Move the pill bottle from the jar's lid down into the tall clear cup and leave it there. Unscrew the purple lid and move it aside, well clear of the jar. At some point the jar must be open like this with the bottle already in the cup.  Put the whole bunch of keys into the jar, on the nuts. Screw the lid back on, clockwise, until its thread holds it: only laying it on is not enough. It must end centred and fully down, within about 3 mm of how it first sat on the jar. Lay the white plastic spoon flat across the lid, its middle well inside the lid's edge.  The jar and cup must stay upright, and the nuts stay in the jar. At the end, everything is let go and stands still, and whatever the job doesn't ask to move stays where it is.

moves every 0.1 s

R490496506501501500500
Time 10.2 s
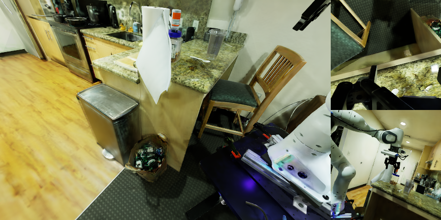C539 R640516411481596518422496437088e666469282

R480492512502501501500
R463485523504503502500
R449478532506504503500
R439473538506505503500
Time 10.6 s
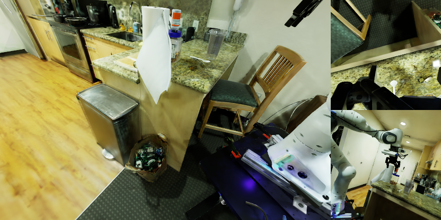C539 R630512415480595522422498438088e665467285

R435470542506506504500
R434470544506506504500
R435470545506506504500
R435470545506506504500
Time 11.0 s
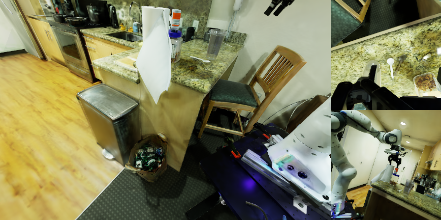C539 R611505426478593530419500442088e661461293

R435469545506507504500
R437470544506506504500
R440471542505506504500
R450475536504505504500
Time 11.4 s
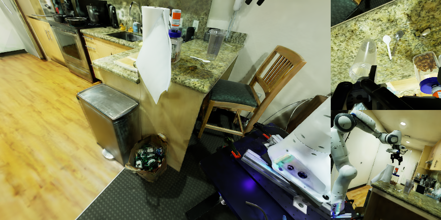C539 R593497436477590537416501446088e655457303

R459479530503504503500
R474485521502503503500
R484489513501502502500
R492492508501502502500
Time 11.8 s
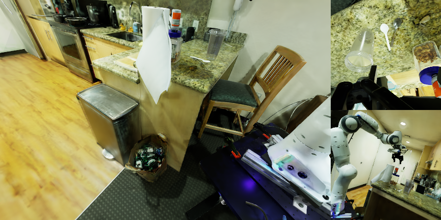C539 R586495442477589540415501447088e650455308

R494493505
R495493503
R495494503
R495495502
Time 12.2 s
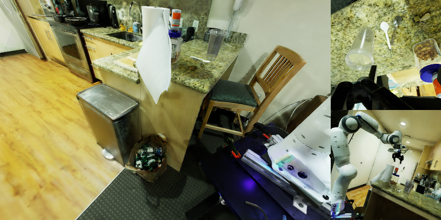C539 R585493442476588540414501448088e650455309

R496497502
R497499502
hold
hold
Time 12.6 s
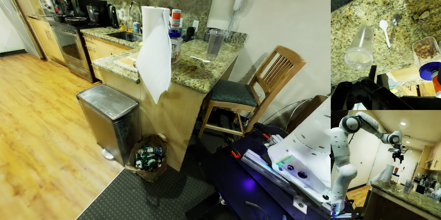C539 R584493443476588541414500449088e650454309

hold
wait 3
R490502504
R479503508499499500500
R462506517498498499500
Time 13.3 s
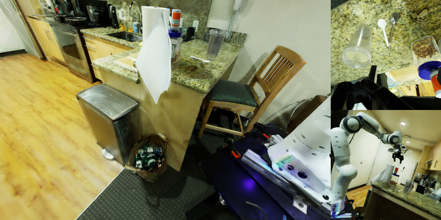C539 R581493443475588540415500448088e648454312

R449509524497497498500
R438511531497497497500
R433511536496496497500
R431511538496496497500
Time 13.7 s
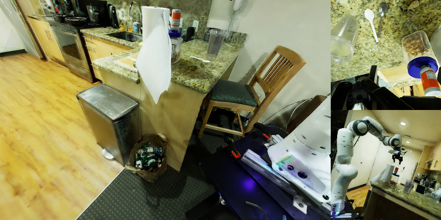C539 R563496449475590537417500444088e639453323

R431510539496497497500
R433509539496497496500
R433509537495497496500
R434508536495497496500
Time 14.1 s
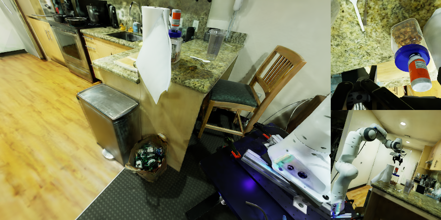C539 R542500459476591534419500441088e625456340

R434508537494497496500
R438507535495497496500
R442506534495497497500
R452505530496498497500
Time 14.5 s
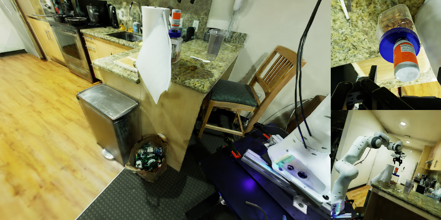C539 R523503466477593529421500438088e611465355

R461503526497498497500
R476500519
R488497513
R498496508
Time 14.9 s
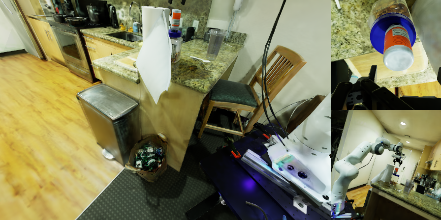C539 R514505471478594528423500437088e602475365

R503495504
R506496502
R507497501
R507499501
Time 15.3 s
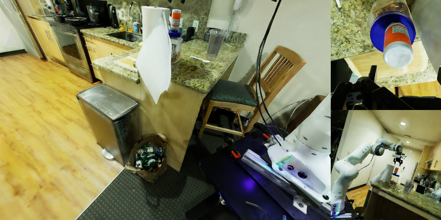C539 R514503472478594527423500437088e601477366

R505500502
R504501502
R502501501
hold
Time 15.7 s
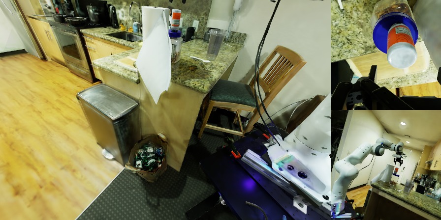C539 R515503472479594527422500437088e601477367

hold
hold
hold
R502506498499501500488
R505513498497501499488
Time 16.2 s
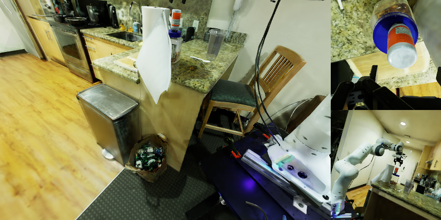C539 R515504472479594527422500437081e601477367

R505519499497501498491
R504523500497501498500
R502523501
R500521501
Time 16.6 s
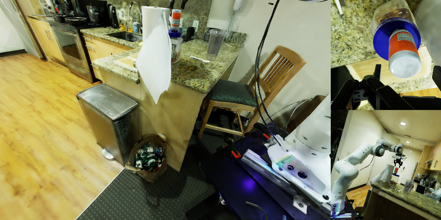C539 R516509473481595524422500438077e600478368

R500514501
R500508501
R500504501
R500502501
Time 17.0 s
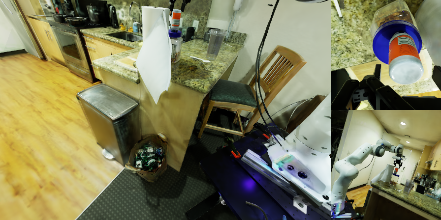C539 R516511473482596523422500438077e600479368

R500502501
R500502501
R501503500
R502502498
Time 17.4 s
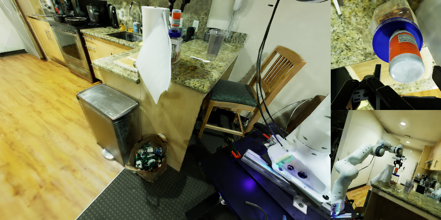C539 R515512474481595524422500438077e600478368

R503500497
R503499497
R502498497
R501499498
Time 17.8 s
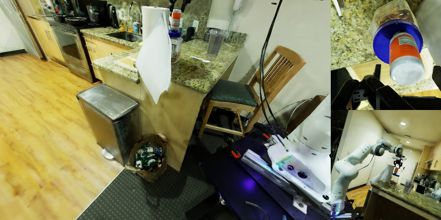C539 R516512473481595524421500438077e601477367

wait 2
R498501501
R498501501
R498500501
R498500501
R498500501
R498500501
R498500501
R498500501
R498500501
R499500502
R499500502
R499500502
R499500502
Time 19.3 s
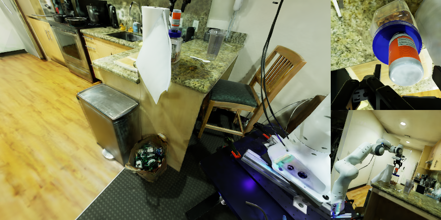C539 R516512472481595524421500438077e601477366

R499500502500500500460
R499499502500500500460
R499499502500500500460
R500499501500500500465
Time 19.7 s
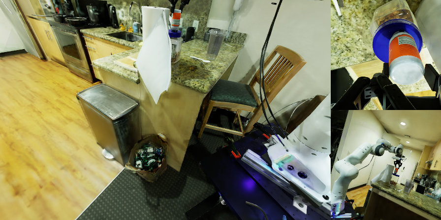C539 R515512473481595524421500438053e601477367

R500499500500500500474
R501500499500500500480
R502490497500500500480
R502481496500500500480
R515473496499501500490
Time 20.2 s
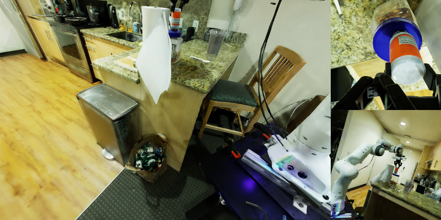C539 R516510473481595525421500438050e601477367

R528469497499503500490
R548478506499506499490
R564486513498509499490
R575494516497511499490
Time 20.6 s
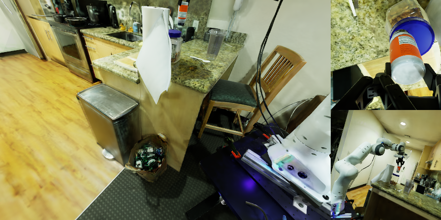C539 R527503478483595527417501444050e604476367

R579500516496511500490
R579503513496511500490
R578503512497511500490
R576502511497510500490
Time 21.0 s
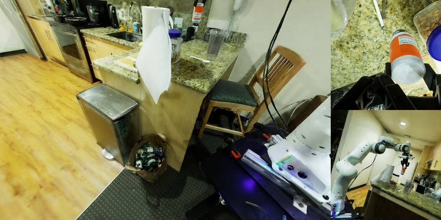C539 R550503487488595527410501456050e611472368

R574502512498510501490
R573502513498510501490
R573502514499509501490
R568502513499508501490
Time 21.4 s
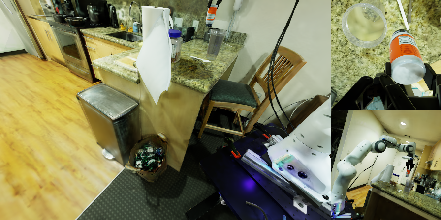C539 R572503495492596527405501468050e617471369

R563501512499507501490
R551501508499505501490
R542501506499504500490
R525501501
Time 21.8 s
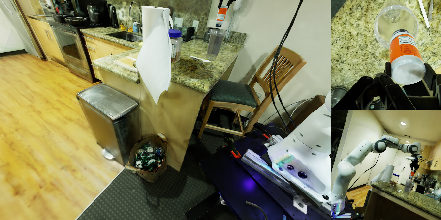C539 R588503500494596528403501476050e620471370

R513502497
R504502495
R502502494
R502502495
R502502494
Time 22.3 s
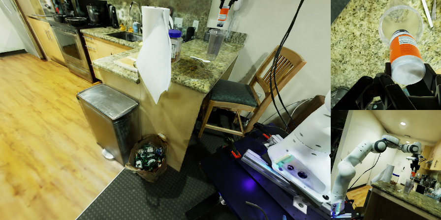C539 R589503500494596528403501477050e621471370

R502502495
R502502495
R502501495
R502499495
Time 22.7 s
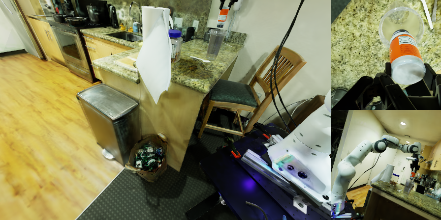C539 R589504500494596527403501476050e621471370

R502498496
R501498496
R500498498
hold
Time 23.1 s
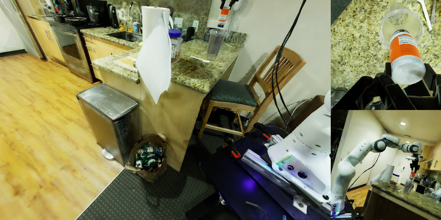C539 R590504499493596527403500475050e622470369

hold
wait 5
R500512501
R500524500
R500541501500500500490
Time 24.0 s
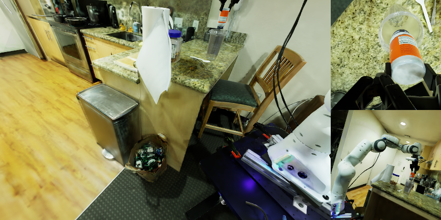C539 R590507499494596526403500475050e622470369

R499552501500500500490
R499559500499500500490
R499561498
R498553498500499499490
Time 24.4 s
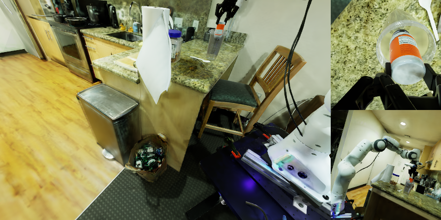C539 R590526500494597523403500476050e622469369

R498545498
R498532498
R498523500
R498517500
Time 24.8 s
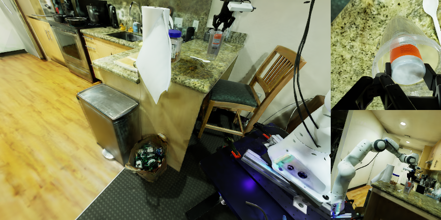C539 R590537499494597522403500476050e621469369

R498514501
R498508501
R498503501
R498499501
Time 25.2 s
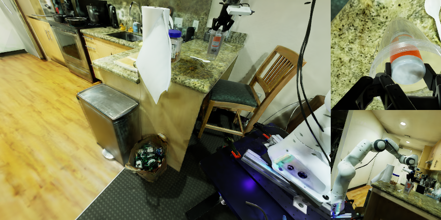C539 R590540499494597522403500476050e621469368

R498499501
hold
hold
hold
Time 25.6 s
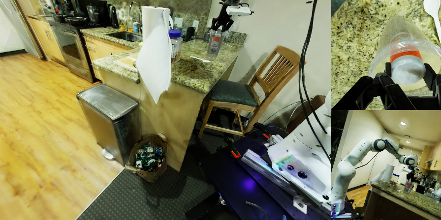C539 R589540499494597524403500475050e621469368

R502499500
hold
R501499501499500500514
R501500501499500500507
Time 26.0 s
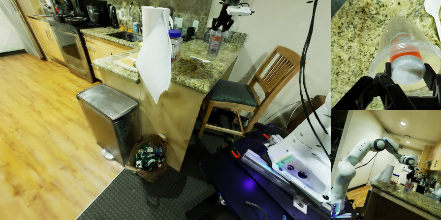C539 R589540499494597524403500475053e621469367

R500500501499500500507
hold
hold
hold
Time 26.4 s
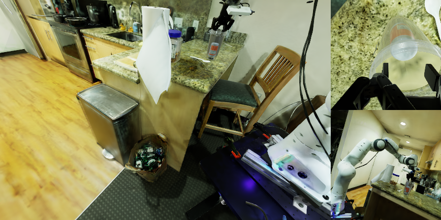C539 R590540499494597524403500475057e621468367

hold
hold
hold
hold
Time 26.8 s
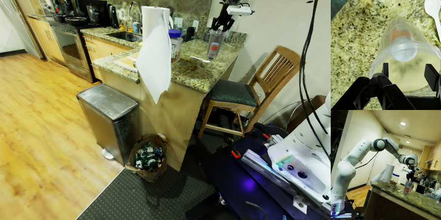C539 R590540499494597523403500475057e621469367

R499500502
R499501503
R499492503
R499482502
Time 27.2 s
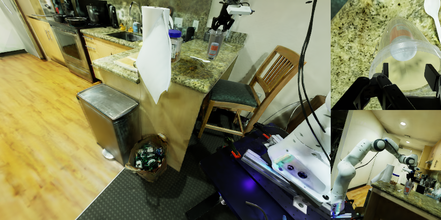C539 R589539499494597523403500475057e621469368

R500471502
R501464502
R496456501501501502500
R491451500501502503500
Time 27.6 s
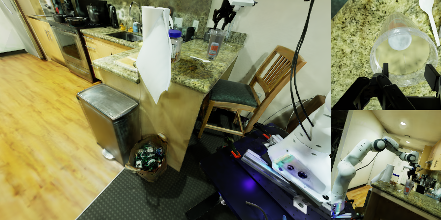C539 R588529499493597523403500474057e621469368

R469463497502504508500
R448477494503507513500
R431492491503509516500
R423500490504511517500
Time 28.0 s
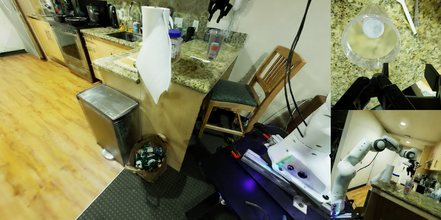C539 R573520498483595526403489477057e619469367

R422503490505511518500
R424505489505512518500
R427505487504512519500
R428504486504512519500
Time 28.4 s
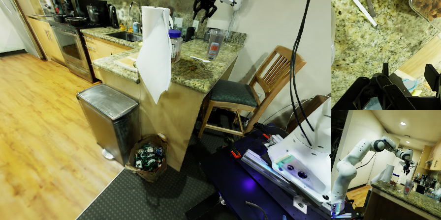C539 R548521495468590531405473483057e615469365

R429503486504512519500
R429503485504512519500
R433504486503511518500
R437504488503511518500
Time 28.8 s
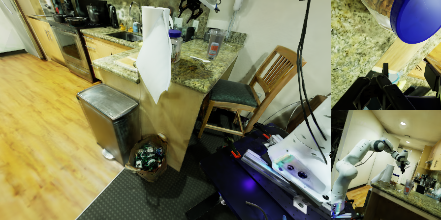C539 R525521491455581537411456489057e611469363

R450504491503510515500
R461504494502509512500
R479503496501507508500
R491502498500506505500
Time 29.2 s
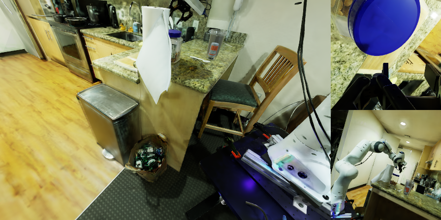C539 R512522489450576541415448492057e607471363

R500500499500505504500
R502499499500504503500
R502500499500504503500
R502500499500504503500
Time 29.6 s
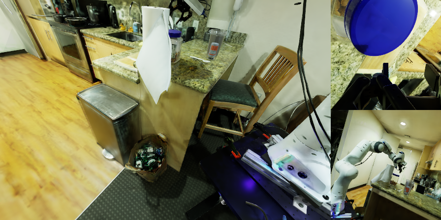C539 R512522490449575542416446494057e607471363

R503501498500503502500
R502501496
R502500495
R501498495
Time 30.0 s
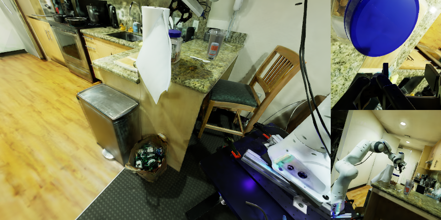C539 R512523490449574543416445496057e607471363

R501497495
R501498497
R501499498
hold
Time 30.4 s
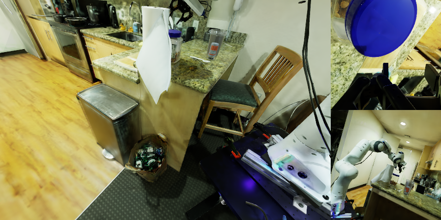C539 R512522489449574543417445496057e608470362

hold
hold
hold
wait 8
R503509502500500500475
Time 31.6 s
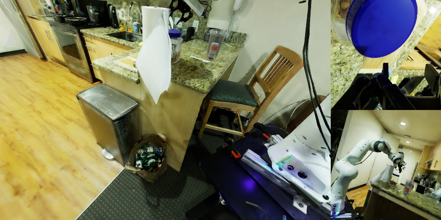C539 R512522489449574543417445496056e608470362

R506519502500500500475
R507525502501500500478
R507528503501499500487
R502524504
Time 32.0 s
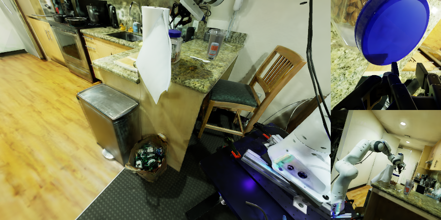C539 R514528489449575543416445497032e608470362

R497519505
R485511506501499501500
R476508506500500501500
R471508504496506504500
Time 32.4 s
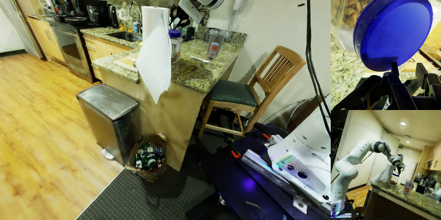C539 R511530489449574543417444497032e607471363

R468508503492512507500
R472508501489516509500
R478508499489517509500
R483509496488518509500
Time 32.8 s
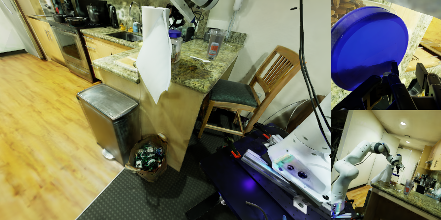C539 R504530487448574543423438514032e603473363

R486509493487520510500
R489509486488518509500
R492509480489515508500
R500509473493510505500
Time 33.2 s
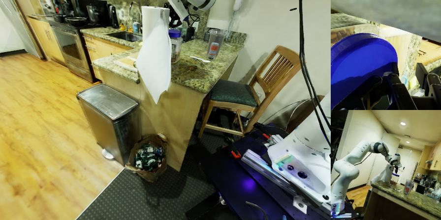C539 R500530483448573544433433532032e602472361

R508509466495506502500
R518509464496503501500
R527509463497502500500
R533509467500498497500
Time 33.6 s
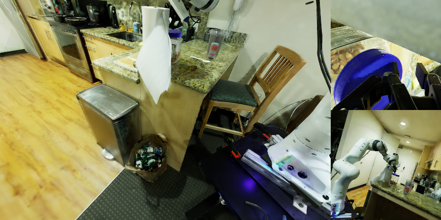C539 R502530476448573544435432535032e604468356

R535509471503494494500
R535509477508486490500
R534508482512479486500
R532509488514477485500
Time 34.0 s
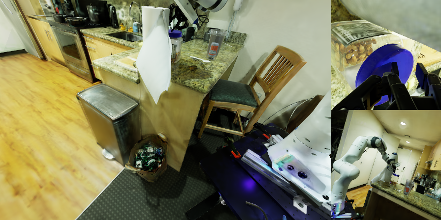C539 R509530471448573544426436520032e610464351

R529509492513478486500
R526509498511482488500
R525509503509485490500
R514508498504492495500
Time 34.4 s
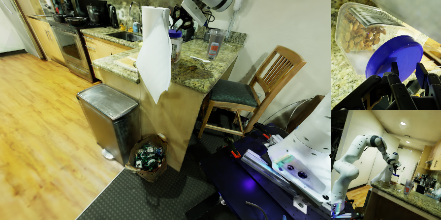C539 R515530472449574544418443500032e613462350

R504508493499498499500
R496508489495504503500
R492508489492509506500
R493498490491510506500
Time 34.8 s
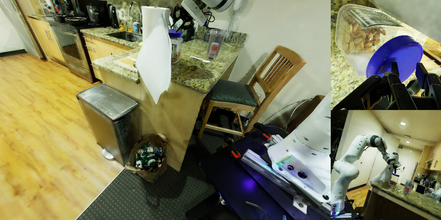C539 R515530471448573544420441505032e613462350

R495489492492509505500
R507482497499500499500
R520476503504492494500
R526477506507489492500
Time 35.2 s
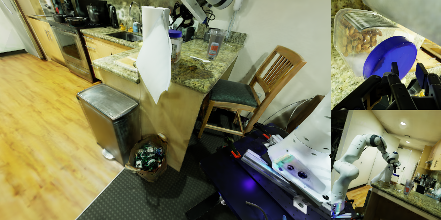C539 R515527471448573544421440506032e614461349

R528480507507487491500
R520487504505490493500
R512493501503493495500
R505497499501496497500
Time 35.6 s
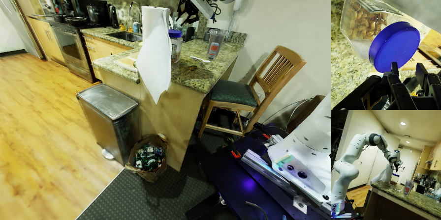C539 R521522472448573544418443498032e617460348

R503499498500497497500
R503500498500497497500
R503499498500497497500
R503498499
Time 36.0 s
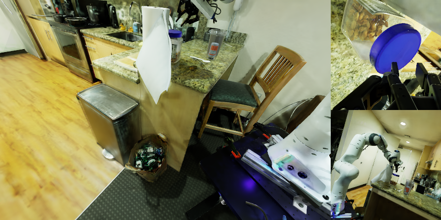C539 R521523472449574543417445496032e617460348

R502497501
R502497501
R500498502
hold
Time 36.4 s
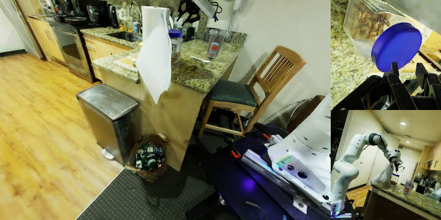C539 R522522472449575543416446495032e617459347

R498500501
R498501501
R498501501
R499501501
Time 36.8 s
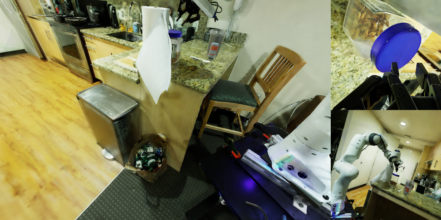C539 R521522472449575543416446495032e617460347

R499501502
R499501502
R499501502
R499501502
R499501502
R499501502
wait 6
R503502498499502505500
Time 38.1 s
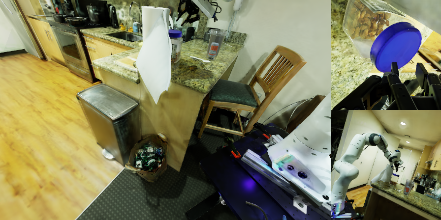C539 R521522472449575543416445495032e617460348

R505504496499503509500
R510508493498505516500
R516513490498507521500
R522515486498508524500
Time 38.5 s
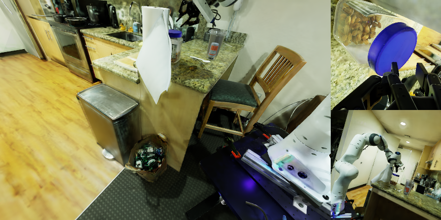C539 R521524473439566542427432501032e618460348

R522512485499507518500
R524510482499507517500
R521505483500506513500
R520509483499507517500
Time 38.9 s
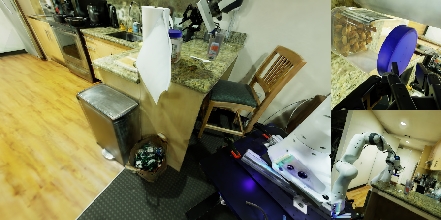C539 R524527471429554545442419507032e619459347

R521514484498509522500
R516521487497509523500
R512525489497509523500
R509522492498507519500
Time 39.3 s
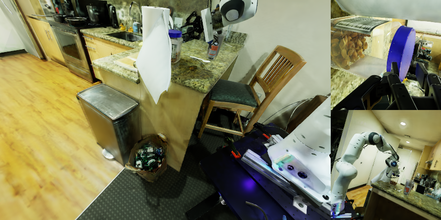C539 R527532470422538550465408514032e621459347

R506519495498505514500
R505514495499503508500
R506509495499502504500
R506506494
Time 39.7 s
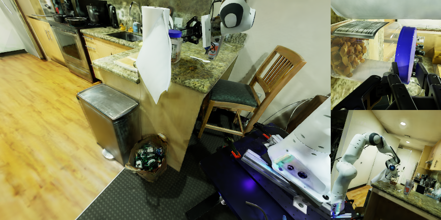C539 R526535470420531551474405516032e620459349

R507505494
R508505494
R508505494
R507505494
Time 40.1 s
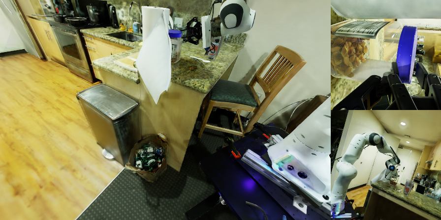C539 R527536470420531552474405517032e621459349

R506502494
R504499495
R502497495
R500497497
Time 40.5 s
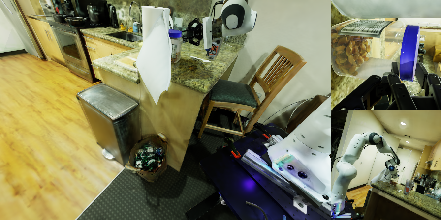C539 R528536469420531552474405517032e621459348

R499498498
R498500499
R498501500
R499502501
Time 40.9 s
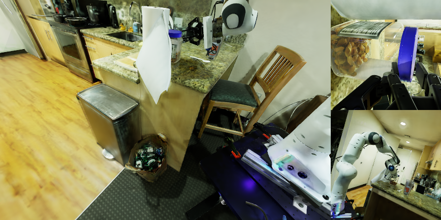C539 R528536468420530552475405517032e621459347

R499502501
R500501501
R500501501
R499501501
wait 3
R500501502
R500501502
R500501502
R497502504
R494502506
R492502508
R490501510
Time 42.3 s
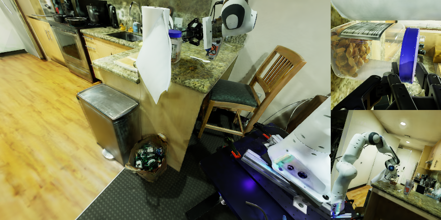C539 R527536468420531551474405517032e621459348

R489499511
R489499511
R490499511
R492499510
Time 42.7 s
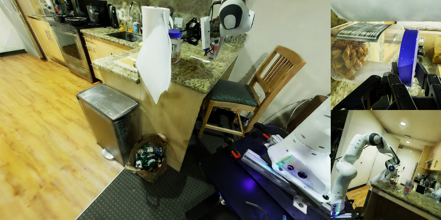C539 R525536469419530551475405516032e620460349

R495500509
R496500508
R497500507
R497499506
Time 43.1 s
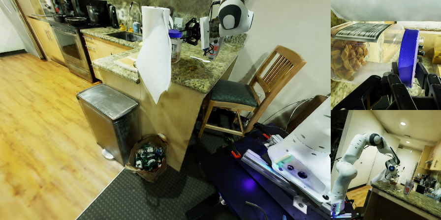C539 R525537470419530551475405516032e619460350

R497499506
R498499505
R498500504
R499501502
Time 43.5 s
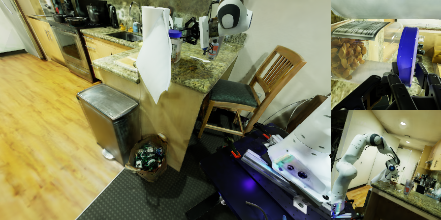C539 R524536471420530552474405516032e619460351

hold
hold
hold
R500501500499500500478
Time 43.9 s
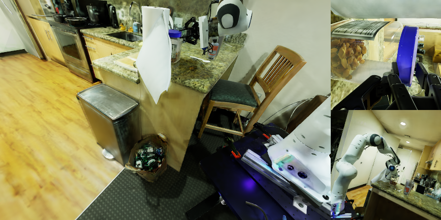C539 R524536472420531552474405517031e619460351

R500500500499500500478
R500500500500500500481
R500499500500500500487
R500499500500500500487
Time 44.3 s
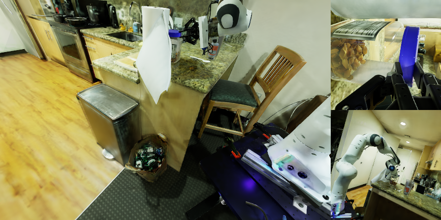C539 R524536472420531552474405518023e619460351

R500499500500500500487
R501497499
R502495498
R503492497
R503489497
R503485497
R503482497
R503479497
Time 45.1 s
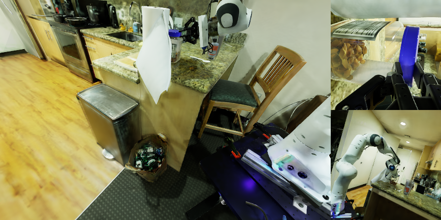C539 R524536472421532552474405519023e619460351

R503476496
R502471496
R502467495
R502471495
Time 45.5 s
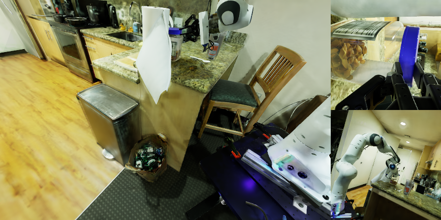C539 R524533472421532552474405519023e619460350

R502476495
R502481495
R502485495
R502486495
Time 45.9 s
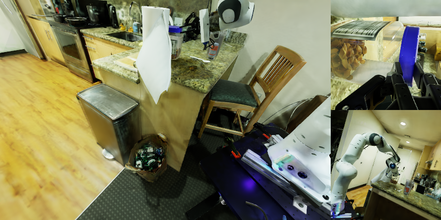C539 R524531472421532553474405519023e620459349

R502486495
R502487495
R502490495
R502495496
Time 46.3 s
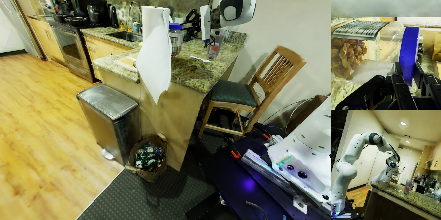C539 R524527472421531553475405517023e620459348

R502500496
R502504496
R501504497
R500502499
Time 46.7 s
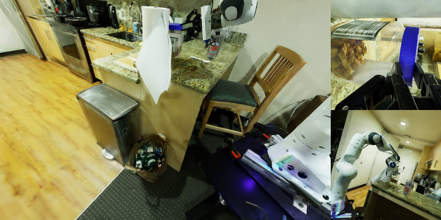C539 R525527471421531552474405518023e621459347

hold
hold
R499498500
hold
hold
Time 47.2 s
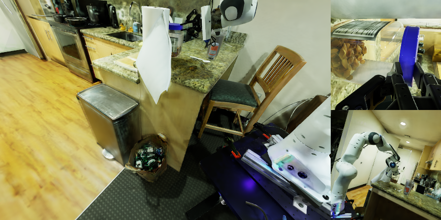C539 R525527471421531552474405518023e621458347

hold
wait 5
R499506501
R498511502
R498515503
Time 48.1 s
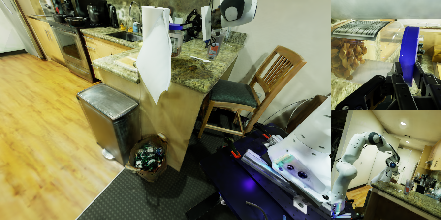C539 R525528470420531552474405518023e621459347

R497518505
R497516506
R497515506
R498514506
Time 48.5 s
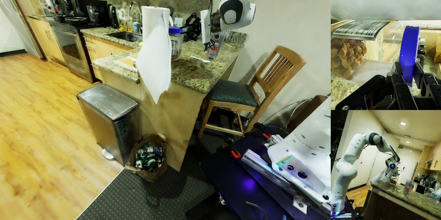C539 R525532470420532551474405519023e620459348

R498513506
R498513506
R498512506
R498511506
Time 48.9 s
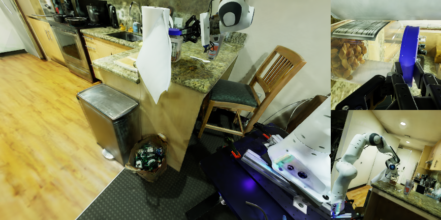C539 R524534470420532551474405519023e620460349

R498511505
R498509505
R498507505
R499505505
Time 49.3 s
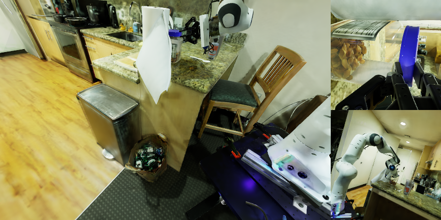C539 R524536470420532551474405519023e619460350

R499504505
R499504505
R498503504
R499502504
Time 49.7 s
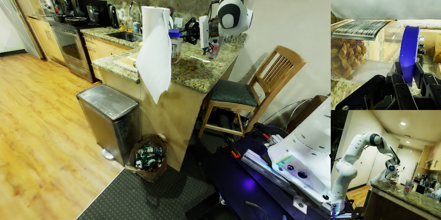C539 R524536471420531552475405517023e619460350

R499502504
R499502503
R499502503
R499502502
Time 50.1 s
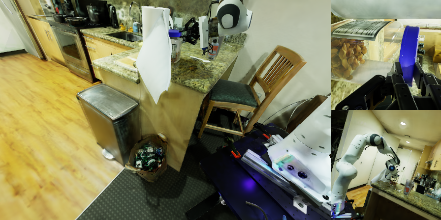C539 R524536471420530552475405517023e619460351

R500502501
hold
hold
hold
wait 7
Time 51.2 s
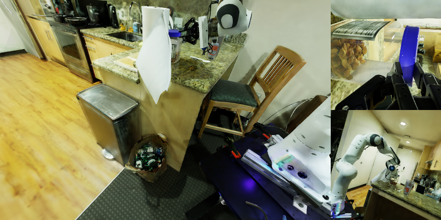C539 R524536472420530552475405517023e618461351

R501501500500500499514
R501501500500500499509
R501501500500500499509
hold
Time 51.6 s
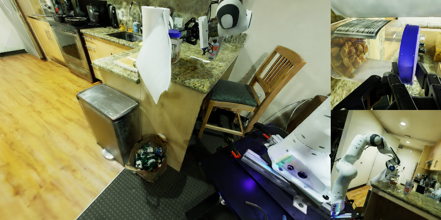C539 R524537472421531552474405517032e618461351

hold
hold
hold
hold
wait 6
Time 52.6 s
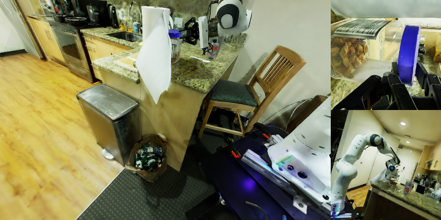C539 R524537472421531552474405517032e618461351

hold
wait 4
R500500499500500500478
R500500499500500500478
R500500499500500500481
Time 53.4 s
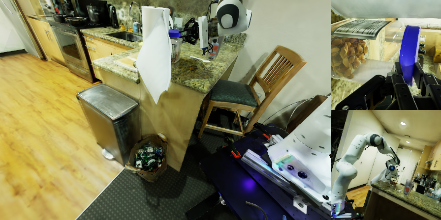C539 R524537472420531552474405517023e618461351

R501500500500500500487
R501500500500500500488
R501500500500500500488
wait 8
R502499498
R503499497
R503497497
R503495496
R503492496
R503490496
R503491496
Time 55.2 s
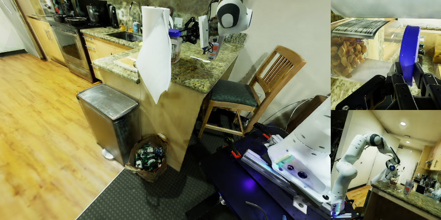C539 R524535472420531552473405516023e619460351

R503494497
R503496497
R503498497
R503498497
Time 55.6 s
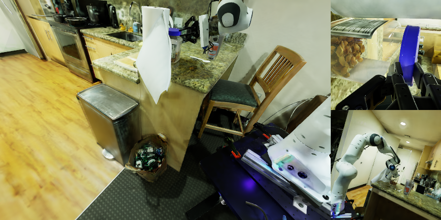C539 R524535472420531552473405515023e619460350

R503498497
R503498497
R503499497
R503500497
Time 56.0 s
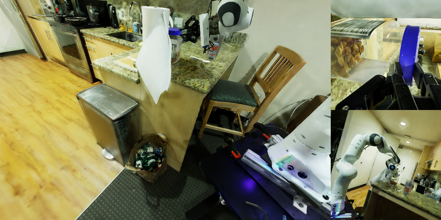C539 R524534471420531552474405516023e619460350

R502501497
R501501498
hold
hold
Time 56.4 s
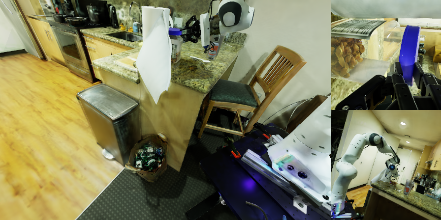C539 R525534471421531552474405517023e620460349

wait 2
R499496500
R499493500
R499489500
R499487500
R499484500
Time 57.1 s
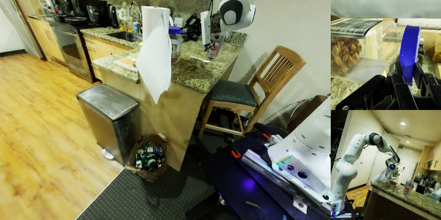C539 R525531471420531552474405517023e620459348

R499483500
R498487501
R497492501
R497497501
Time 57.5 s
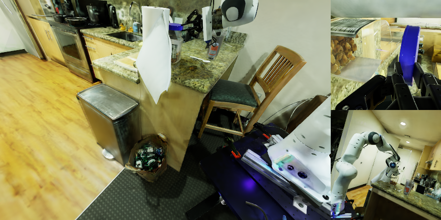C539 R526528470420531552474405517023e621458347

R496500502
R496500502
R497500502
R497500502
R498500503
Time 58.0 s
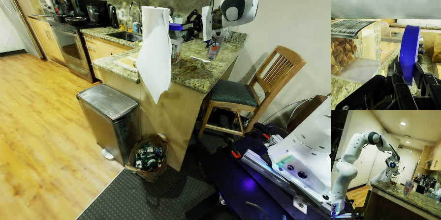C539 R525528470420531552474405517023e621458346

R498500503
R498500503
R499500503
R499500503
R499501503
R499502503
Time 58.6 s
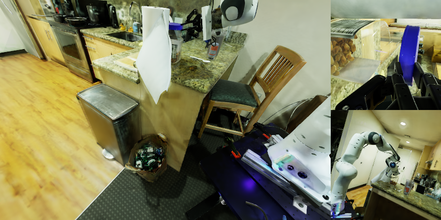C539 R525527470420531552474405517023e621458347

R499502502
hold
hold
hold
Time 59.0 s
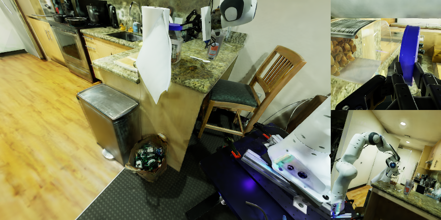C539 R525528471420531552474405517023e621459347

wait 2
R511499493
R521498486
R536498475
R550497464500501501490
R559495455
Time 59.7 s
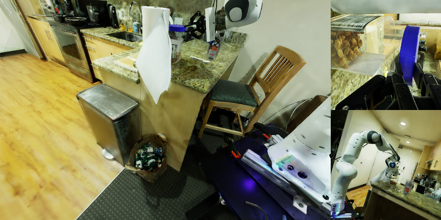C539 R532529469422533554473406519023e624457343

R562493449
R562498445502498502490
R561505443502498502490
R559519442502497502490
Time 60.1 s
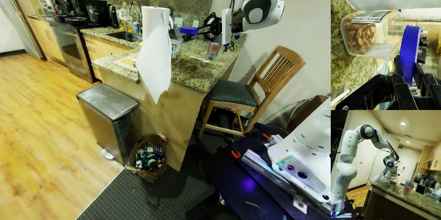C539 R549529459424533555474406521023e633453332

R558530443503497501490
R557539444503497501490
R555545445503498501490
R554543447504498502490
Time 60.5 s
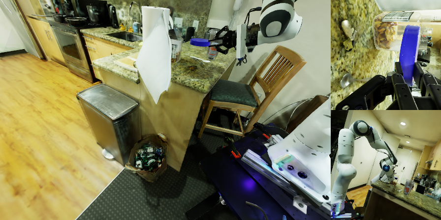C539 R566543447424535555472406522023e640453323

R553539449504499503490
R552536450505499503490
R551535451505499503490
R544533455505499503490
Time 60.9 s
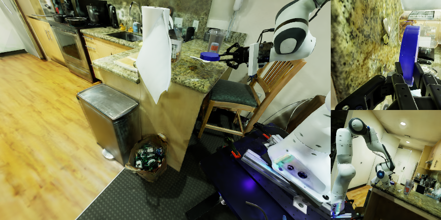C539 R582557437425536555472407523023e643453320

R538531459505499503490
R526530468505499503490
R516531476505499503490
R508526484505498503490
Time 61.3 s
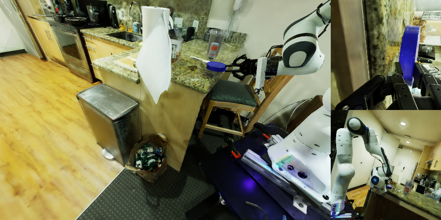C539 R590567429424534555473406522023e645453321

R504523490504499502490
R502518495504499502490
R502514498504500502490
R502507500505501502490
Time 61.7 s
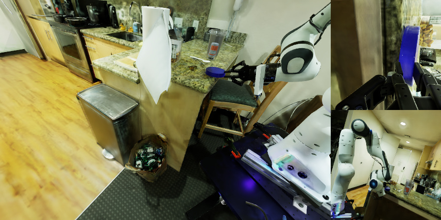C539 R590574427423534554474406521023e643453327

R503503501505501502490
R503502501504502501490
R503501501503502501490
R503501501503502501490
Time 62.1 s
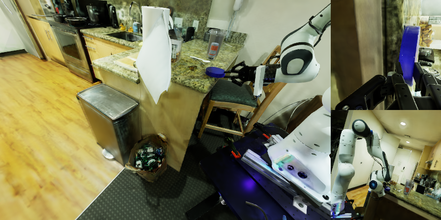C539 R590574427423533554474406520023e642453328

R503501501503502501490
R503501500503501501490
R503500499
R502499499
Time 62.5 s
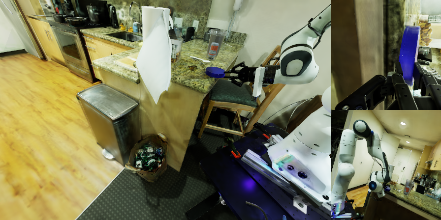C539 R591574427423531555475405519023e642453330

R502499499
R501499498
R500498498
R500498498
R500498498
R500498498
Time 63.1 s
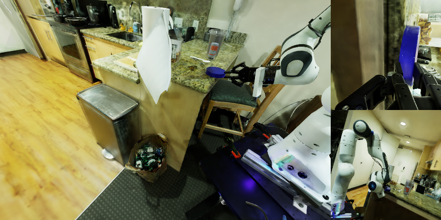C539 R591575428423531556475405518023e642453330

R499498498500500500523
R499498498500500500523
R499498498500500500522
R499497499500500500514
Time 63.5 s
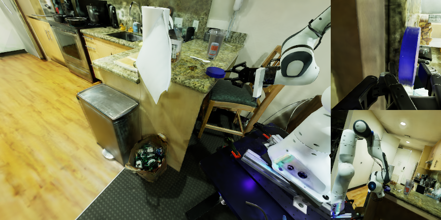C539 R591575427423531556475405519043e642453330

R499497500500500500505
R500497501
hold
hold
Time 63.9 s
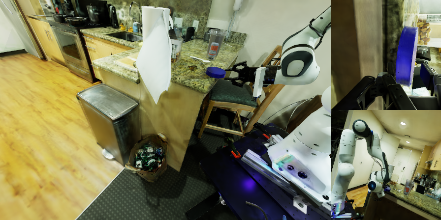C539 R591574427423530556475405518045e642453329

hold
hold
hold
hold
hold
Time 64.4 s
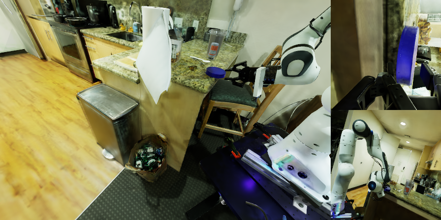C539 R591574427423531556475405518045e642453328

hold
R506497495
R512494490
R515486487498499497500
R516478487496499493500
R510462490492498487500
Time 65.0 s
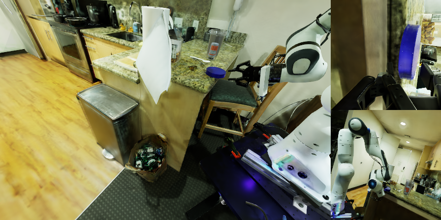C539 R596573425425538554469407522045e645453321

R504449493489497481500
R492444499487496476500
R483444505487496473500
R465461514486496472500
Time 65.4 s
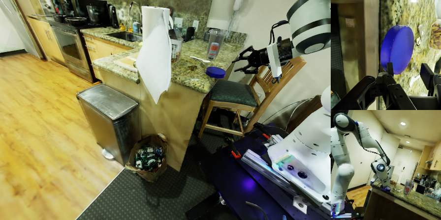C539 R595559424434561544447421531045e648456301

R450480521484496472500
R438499527482496472500
R434514533480497472500
R434523538479497473500
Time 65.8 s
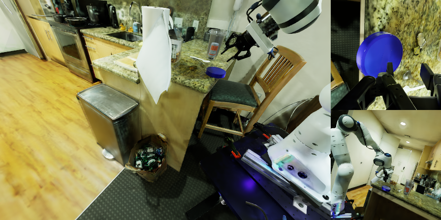C539 R579552428455583534426444537045e639455304

R433527540478497474500
R432527540477496475500
R432525540477496476500
R437530538478497478500
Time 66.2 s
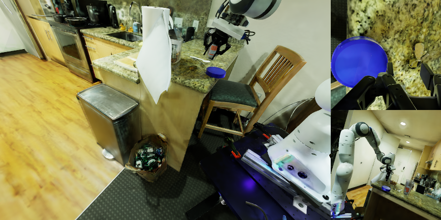C539 R561555436480596519412474541045e629454326

R443536536479498479500
R456540530481498483500
R465541523484499487500
R477533515487499492500
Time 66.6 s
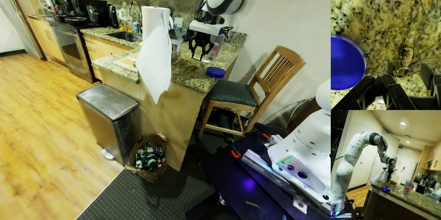C539 R549562443496600507409493541045e624459349

R486523507491500495500
R492515502493500496500
R496510498494500497500
R497509495494499497500
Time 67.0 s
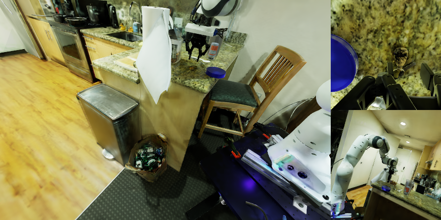C539 R547564446498600504409496542045e622462356

R498510495495499497500
R497511496495499497500
R498509498497500498500
R499506500
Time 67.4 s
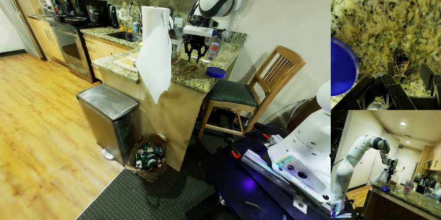C539 R546567444500600500409500541045e621463358

R500502501
hold
R501497500
R502497499
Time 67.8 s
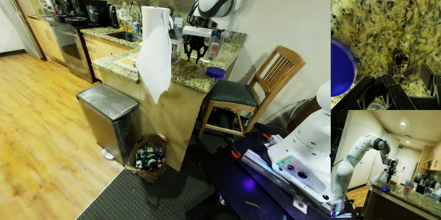C539 R546567445500600500409500542045e621464359

R502498499
R502499498
R502499498
R502499498
R502499498
R502499498
R502499498
R502500498
R502501498
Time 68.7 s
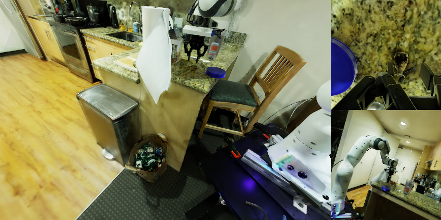C539 R546567445500600500409500542045e621464359

R502501498
R502501499
hold
hold
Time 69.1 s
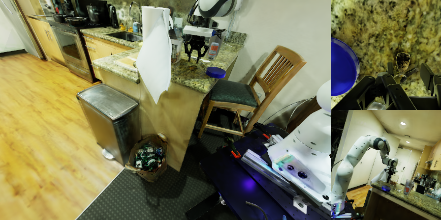C539 R547567444501600500409501542045e621463359

hold
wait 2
R499511500500501501500
R499521499500504501500
R498527499500504501500
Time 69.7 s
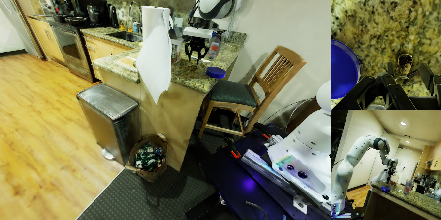C539 R547569444501600500410501543045e621463359

R497529500500504501500
R495526502
R495523504
R494516506
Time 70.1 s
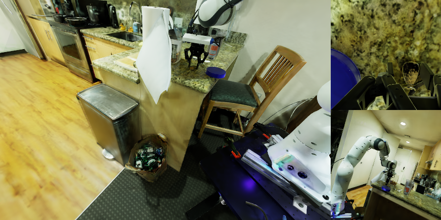C539 R548575442501600499411502546045e620464360

R494511506
R494507506
R494505506
R494505506
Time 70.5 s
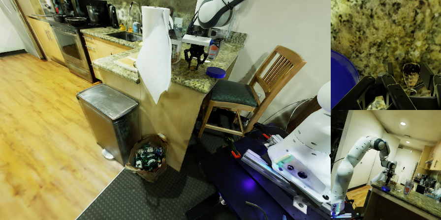C539 R548576443501600499411501546045e620464360

R494505506
R495505505
R496504504
R497502503
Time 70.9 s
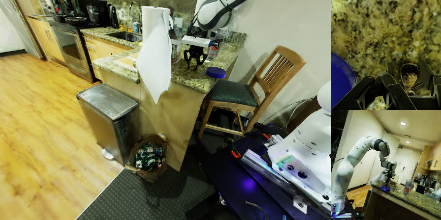C539 R547578443501600500411500546045e620465361

R497500503
R498499502
R498499502
R498499501
hold
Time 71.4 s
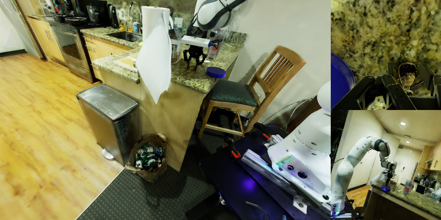C539 R547578444500600500411500546045e620465362

hold
hold
hold
hold
R501500499500500500460
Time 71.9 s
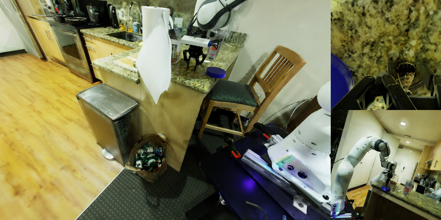C539 R546578444500600500411500546044e620465362

R501500499500500500460
R501500499500500500460
R501501498500500500467
R501502498500500500475
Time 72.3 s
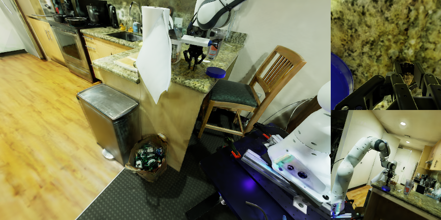C539 R546577444500600500411500546025e620465362

R501502498500500500475
R501502498500500500475
R501502498
R501502498
R501502498
R501502498
R501501498
R501501498
R501501498
R501501498
R501494498
R501487498
R501477498501497500490
R501468498502494500490
R502451499504486500490
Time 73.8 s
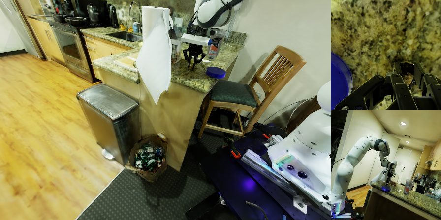C539 R545575444500600502410499544025e620464360

R504437499506478500490
R504425501508472500490
R503419502509468500490
R497417506509466500490
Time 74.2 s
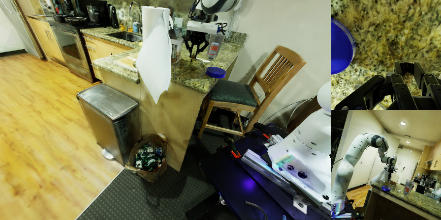C539 R545557446498599511402496519025e622460352

R491419510509464501490
R482422517509463501490
R476426523509463501490
R471428527508463501490
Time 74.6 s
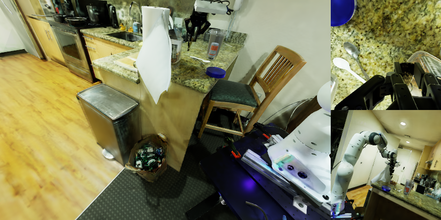C539 R539537450492597522401496484025e622458347

R468429530508463501490
R467435533508464501490
R466442535507465500490
R470457534505471500490
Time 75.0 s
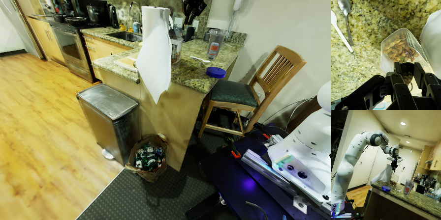C539 R530519457483595528412498453025e621460350

R475469532504477500490
R483481524502485500490
R490487516501490500490
R495489510500493499490
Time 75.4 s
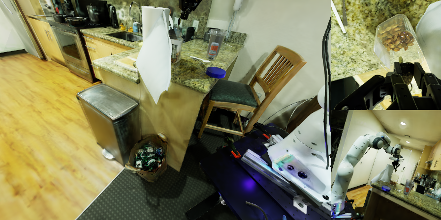C539 R526516463479594528419499442025e619463356

R497488506500495499490
R499487504500496499490
R499488504500496499490
R500489504500497499490
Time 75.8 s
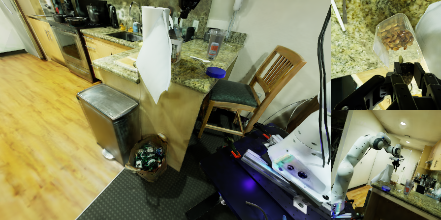C539 R525515463479594527420500440025e619463357

R500492504
R499496503
R499499502
hold
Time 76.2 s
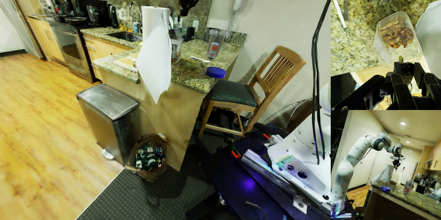C539 R525513464479594527421500439025e618464358

hold
hold
hold
hold
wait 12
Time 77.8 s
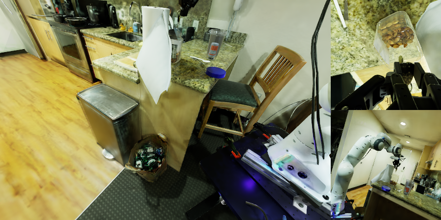C539 R525513465479594527421500439025e618464359

R501501499
R501502499
R500502499
R494504507
R487505516
R479509526498500499490
R471512536497500499490
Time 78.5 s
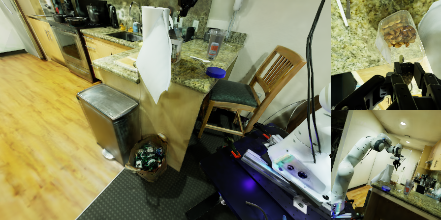C539 R524513467482594527422503438025e616466361

R470521536495501500490
R472529534495501501490
R480536526495502501490
R486537519495502500490
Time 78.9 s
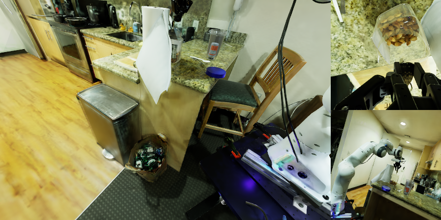C539 R518522473484596523422502437025e609475370

R491535513496502500490
R493533510497502500490
R493531509
R492531510498502501490
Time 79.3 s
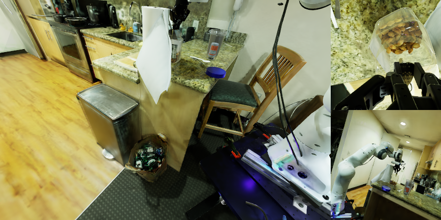C539 R517531474486597520422501438025e607479374

R492531510
R491531511
R491528511
R492524510
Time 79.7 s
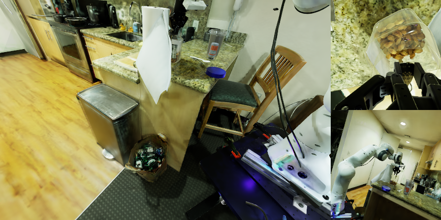C539 R516539475486597518422501438025e606482376

R492521509
R492519509
R493514508
R494510507
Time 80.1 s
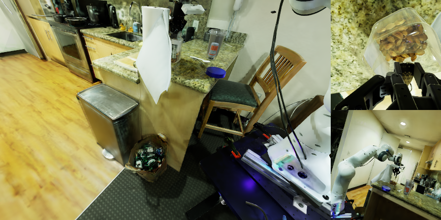C539 R516543476486597518422501438025e606483376

R495507506
R495505506
R495505506
R495505506
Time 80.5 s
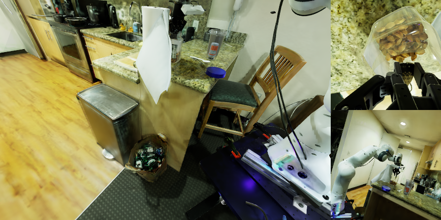C539 R515543477486597519422500438025e606483377

R496506505
R497505503
R499503502
hold
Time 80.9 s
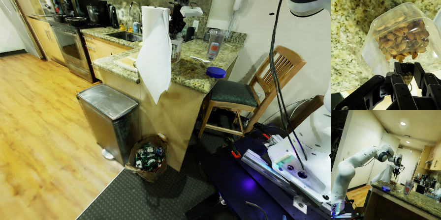C539 R514545478485597519421500439025e605484377

hold
hold
hold
hold
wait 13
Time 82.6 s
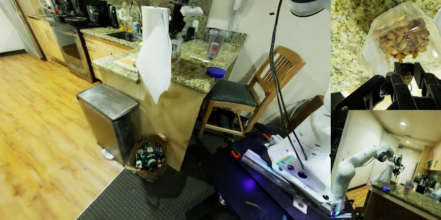C539 R514545478485597520421500439025e605484377

R500500499499499499514
R500500499499499499508
R500500499499499499508
hold
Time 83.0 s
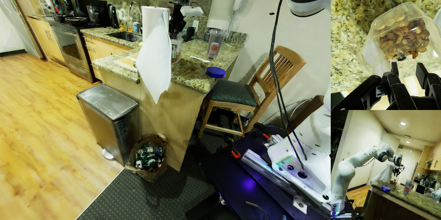C539 R515544478485597520421500439033e605484377

hold
hold
R498501500
R498502501
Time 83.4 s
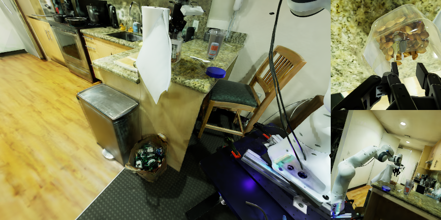C539 R515544478485597519421500439033e605484377

R498502501
R498503502
R498502502
R498502501
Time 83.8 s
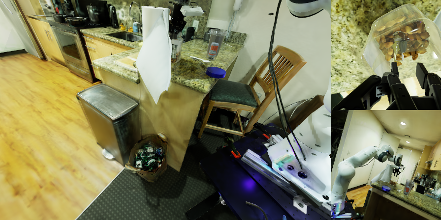C539 R515545478485597519421500438033e605484377

R498501501
R499491500
R500481500
R501470499
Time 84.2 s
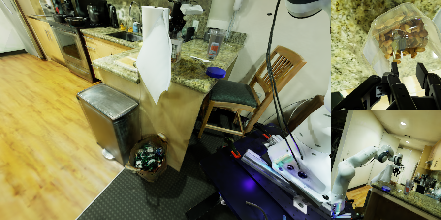C539 R514542478485597519421500438033e605485377

R502462498
R509457492500502503500
R515453487499504506500
R526469477498507511500
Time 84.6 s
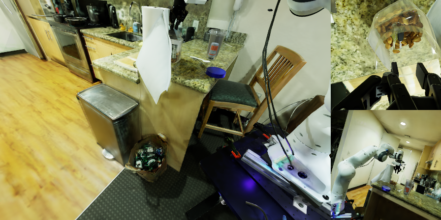C539 R515530477482596520421498439033e606482376

R534486472496510512500
R547504463496513516500
R547514464496513513500
R559524454496516516500
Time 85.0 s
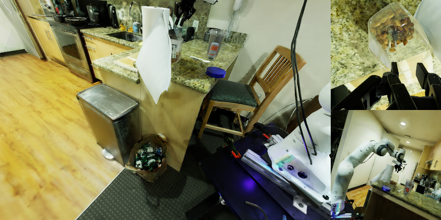C539 R522526473468593518417482447033e616471368

R552525457497514512500
R564528450497517516500
R574531444497521520500
R586533439497524524500
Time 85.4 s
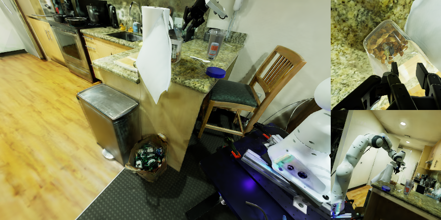C539 R532531464450585516418460459033e625460353

R597535437497527524500
R603537436497529523500
R604535437497531523500
R602534437497531524500
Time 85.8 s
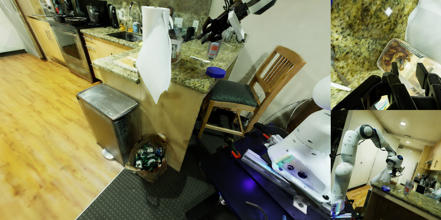C539 R554540450432569523427434481033e630454330

R599532437496530525500
R595532436496529526500
R588530435495527527500
R583529435495526528500
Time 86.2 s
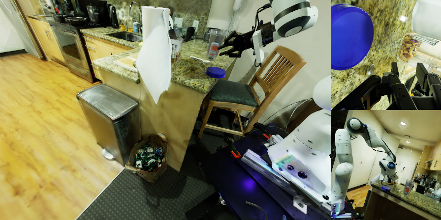C539 R579549437423551538446416502033e635453314

R567535444495523525500
R553541454496521522500
R533548468496517517500
R520555480496514513500
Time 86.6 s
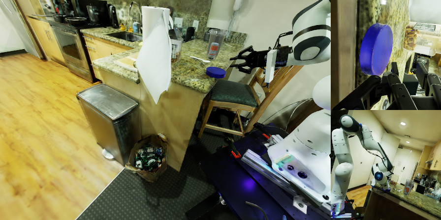C539 R592558426421535550466407512033e638454310

R512553489496511509500
R509551495496509507500
R510539496496507504500
R511527497497506502500
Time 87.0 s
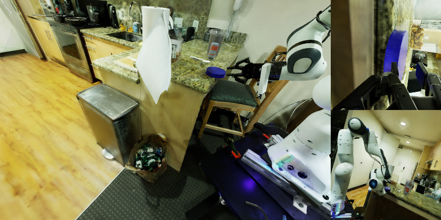C539 R592569425421530553473405515033e639453322

R512516498497506501500
R512509498498506501500
R512507497498506501500
R512508495498505500500
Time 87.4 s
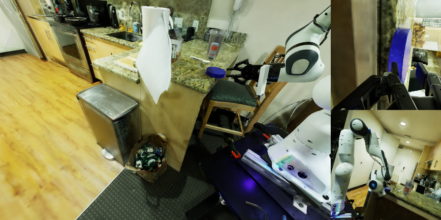C539 R592571426421530554475405516033e639453325

R511508494498505500500
R508507493498503500500
R505505494
R502502496
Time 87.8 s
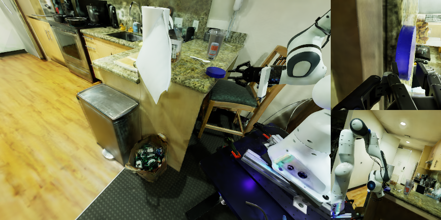C539 R595573425423531556475405518033e639453325

hold
hold
hold
hold
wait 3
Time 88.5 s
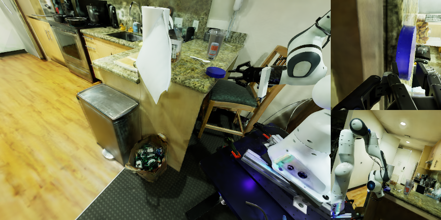C539 R595573425423530556475405518033e639453325

hold
hold
hold
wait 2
R497504501499500500505
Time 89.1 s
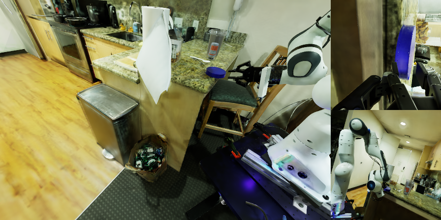C539 R595572425423531556475405518034e639453324

R494506503499500500505
R492508504
R493508504
R492508505
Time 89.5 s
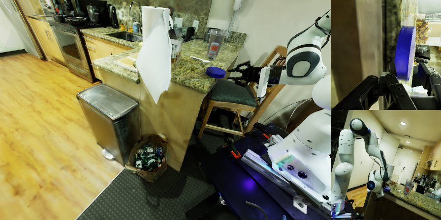C539 R594572425423530556476405518038e639453325

R491508507
R491508508
R490507509
R491507510
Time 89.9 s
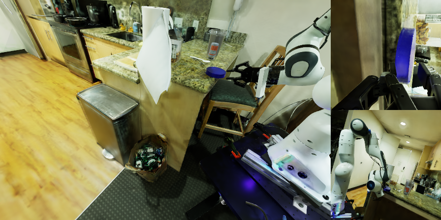C539 R592573425423530556476405518038e638453325

R492507510
R494507510
R495507509
R496506509
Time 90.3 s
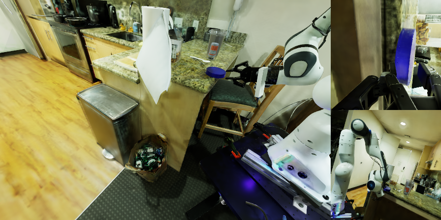C539 R592573425423530556476405518038e638453326

R496506509
R496506508
R496506507
R497505505
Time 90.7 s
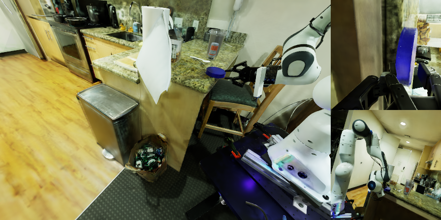C539 R591574427423531556475405518038e638453328

R498504503
hold
hold
R501498499
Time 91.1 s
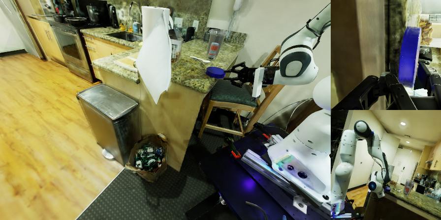C539 R590575427423531556475405519038e638453330

R501497499
R501497499
R501497499
R501497499
R501497499
R501497499
R501497499
R501498499
R501499498
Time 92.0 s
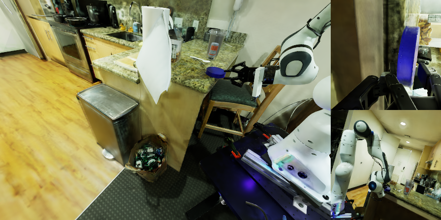C539 R590574428423531556475405518038e638453330

R501500498
R501500498
R501501497
R501500497
R501500498
hold
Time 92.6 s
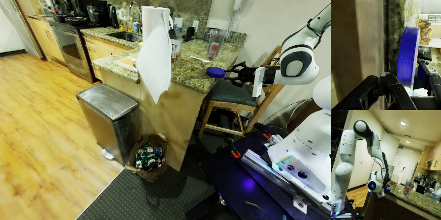C539 R590575427423531556475405518038e638453330

hold
hold
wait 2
R500500500500500500472
R500500500500500500472
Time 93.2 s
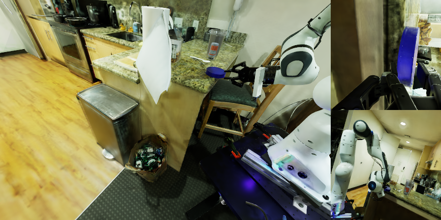C539 R591574427423531556475405518031e638453329

R500500500500500500475
R500500500500500500484
R500500500500500500488
R500500500500500500488
R500500500500500500488
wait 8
R500493500
R500486500
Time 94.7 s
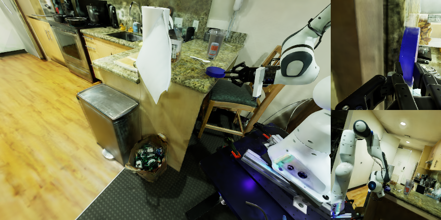C539 R591574427423531556475405518023e638453328

R500479500
R498473498
R496461497
R494451497
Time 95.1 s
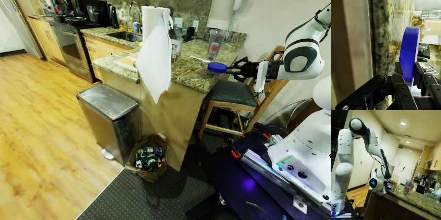C539 R592567429424531557475405519023e638453320

R481444504
R468441511500497500490
R454444520500496500490
R445448529499496499490
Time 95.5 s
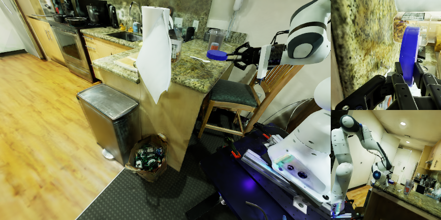C539 R585550432423530557475405517023e638454307

R441453536499497499490
R439456540
R437459543
R437462545497498501490
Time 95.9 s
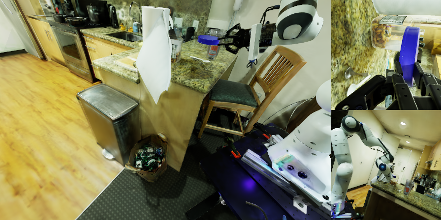C539 R570533440423530556474405515023e637454308

R435470548497498501490
R433476550497498501490
R432489551497498500490
R431499551497498500490
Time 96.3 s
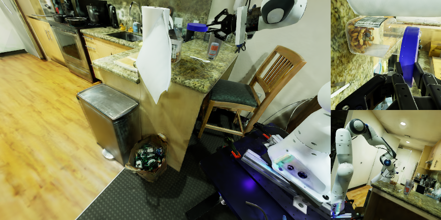C539 R554523450422530555474405515023e634453318

R431508552497498500490
R431514552497499501490
R432517552497499501490
R432518551
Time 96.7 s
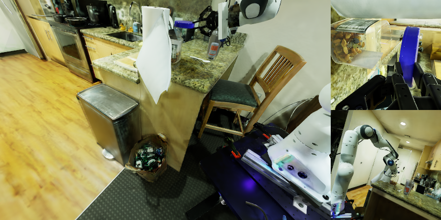C539 R538523461421531553474405517023e629454333

R440518546
R447517540
R462515530
R474513521
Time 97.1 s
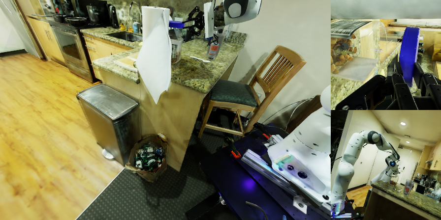C539 R526524469421531552474405518023e624457345

R482511514
R486510509
R487510506
R488510505
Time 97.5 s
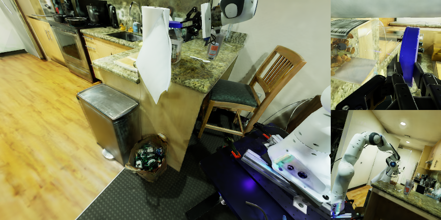C539 R524525471421531553474405518023e622459348

R492509504
R496505503
R500501502
R501498500
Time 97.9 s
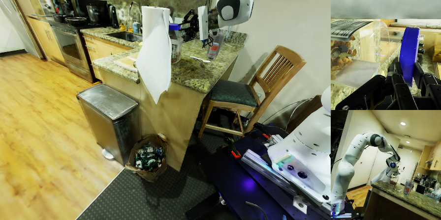C539 R522528473421531552474405517023e621460351

R502497499
R502498498
R502499498
R502499498
R502499498
R502499498
R502499498
R502499497
R501499497
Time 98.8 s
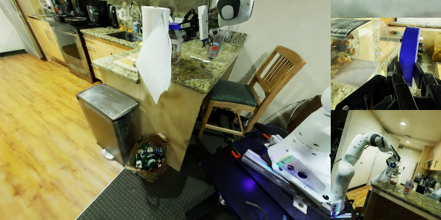C539 R522527473421531553474405517023e621460351

R501500497
R501501497
R501501497
R501502497
R501501498
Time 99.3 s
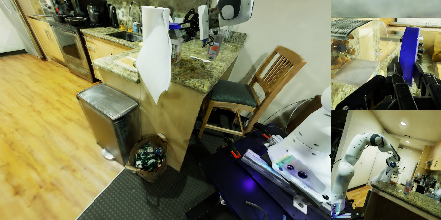C539 R522527472421531553474405517023e621460351

hold
hold
hold
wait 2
R499499500498499497490
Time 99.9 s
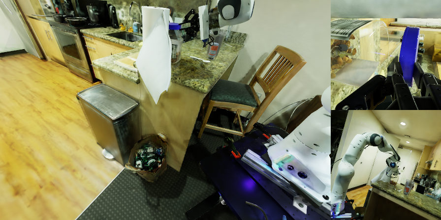C539 R522527472421531553474405517023e622459350

R500498499496499494490
R500497499493499492490
R500496499492501490490
R499496501493501491490
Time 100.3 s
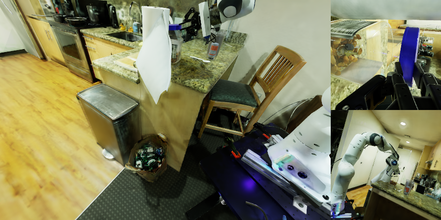C539 R523527471423540549466409521023e621459349

R498498502494502492490
R498500504494502493490
R498502505494502493490
R498502505496502495490
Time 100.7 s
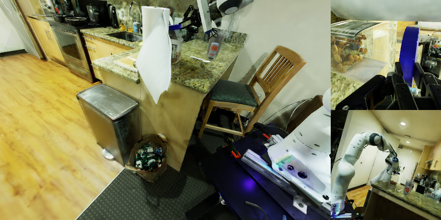C539 R523526471426548547459413526023e621459348

R498502505497502497490
R501502504
R504502503
R506502501
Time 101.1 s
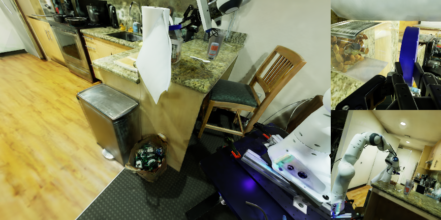C539 R523527471427550547458413527023e621459348

R506502499
R505503498
R504504498500501501490
R504505498
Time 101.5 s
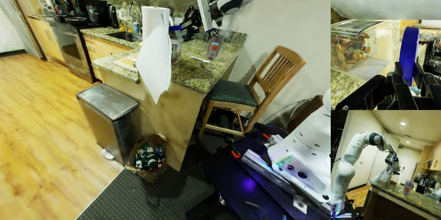C539 R524527470427550547459413528023e621459348

R504506499501500501490
R503504499
R502502500
R502500501
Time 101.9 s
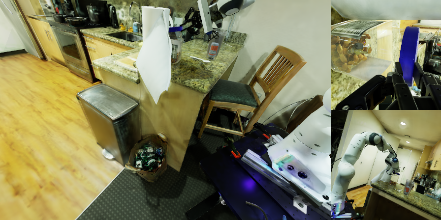C539 R525529470427549548459413528023e621459348

hold
hold
hold
hold
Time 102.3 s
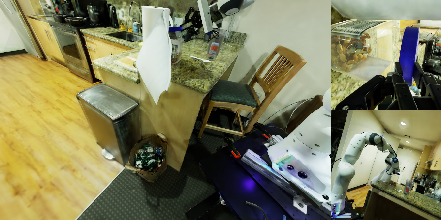C539 R525528470427549548459413527023e621459348

hold
hold
hold
hold
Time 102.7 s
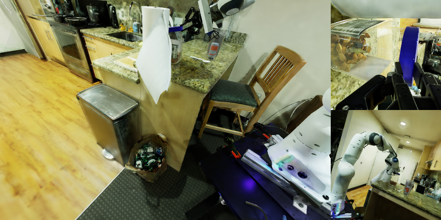C539 R525528471427549548459413527023e622459348

hold
hold
hold
R501502498502500503490
R503503496503500505490
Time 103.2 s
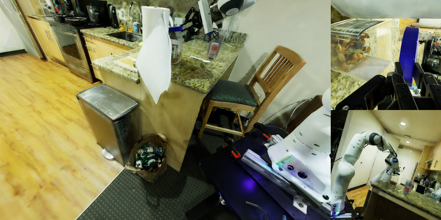C539 R525529470427547548460412526023e622459348

R504505496504500505490
R505505496504499505490
R504505497504499505490
R503505498503500504490
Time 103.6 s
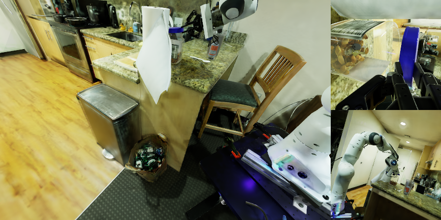C539 R527530469424541550466409523023e622458348

R502506498503500504490
R501506498503500503490
R500508499503500503490
R499509500502499503490
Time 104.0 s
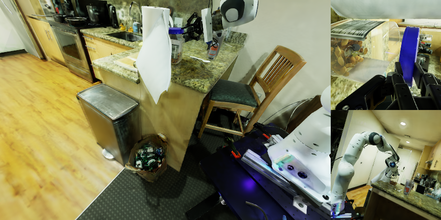C539 R527532469422536551470407520023e623458348

R499508501
R498509502501499502490
R497511503501500503490
R496511503
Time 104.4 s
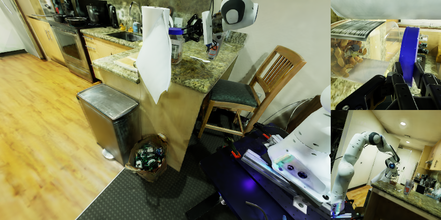C539 R527533469421533552472406518023e623458348

R496510503
R496509504
R496507504
R496506504
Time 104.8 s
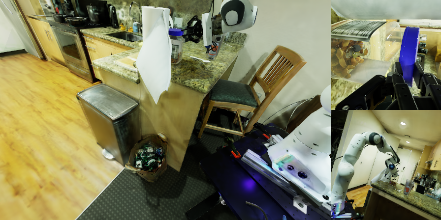C539 R527534469421533552473405518023e623459349

R496505503
R497504503
R497501503
R497500503
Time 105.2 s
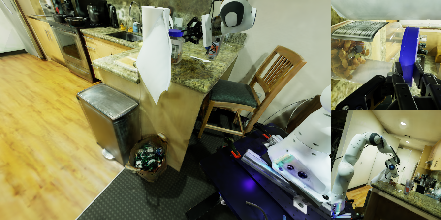C539 R527535469421532551473405518023e623459349

R497500502
R498500502
R499500502
hold
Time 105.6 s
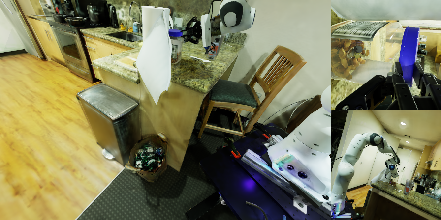C539 R526535469420532551473405518023e622459350

hold
hold
hold
hold
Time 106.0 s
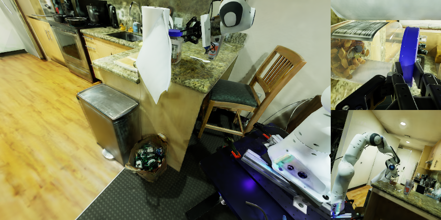C539 R526535469421532551473405518023e622459350

hold
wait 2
R500501500
R498502501501500500490
R497503502
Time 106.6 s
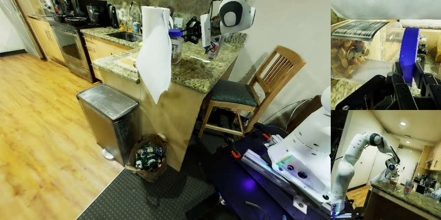C539 R526535470421532552473405518023e622459350

R495504502501500501490
R495504502
R496503501
R497503501
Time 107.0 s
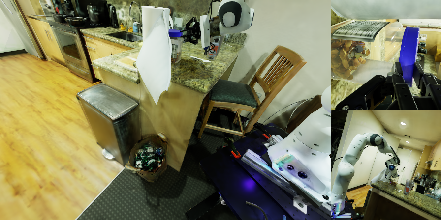C539 R525536470421532552474405518023e622460351

R497501500
R498500500
R498500500
R498500500
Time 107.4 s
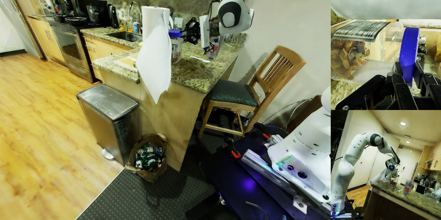C539 R525536470421532552474405518023e622460351

R498500500
hold
hold
hold
hold
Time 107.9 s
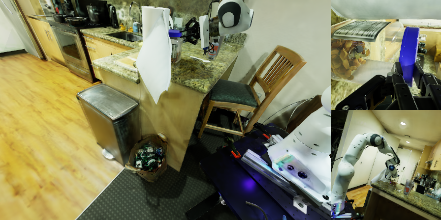C539 R525536470421532552474405518023e622460351

R499500499500499501514
R499500499500500501510
R500500499500500501510
hold
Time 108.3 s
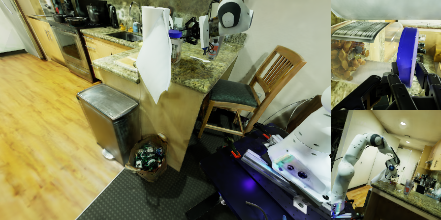C539 R525536470421531552474405518033e622460351

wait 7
R503500497
R506500495
R509500493
R511500491
R512498489
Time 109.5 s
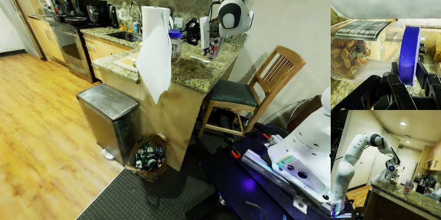C539 R526537470421531552474405518033e622460351

R513496488
R513485488500499495500
R513474488498499491500
R506463493496500485500
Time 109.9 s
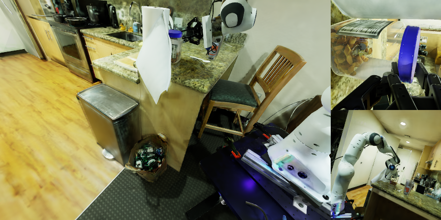C539 R528535469421535550469406517033e623459349

R501460496494501482500
R495463498495502485500
R482472508495503486500
R483484512496504490500
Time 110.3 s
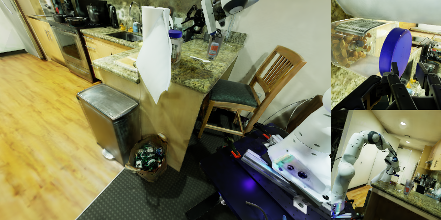C539 R526526468427550547454414520033e623458345

R476491521496504489500
R477494522497504492500
R469494529497504490500
R473493527498504493500
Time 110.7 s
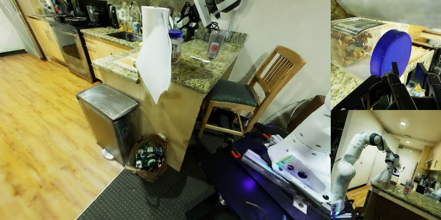C539 R520525471434560545444421523033e619460349

R464491533498504490500
R458490536497504488500
R451489539496503486500
R455489536496503488500
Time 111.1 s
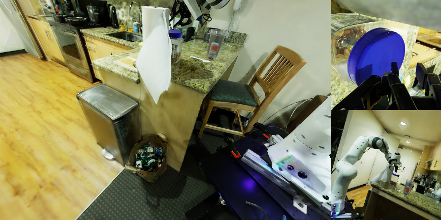C539 R510525477443570543433430525033e613464356

R461489534497503491500
R474491527499503495500
R484492521500503498500
R491493515501503499500
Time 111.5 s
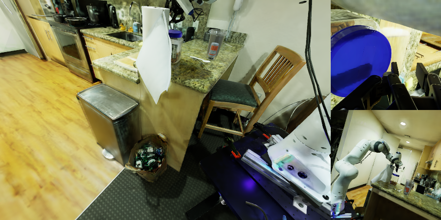C539 R503524482448574541429435527033e606470361

R495493510501503499500
R496492507500503500500
R496492505500503500500
R497494504
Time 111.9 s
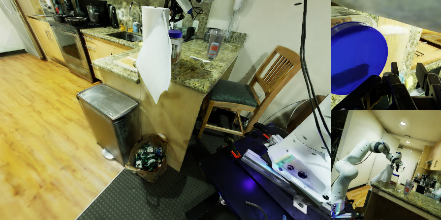C539 R502523484449575542429435527033e605471362

R498497503
R499500502
hold
hold
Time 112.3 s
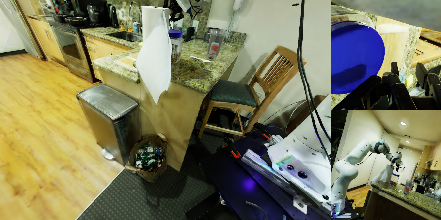C539 R501522485449574543429435528033e605472363

hold
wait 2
R501508498
R501517498499501501500
R502524498
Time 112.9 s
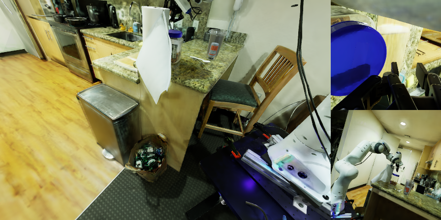C539 R501524485450575543429436529033e604472363

R502527498500500501500
R503523500502498500500
R503519501504496500500
R505511503507492498500
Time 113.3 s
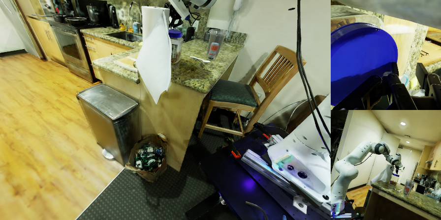C539 R502530486450575543428437528033e604474365

R508508505508488495500
R513508506510484493500
R516508508512482491500
R520508507512481491500
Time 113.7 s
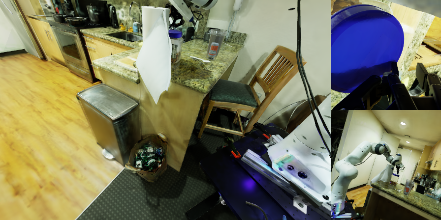C539 R504530488450575544421440512033e605474365

R523508505512482491500
R528508500508486494500
R532508495505491496500
R535508486503494498500
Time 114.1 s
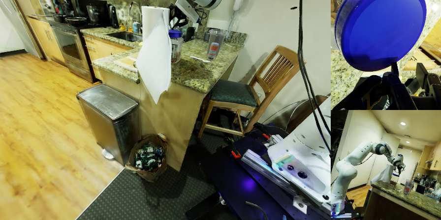C539 R510530492450574544417445499033e608473366

R537508478501496499500
R535508468501497500500
R532508461
R525508454
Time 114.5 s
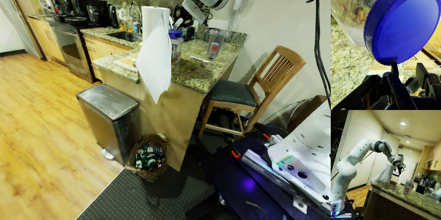C539 R518530488449574544417445498033e612468362

R519508450
R514498454
R510489460
R509480469
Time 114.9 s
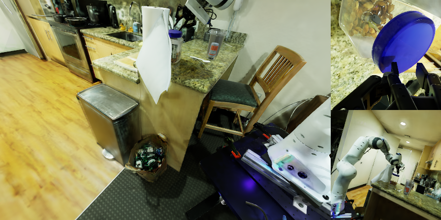C539 R519529479449574543417445497033e615464356

R508475476
R507482481
R508491484
R507499487
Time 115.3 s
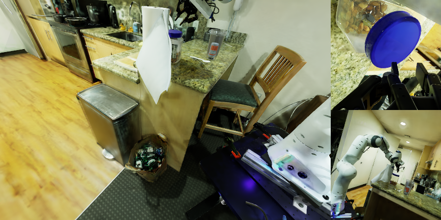C539 R520522477448573544417444495033e617462353

R507503488
R507504489
R507503489
R506501490
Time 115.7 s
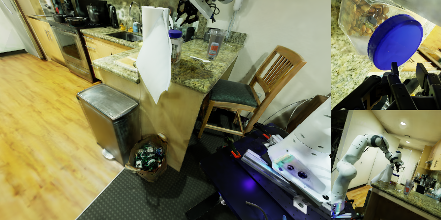C539 R520524476449574543417445496033e618461352

R505499492
R503498495
R501499498
hold
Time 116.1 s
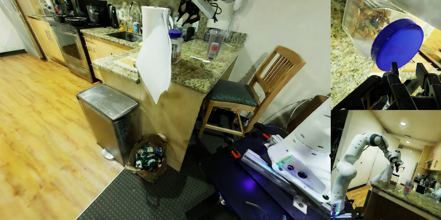C539 R522523473449574543416445496033e619460350

R498501503
R498501503
R498500504
R498500504
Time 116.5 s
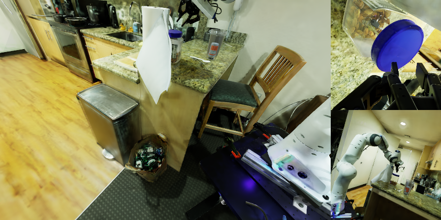C539 R522523473449574543417445496033e619460350

R498500504
R498501503
R499501503
R499501503
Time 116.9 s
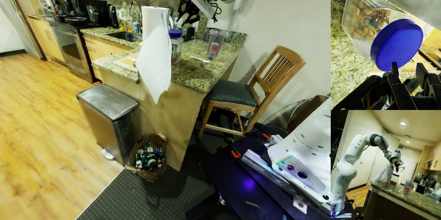C539 R522523474449574543417445496033e619460350

R499501503
R499500503
R499499502
R499499502
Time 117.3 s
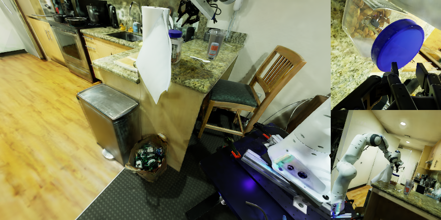C539 R522524474449574544417445496033e619460350

R499498502
R499498502
R499499502
hold
hold
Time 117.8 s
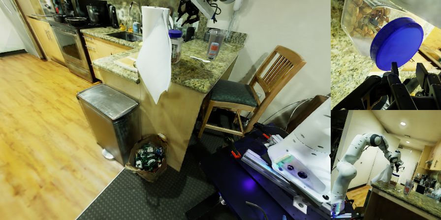C539 R521523474449574544417445496033e619460351

hold
hold
hold
hold
R513503498500497496516
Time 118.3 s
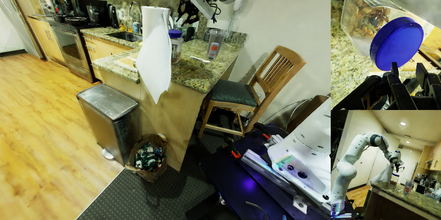C539 R521523475449574544417445495034e619460351

R525506498501495492516
R546512497502491486513
R562516494502489481500
R575519490503487478500
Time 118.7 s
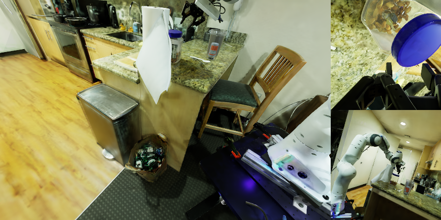C539 R532527478456579542411457487048e620460351

R581520485503486477500
R581525481503486477500
R579529478502486478500
R572538475502488481500
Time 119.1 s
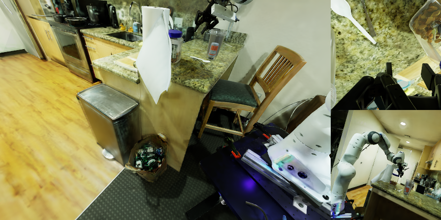C539 R555535478469586541406479474048e625458348

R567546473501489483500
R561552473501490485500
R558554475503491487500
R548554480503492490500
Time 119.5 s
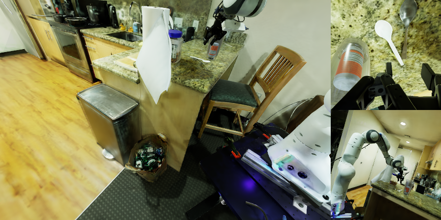C539 R572550475480590539406494465048e627457347

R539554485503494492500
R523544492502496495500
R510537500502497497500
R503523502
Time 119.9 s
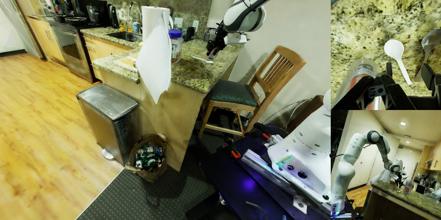C539 R579564474483590539408499462048e627458349

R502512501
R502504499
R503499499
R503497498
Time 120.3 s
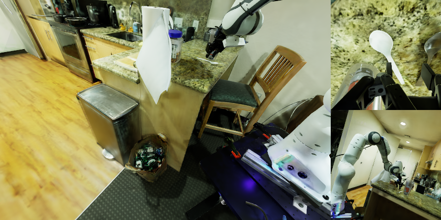C539 R579566474483590540408500461048e626459351

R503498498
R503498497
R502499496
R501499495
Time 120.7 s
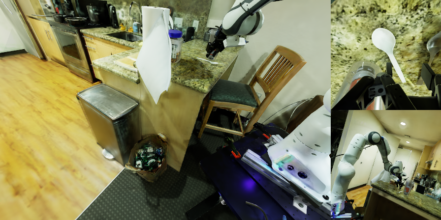C539 R579566475483590541408500461048e626459351

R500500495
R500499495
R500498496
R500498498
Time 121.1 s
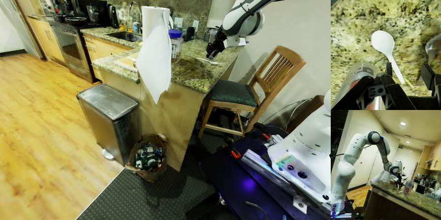C539 R579566474483590541408501461048e626459350

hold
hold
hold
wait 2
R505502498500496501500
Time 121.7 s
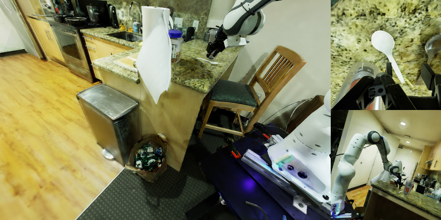C539 R579566473483590541408501460048e627458350

R511503497500491501500
R522504493500484500500
R531503491500478500500
R533505491500476500500
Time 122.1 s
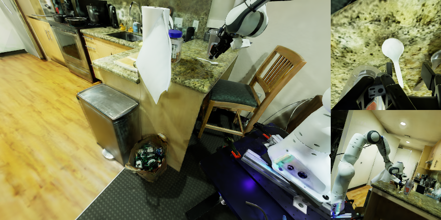C539 R586568472477590538416500446048e628458349

R530507490500476500500
R515511494499483500500
R502515498499489501500
R493516501499494501500
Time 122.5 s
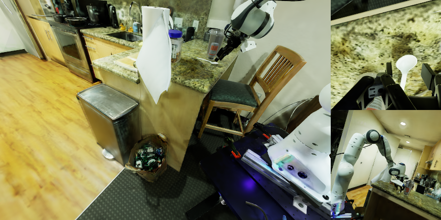C539 R592570471471590534425501433048e630458349

R490517504499496501500
R492517506
R494516509
R495511511
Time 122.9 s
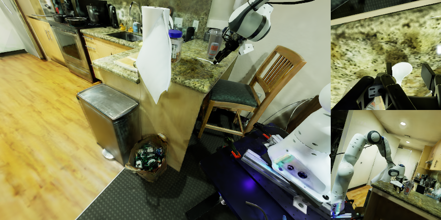C539 R590575470471590532427501431048e629459351

R496507511
R496504511
R497502511
R497501511
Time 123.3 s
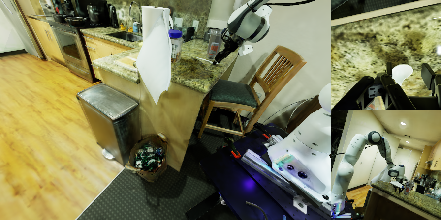C539 R590575470470590532427501431048e629459352

R497502510
R498502508
R499502505
R499501503
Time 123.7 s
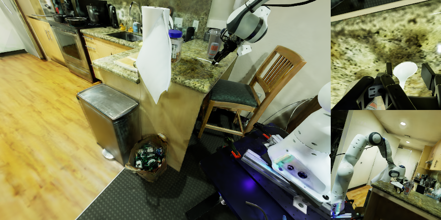C539 R589576473470590532427500431048e629460354

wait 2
R500499498
R501499498
R501499498
R501499498
R501499498
R501499498
R501499498
R501499498
R501499498
R501499498
R501499498
R501499498
R501499498
R501499498
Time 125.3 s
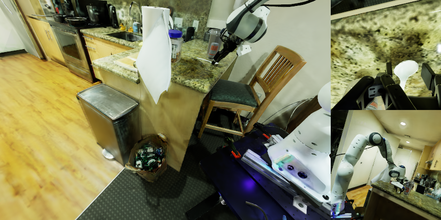C539 R589576473470590533427500431048e629460355

R501500498
R501500498
R501501498
R501500498
hold
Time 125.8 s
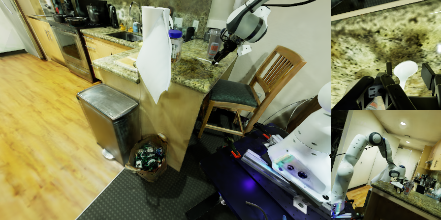C539 R589576473470590533427500431048e629460354

hold
hold
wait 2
R499501500499500500472
R499501500499500500472
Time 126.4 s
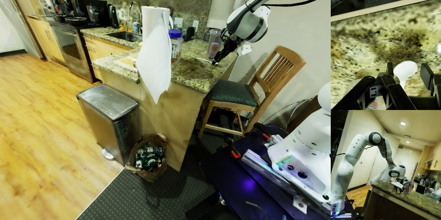C539 R590576473470590533427500431041e629460354

R499501500499500500475
R499501500499500500484
R499501500499500500486
R499501500499500500486
R499501500499500500486
hold
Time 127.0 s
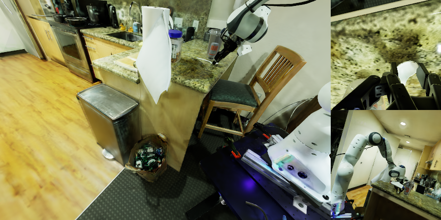C539 R590576472470590532427500431034e629460354

hold
hold
hold
hold
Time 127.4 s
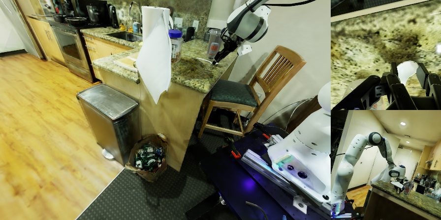C539 R590576472470590532427500431034e629460354

hold
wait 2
R499494501
R499488500
R495477497
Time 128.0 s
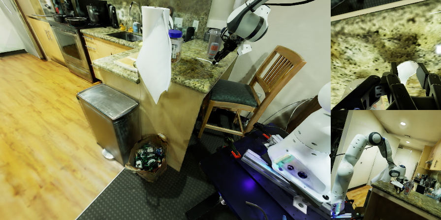C539 R589575472470590531428499431034e629460353

R492468493
R487454488
R484444484
R485433484
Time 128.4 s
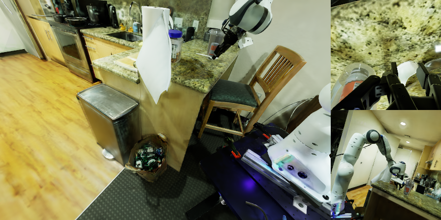C539 R585564470470590531428499431034e630457347

R488426485
R493421488
R496419491
R492420494
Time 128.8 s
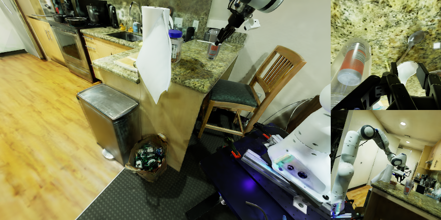C539 R582542466470590531428499431034e633454337

R487422496
R468438499
R451454502
R435476506
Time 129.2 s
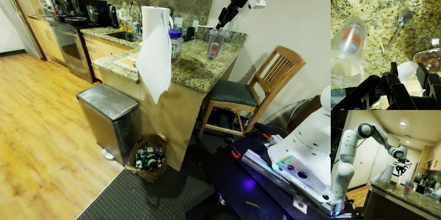C539 R574523464470590532427500432034e633454333

R425491510
R422501514
R421505517
R422504520
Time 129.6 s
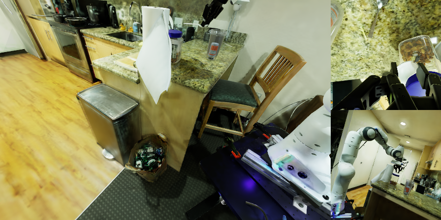C539 R553523464471591531427500431034e628455339

R421502521
R422500520
R423500519
R438507517
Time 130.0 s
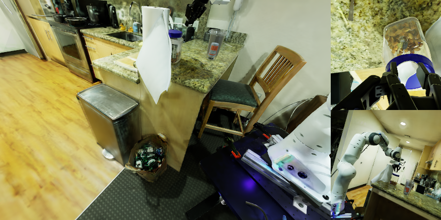C539 R532524466471590532427501431034e621459349

R453515515
R471519513
R484519511
R489514509
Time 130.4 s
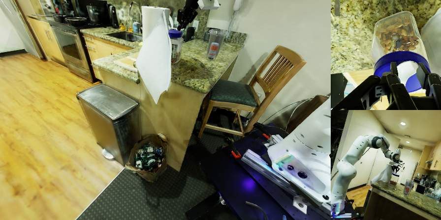C539 R524531467472591530427500431034e616463354

R491510508502500503490
R492504507503500503490
R492502505503500503490
R493501504502500502490
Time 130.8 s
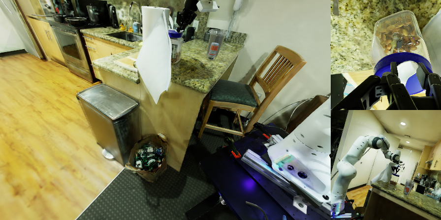C539 R524532468472591530427500432034e615463355

R493501503502500502490
R493501503502500502490
R493501503502500502490
R494501503
R496501501
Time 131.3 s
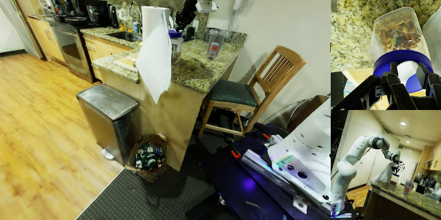C539 R522532469471590532427500432034e615464356

R498501500
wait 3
R502501499
R502501499
R502501499
R502501499
R502501499
R502501499
R502501499
R502501499
R502501499
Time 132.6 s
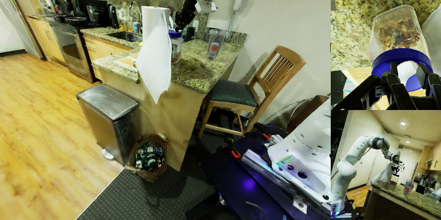C539 R522532469470590532427500432034e615464356

R502501499
R502501499
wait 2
R501501499500500500522
R501501499500500500522
R501501499500500500522
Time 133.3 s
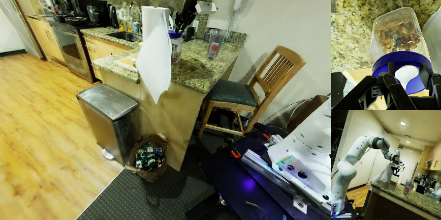C539 R522534469470590532427500432046e615464356

R499497501500500500514
R497492502501500501506
R497492502
R497492502
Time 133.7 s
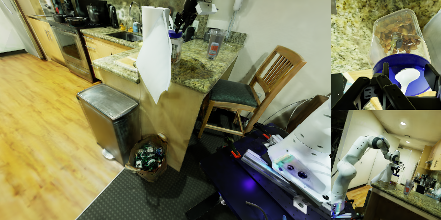C539 R523534469471590532427500432056e615463356

R497494502
R497496502
R497498502
R497500502
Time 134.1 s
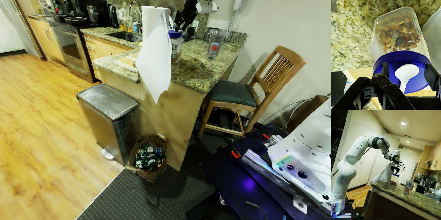C539 R523532469470590532427500432056e616463355

R498500501
R498501501
R498501501
R499496500
R500491499
R501486497
R503483495
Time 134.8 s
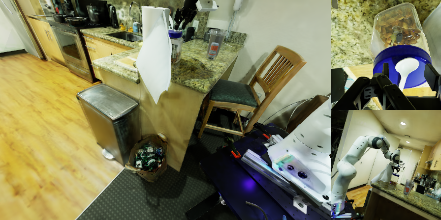C539 R522530470469589534427500432056e616463355

R507475490
R511467486
R514459482
R516454480
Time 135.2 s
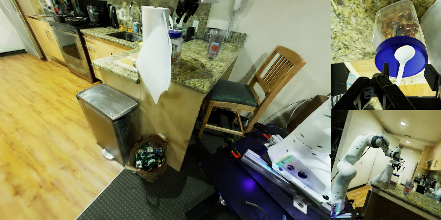C539 R523520468470589534427501432056e617462353

R515460482
R514468484
R511483489
R508494492497500500500
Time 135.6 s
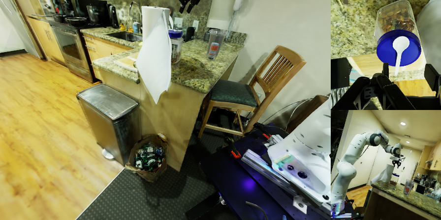C539 R526510465470589535427502432056e619460349

R507501495497500500500
R506503496497500500500
R506503496497500500500
R505503495497500500500
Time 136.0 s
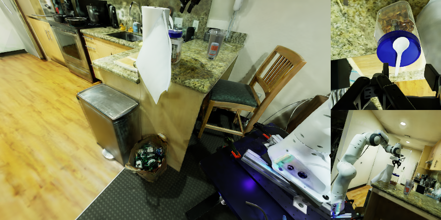C539 R526510464470589534426501432056e619459349

R505502496
R504500497
R503499497
R502499498
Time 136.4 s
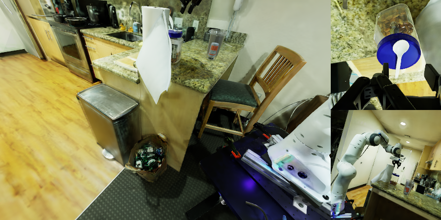C539 R527511464470590532426499433056e620459349

R501499498
hold
hold
hold
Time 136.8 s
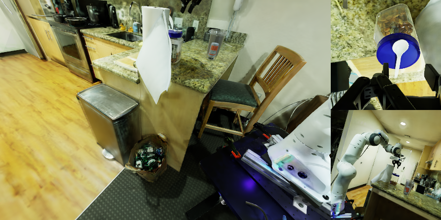C539 R527510464470590532427500432056e620459348

hold
hold
hold
hold
hold
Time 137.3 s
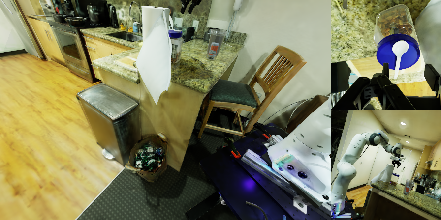C539 R527511463470590532427500432056e620459348

hold
hold
hold
hold
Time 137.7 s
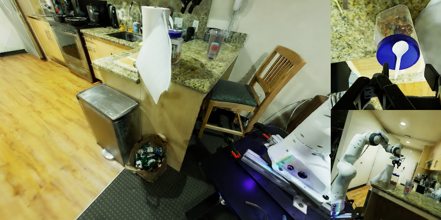C539 R527511463470590532427500432056e620459348

hold
hold
hold
hold
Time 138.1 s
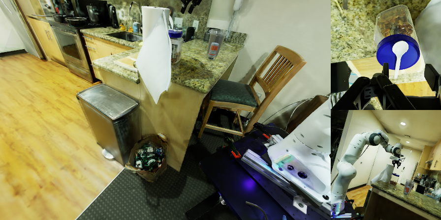C539 R527511463470590532427500432056e620459348

done
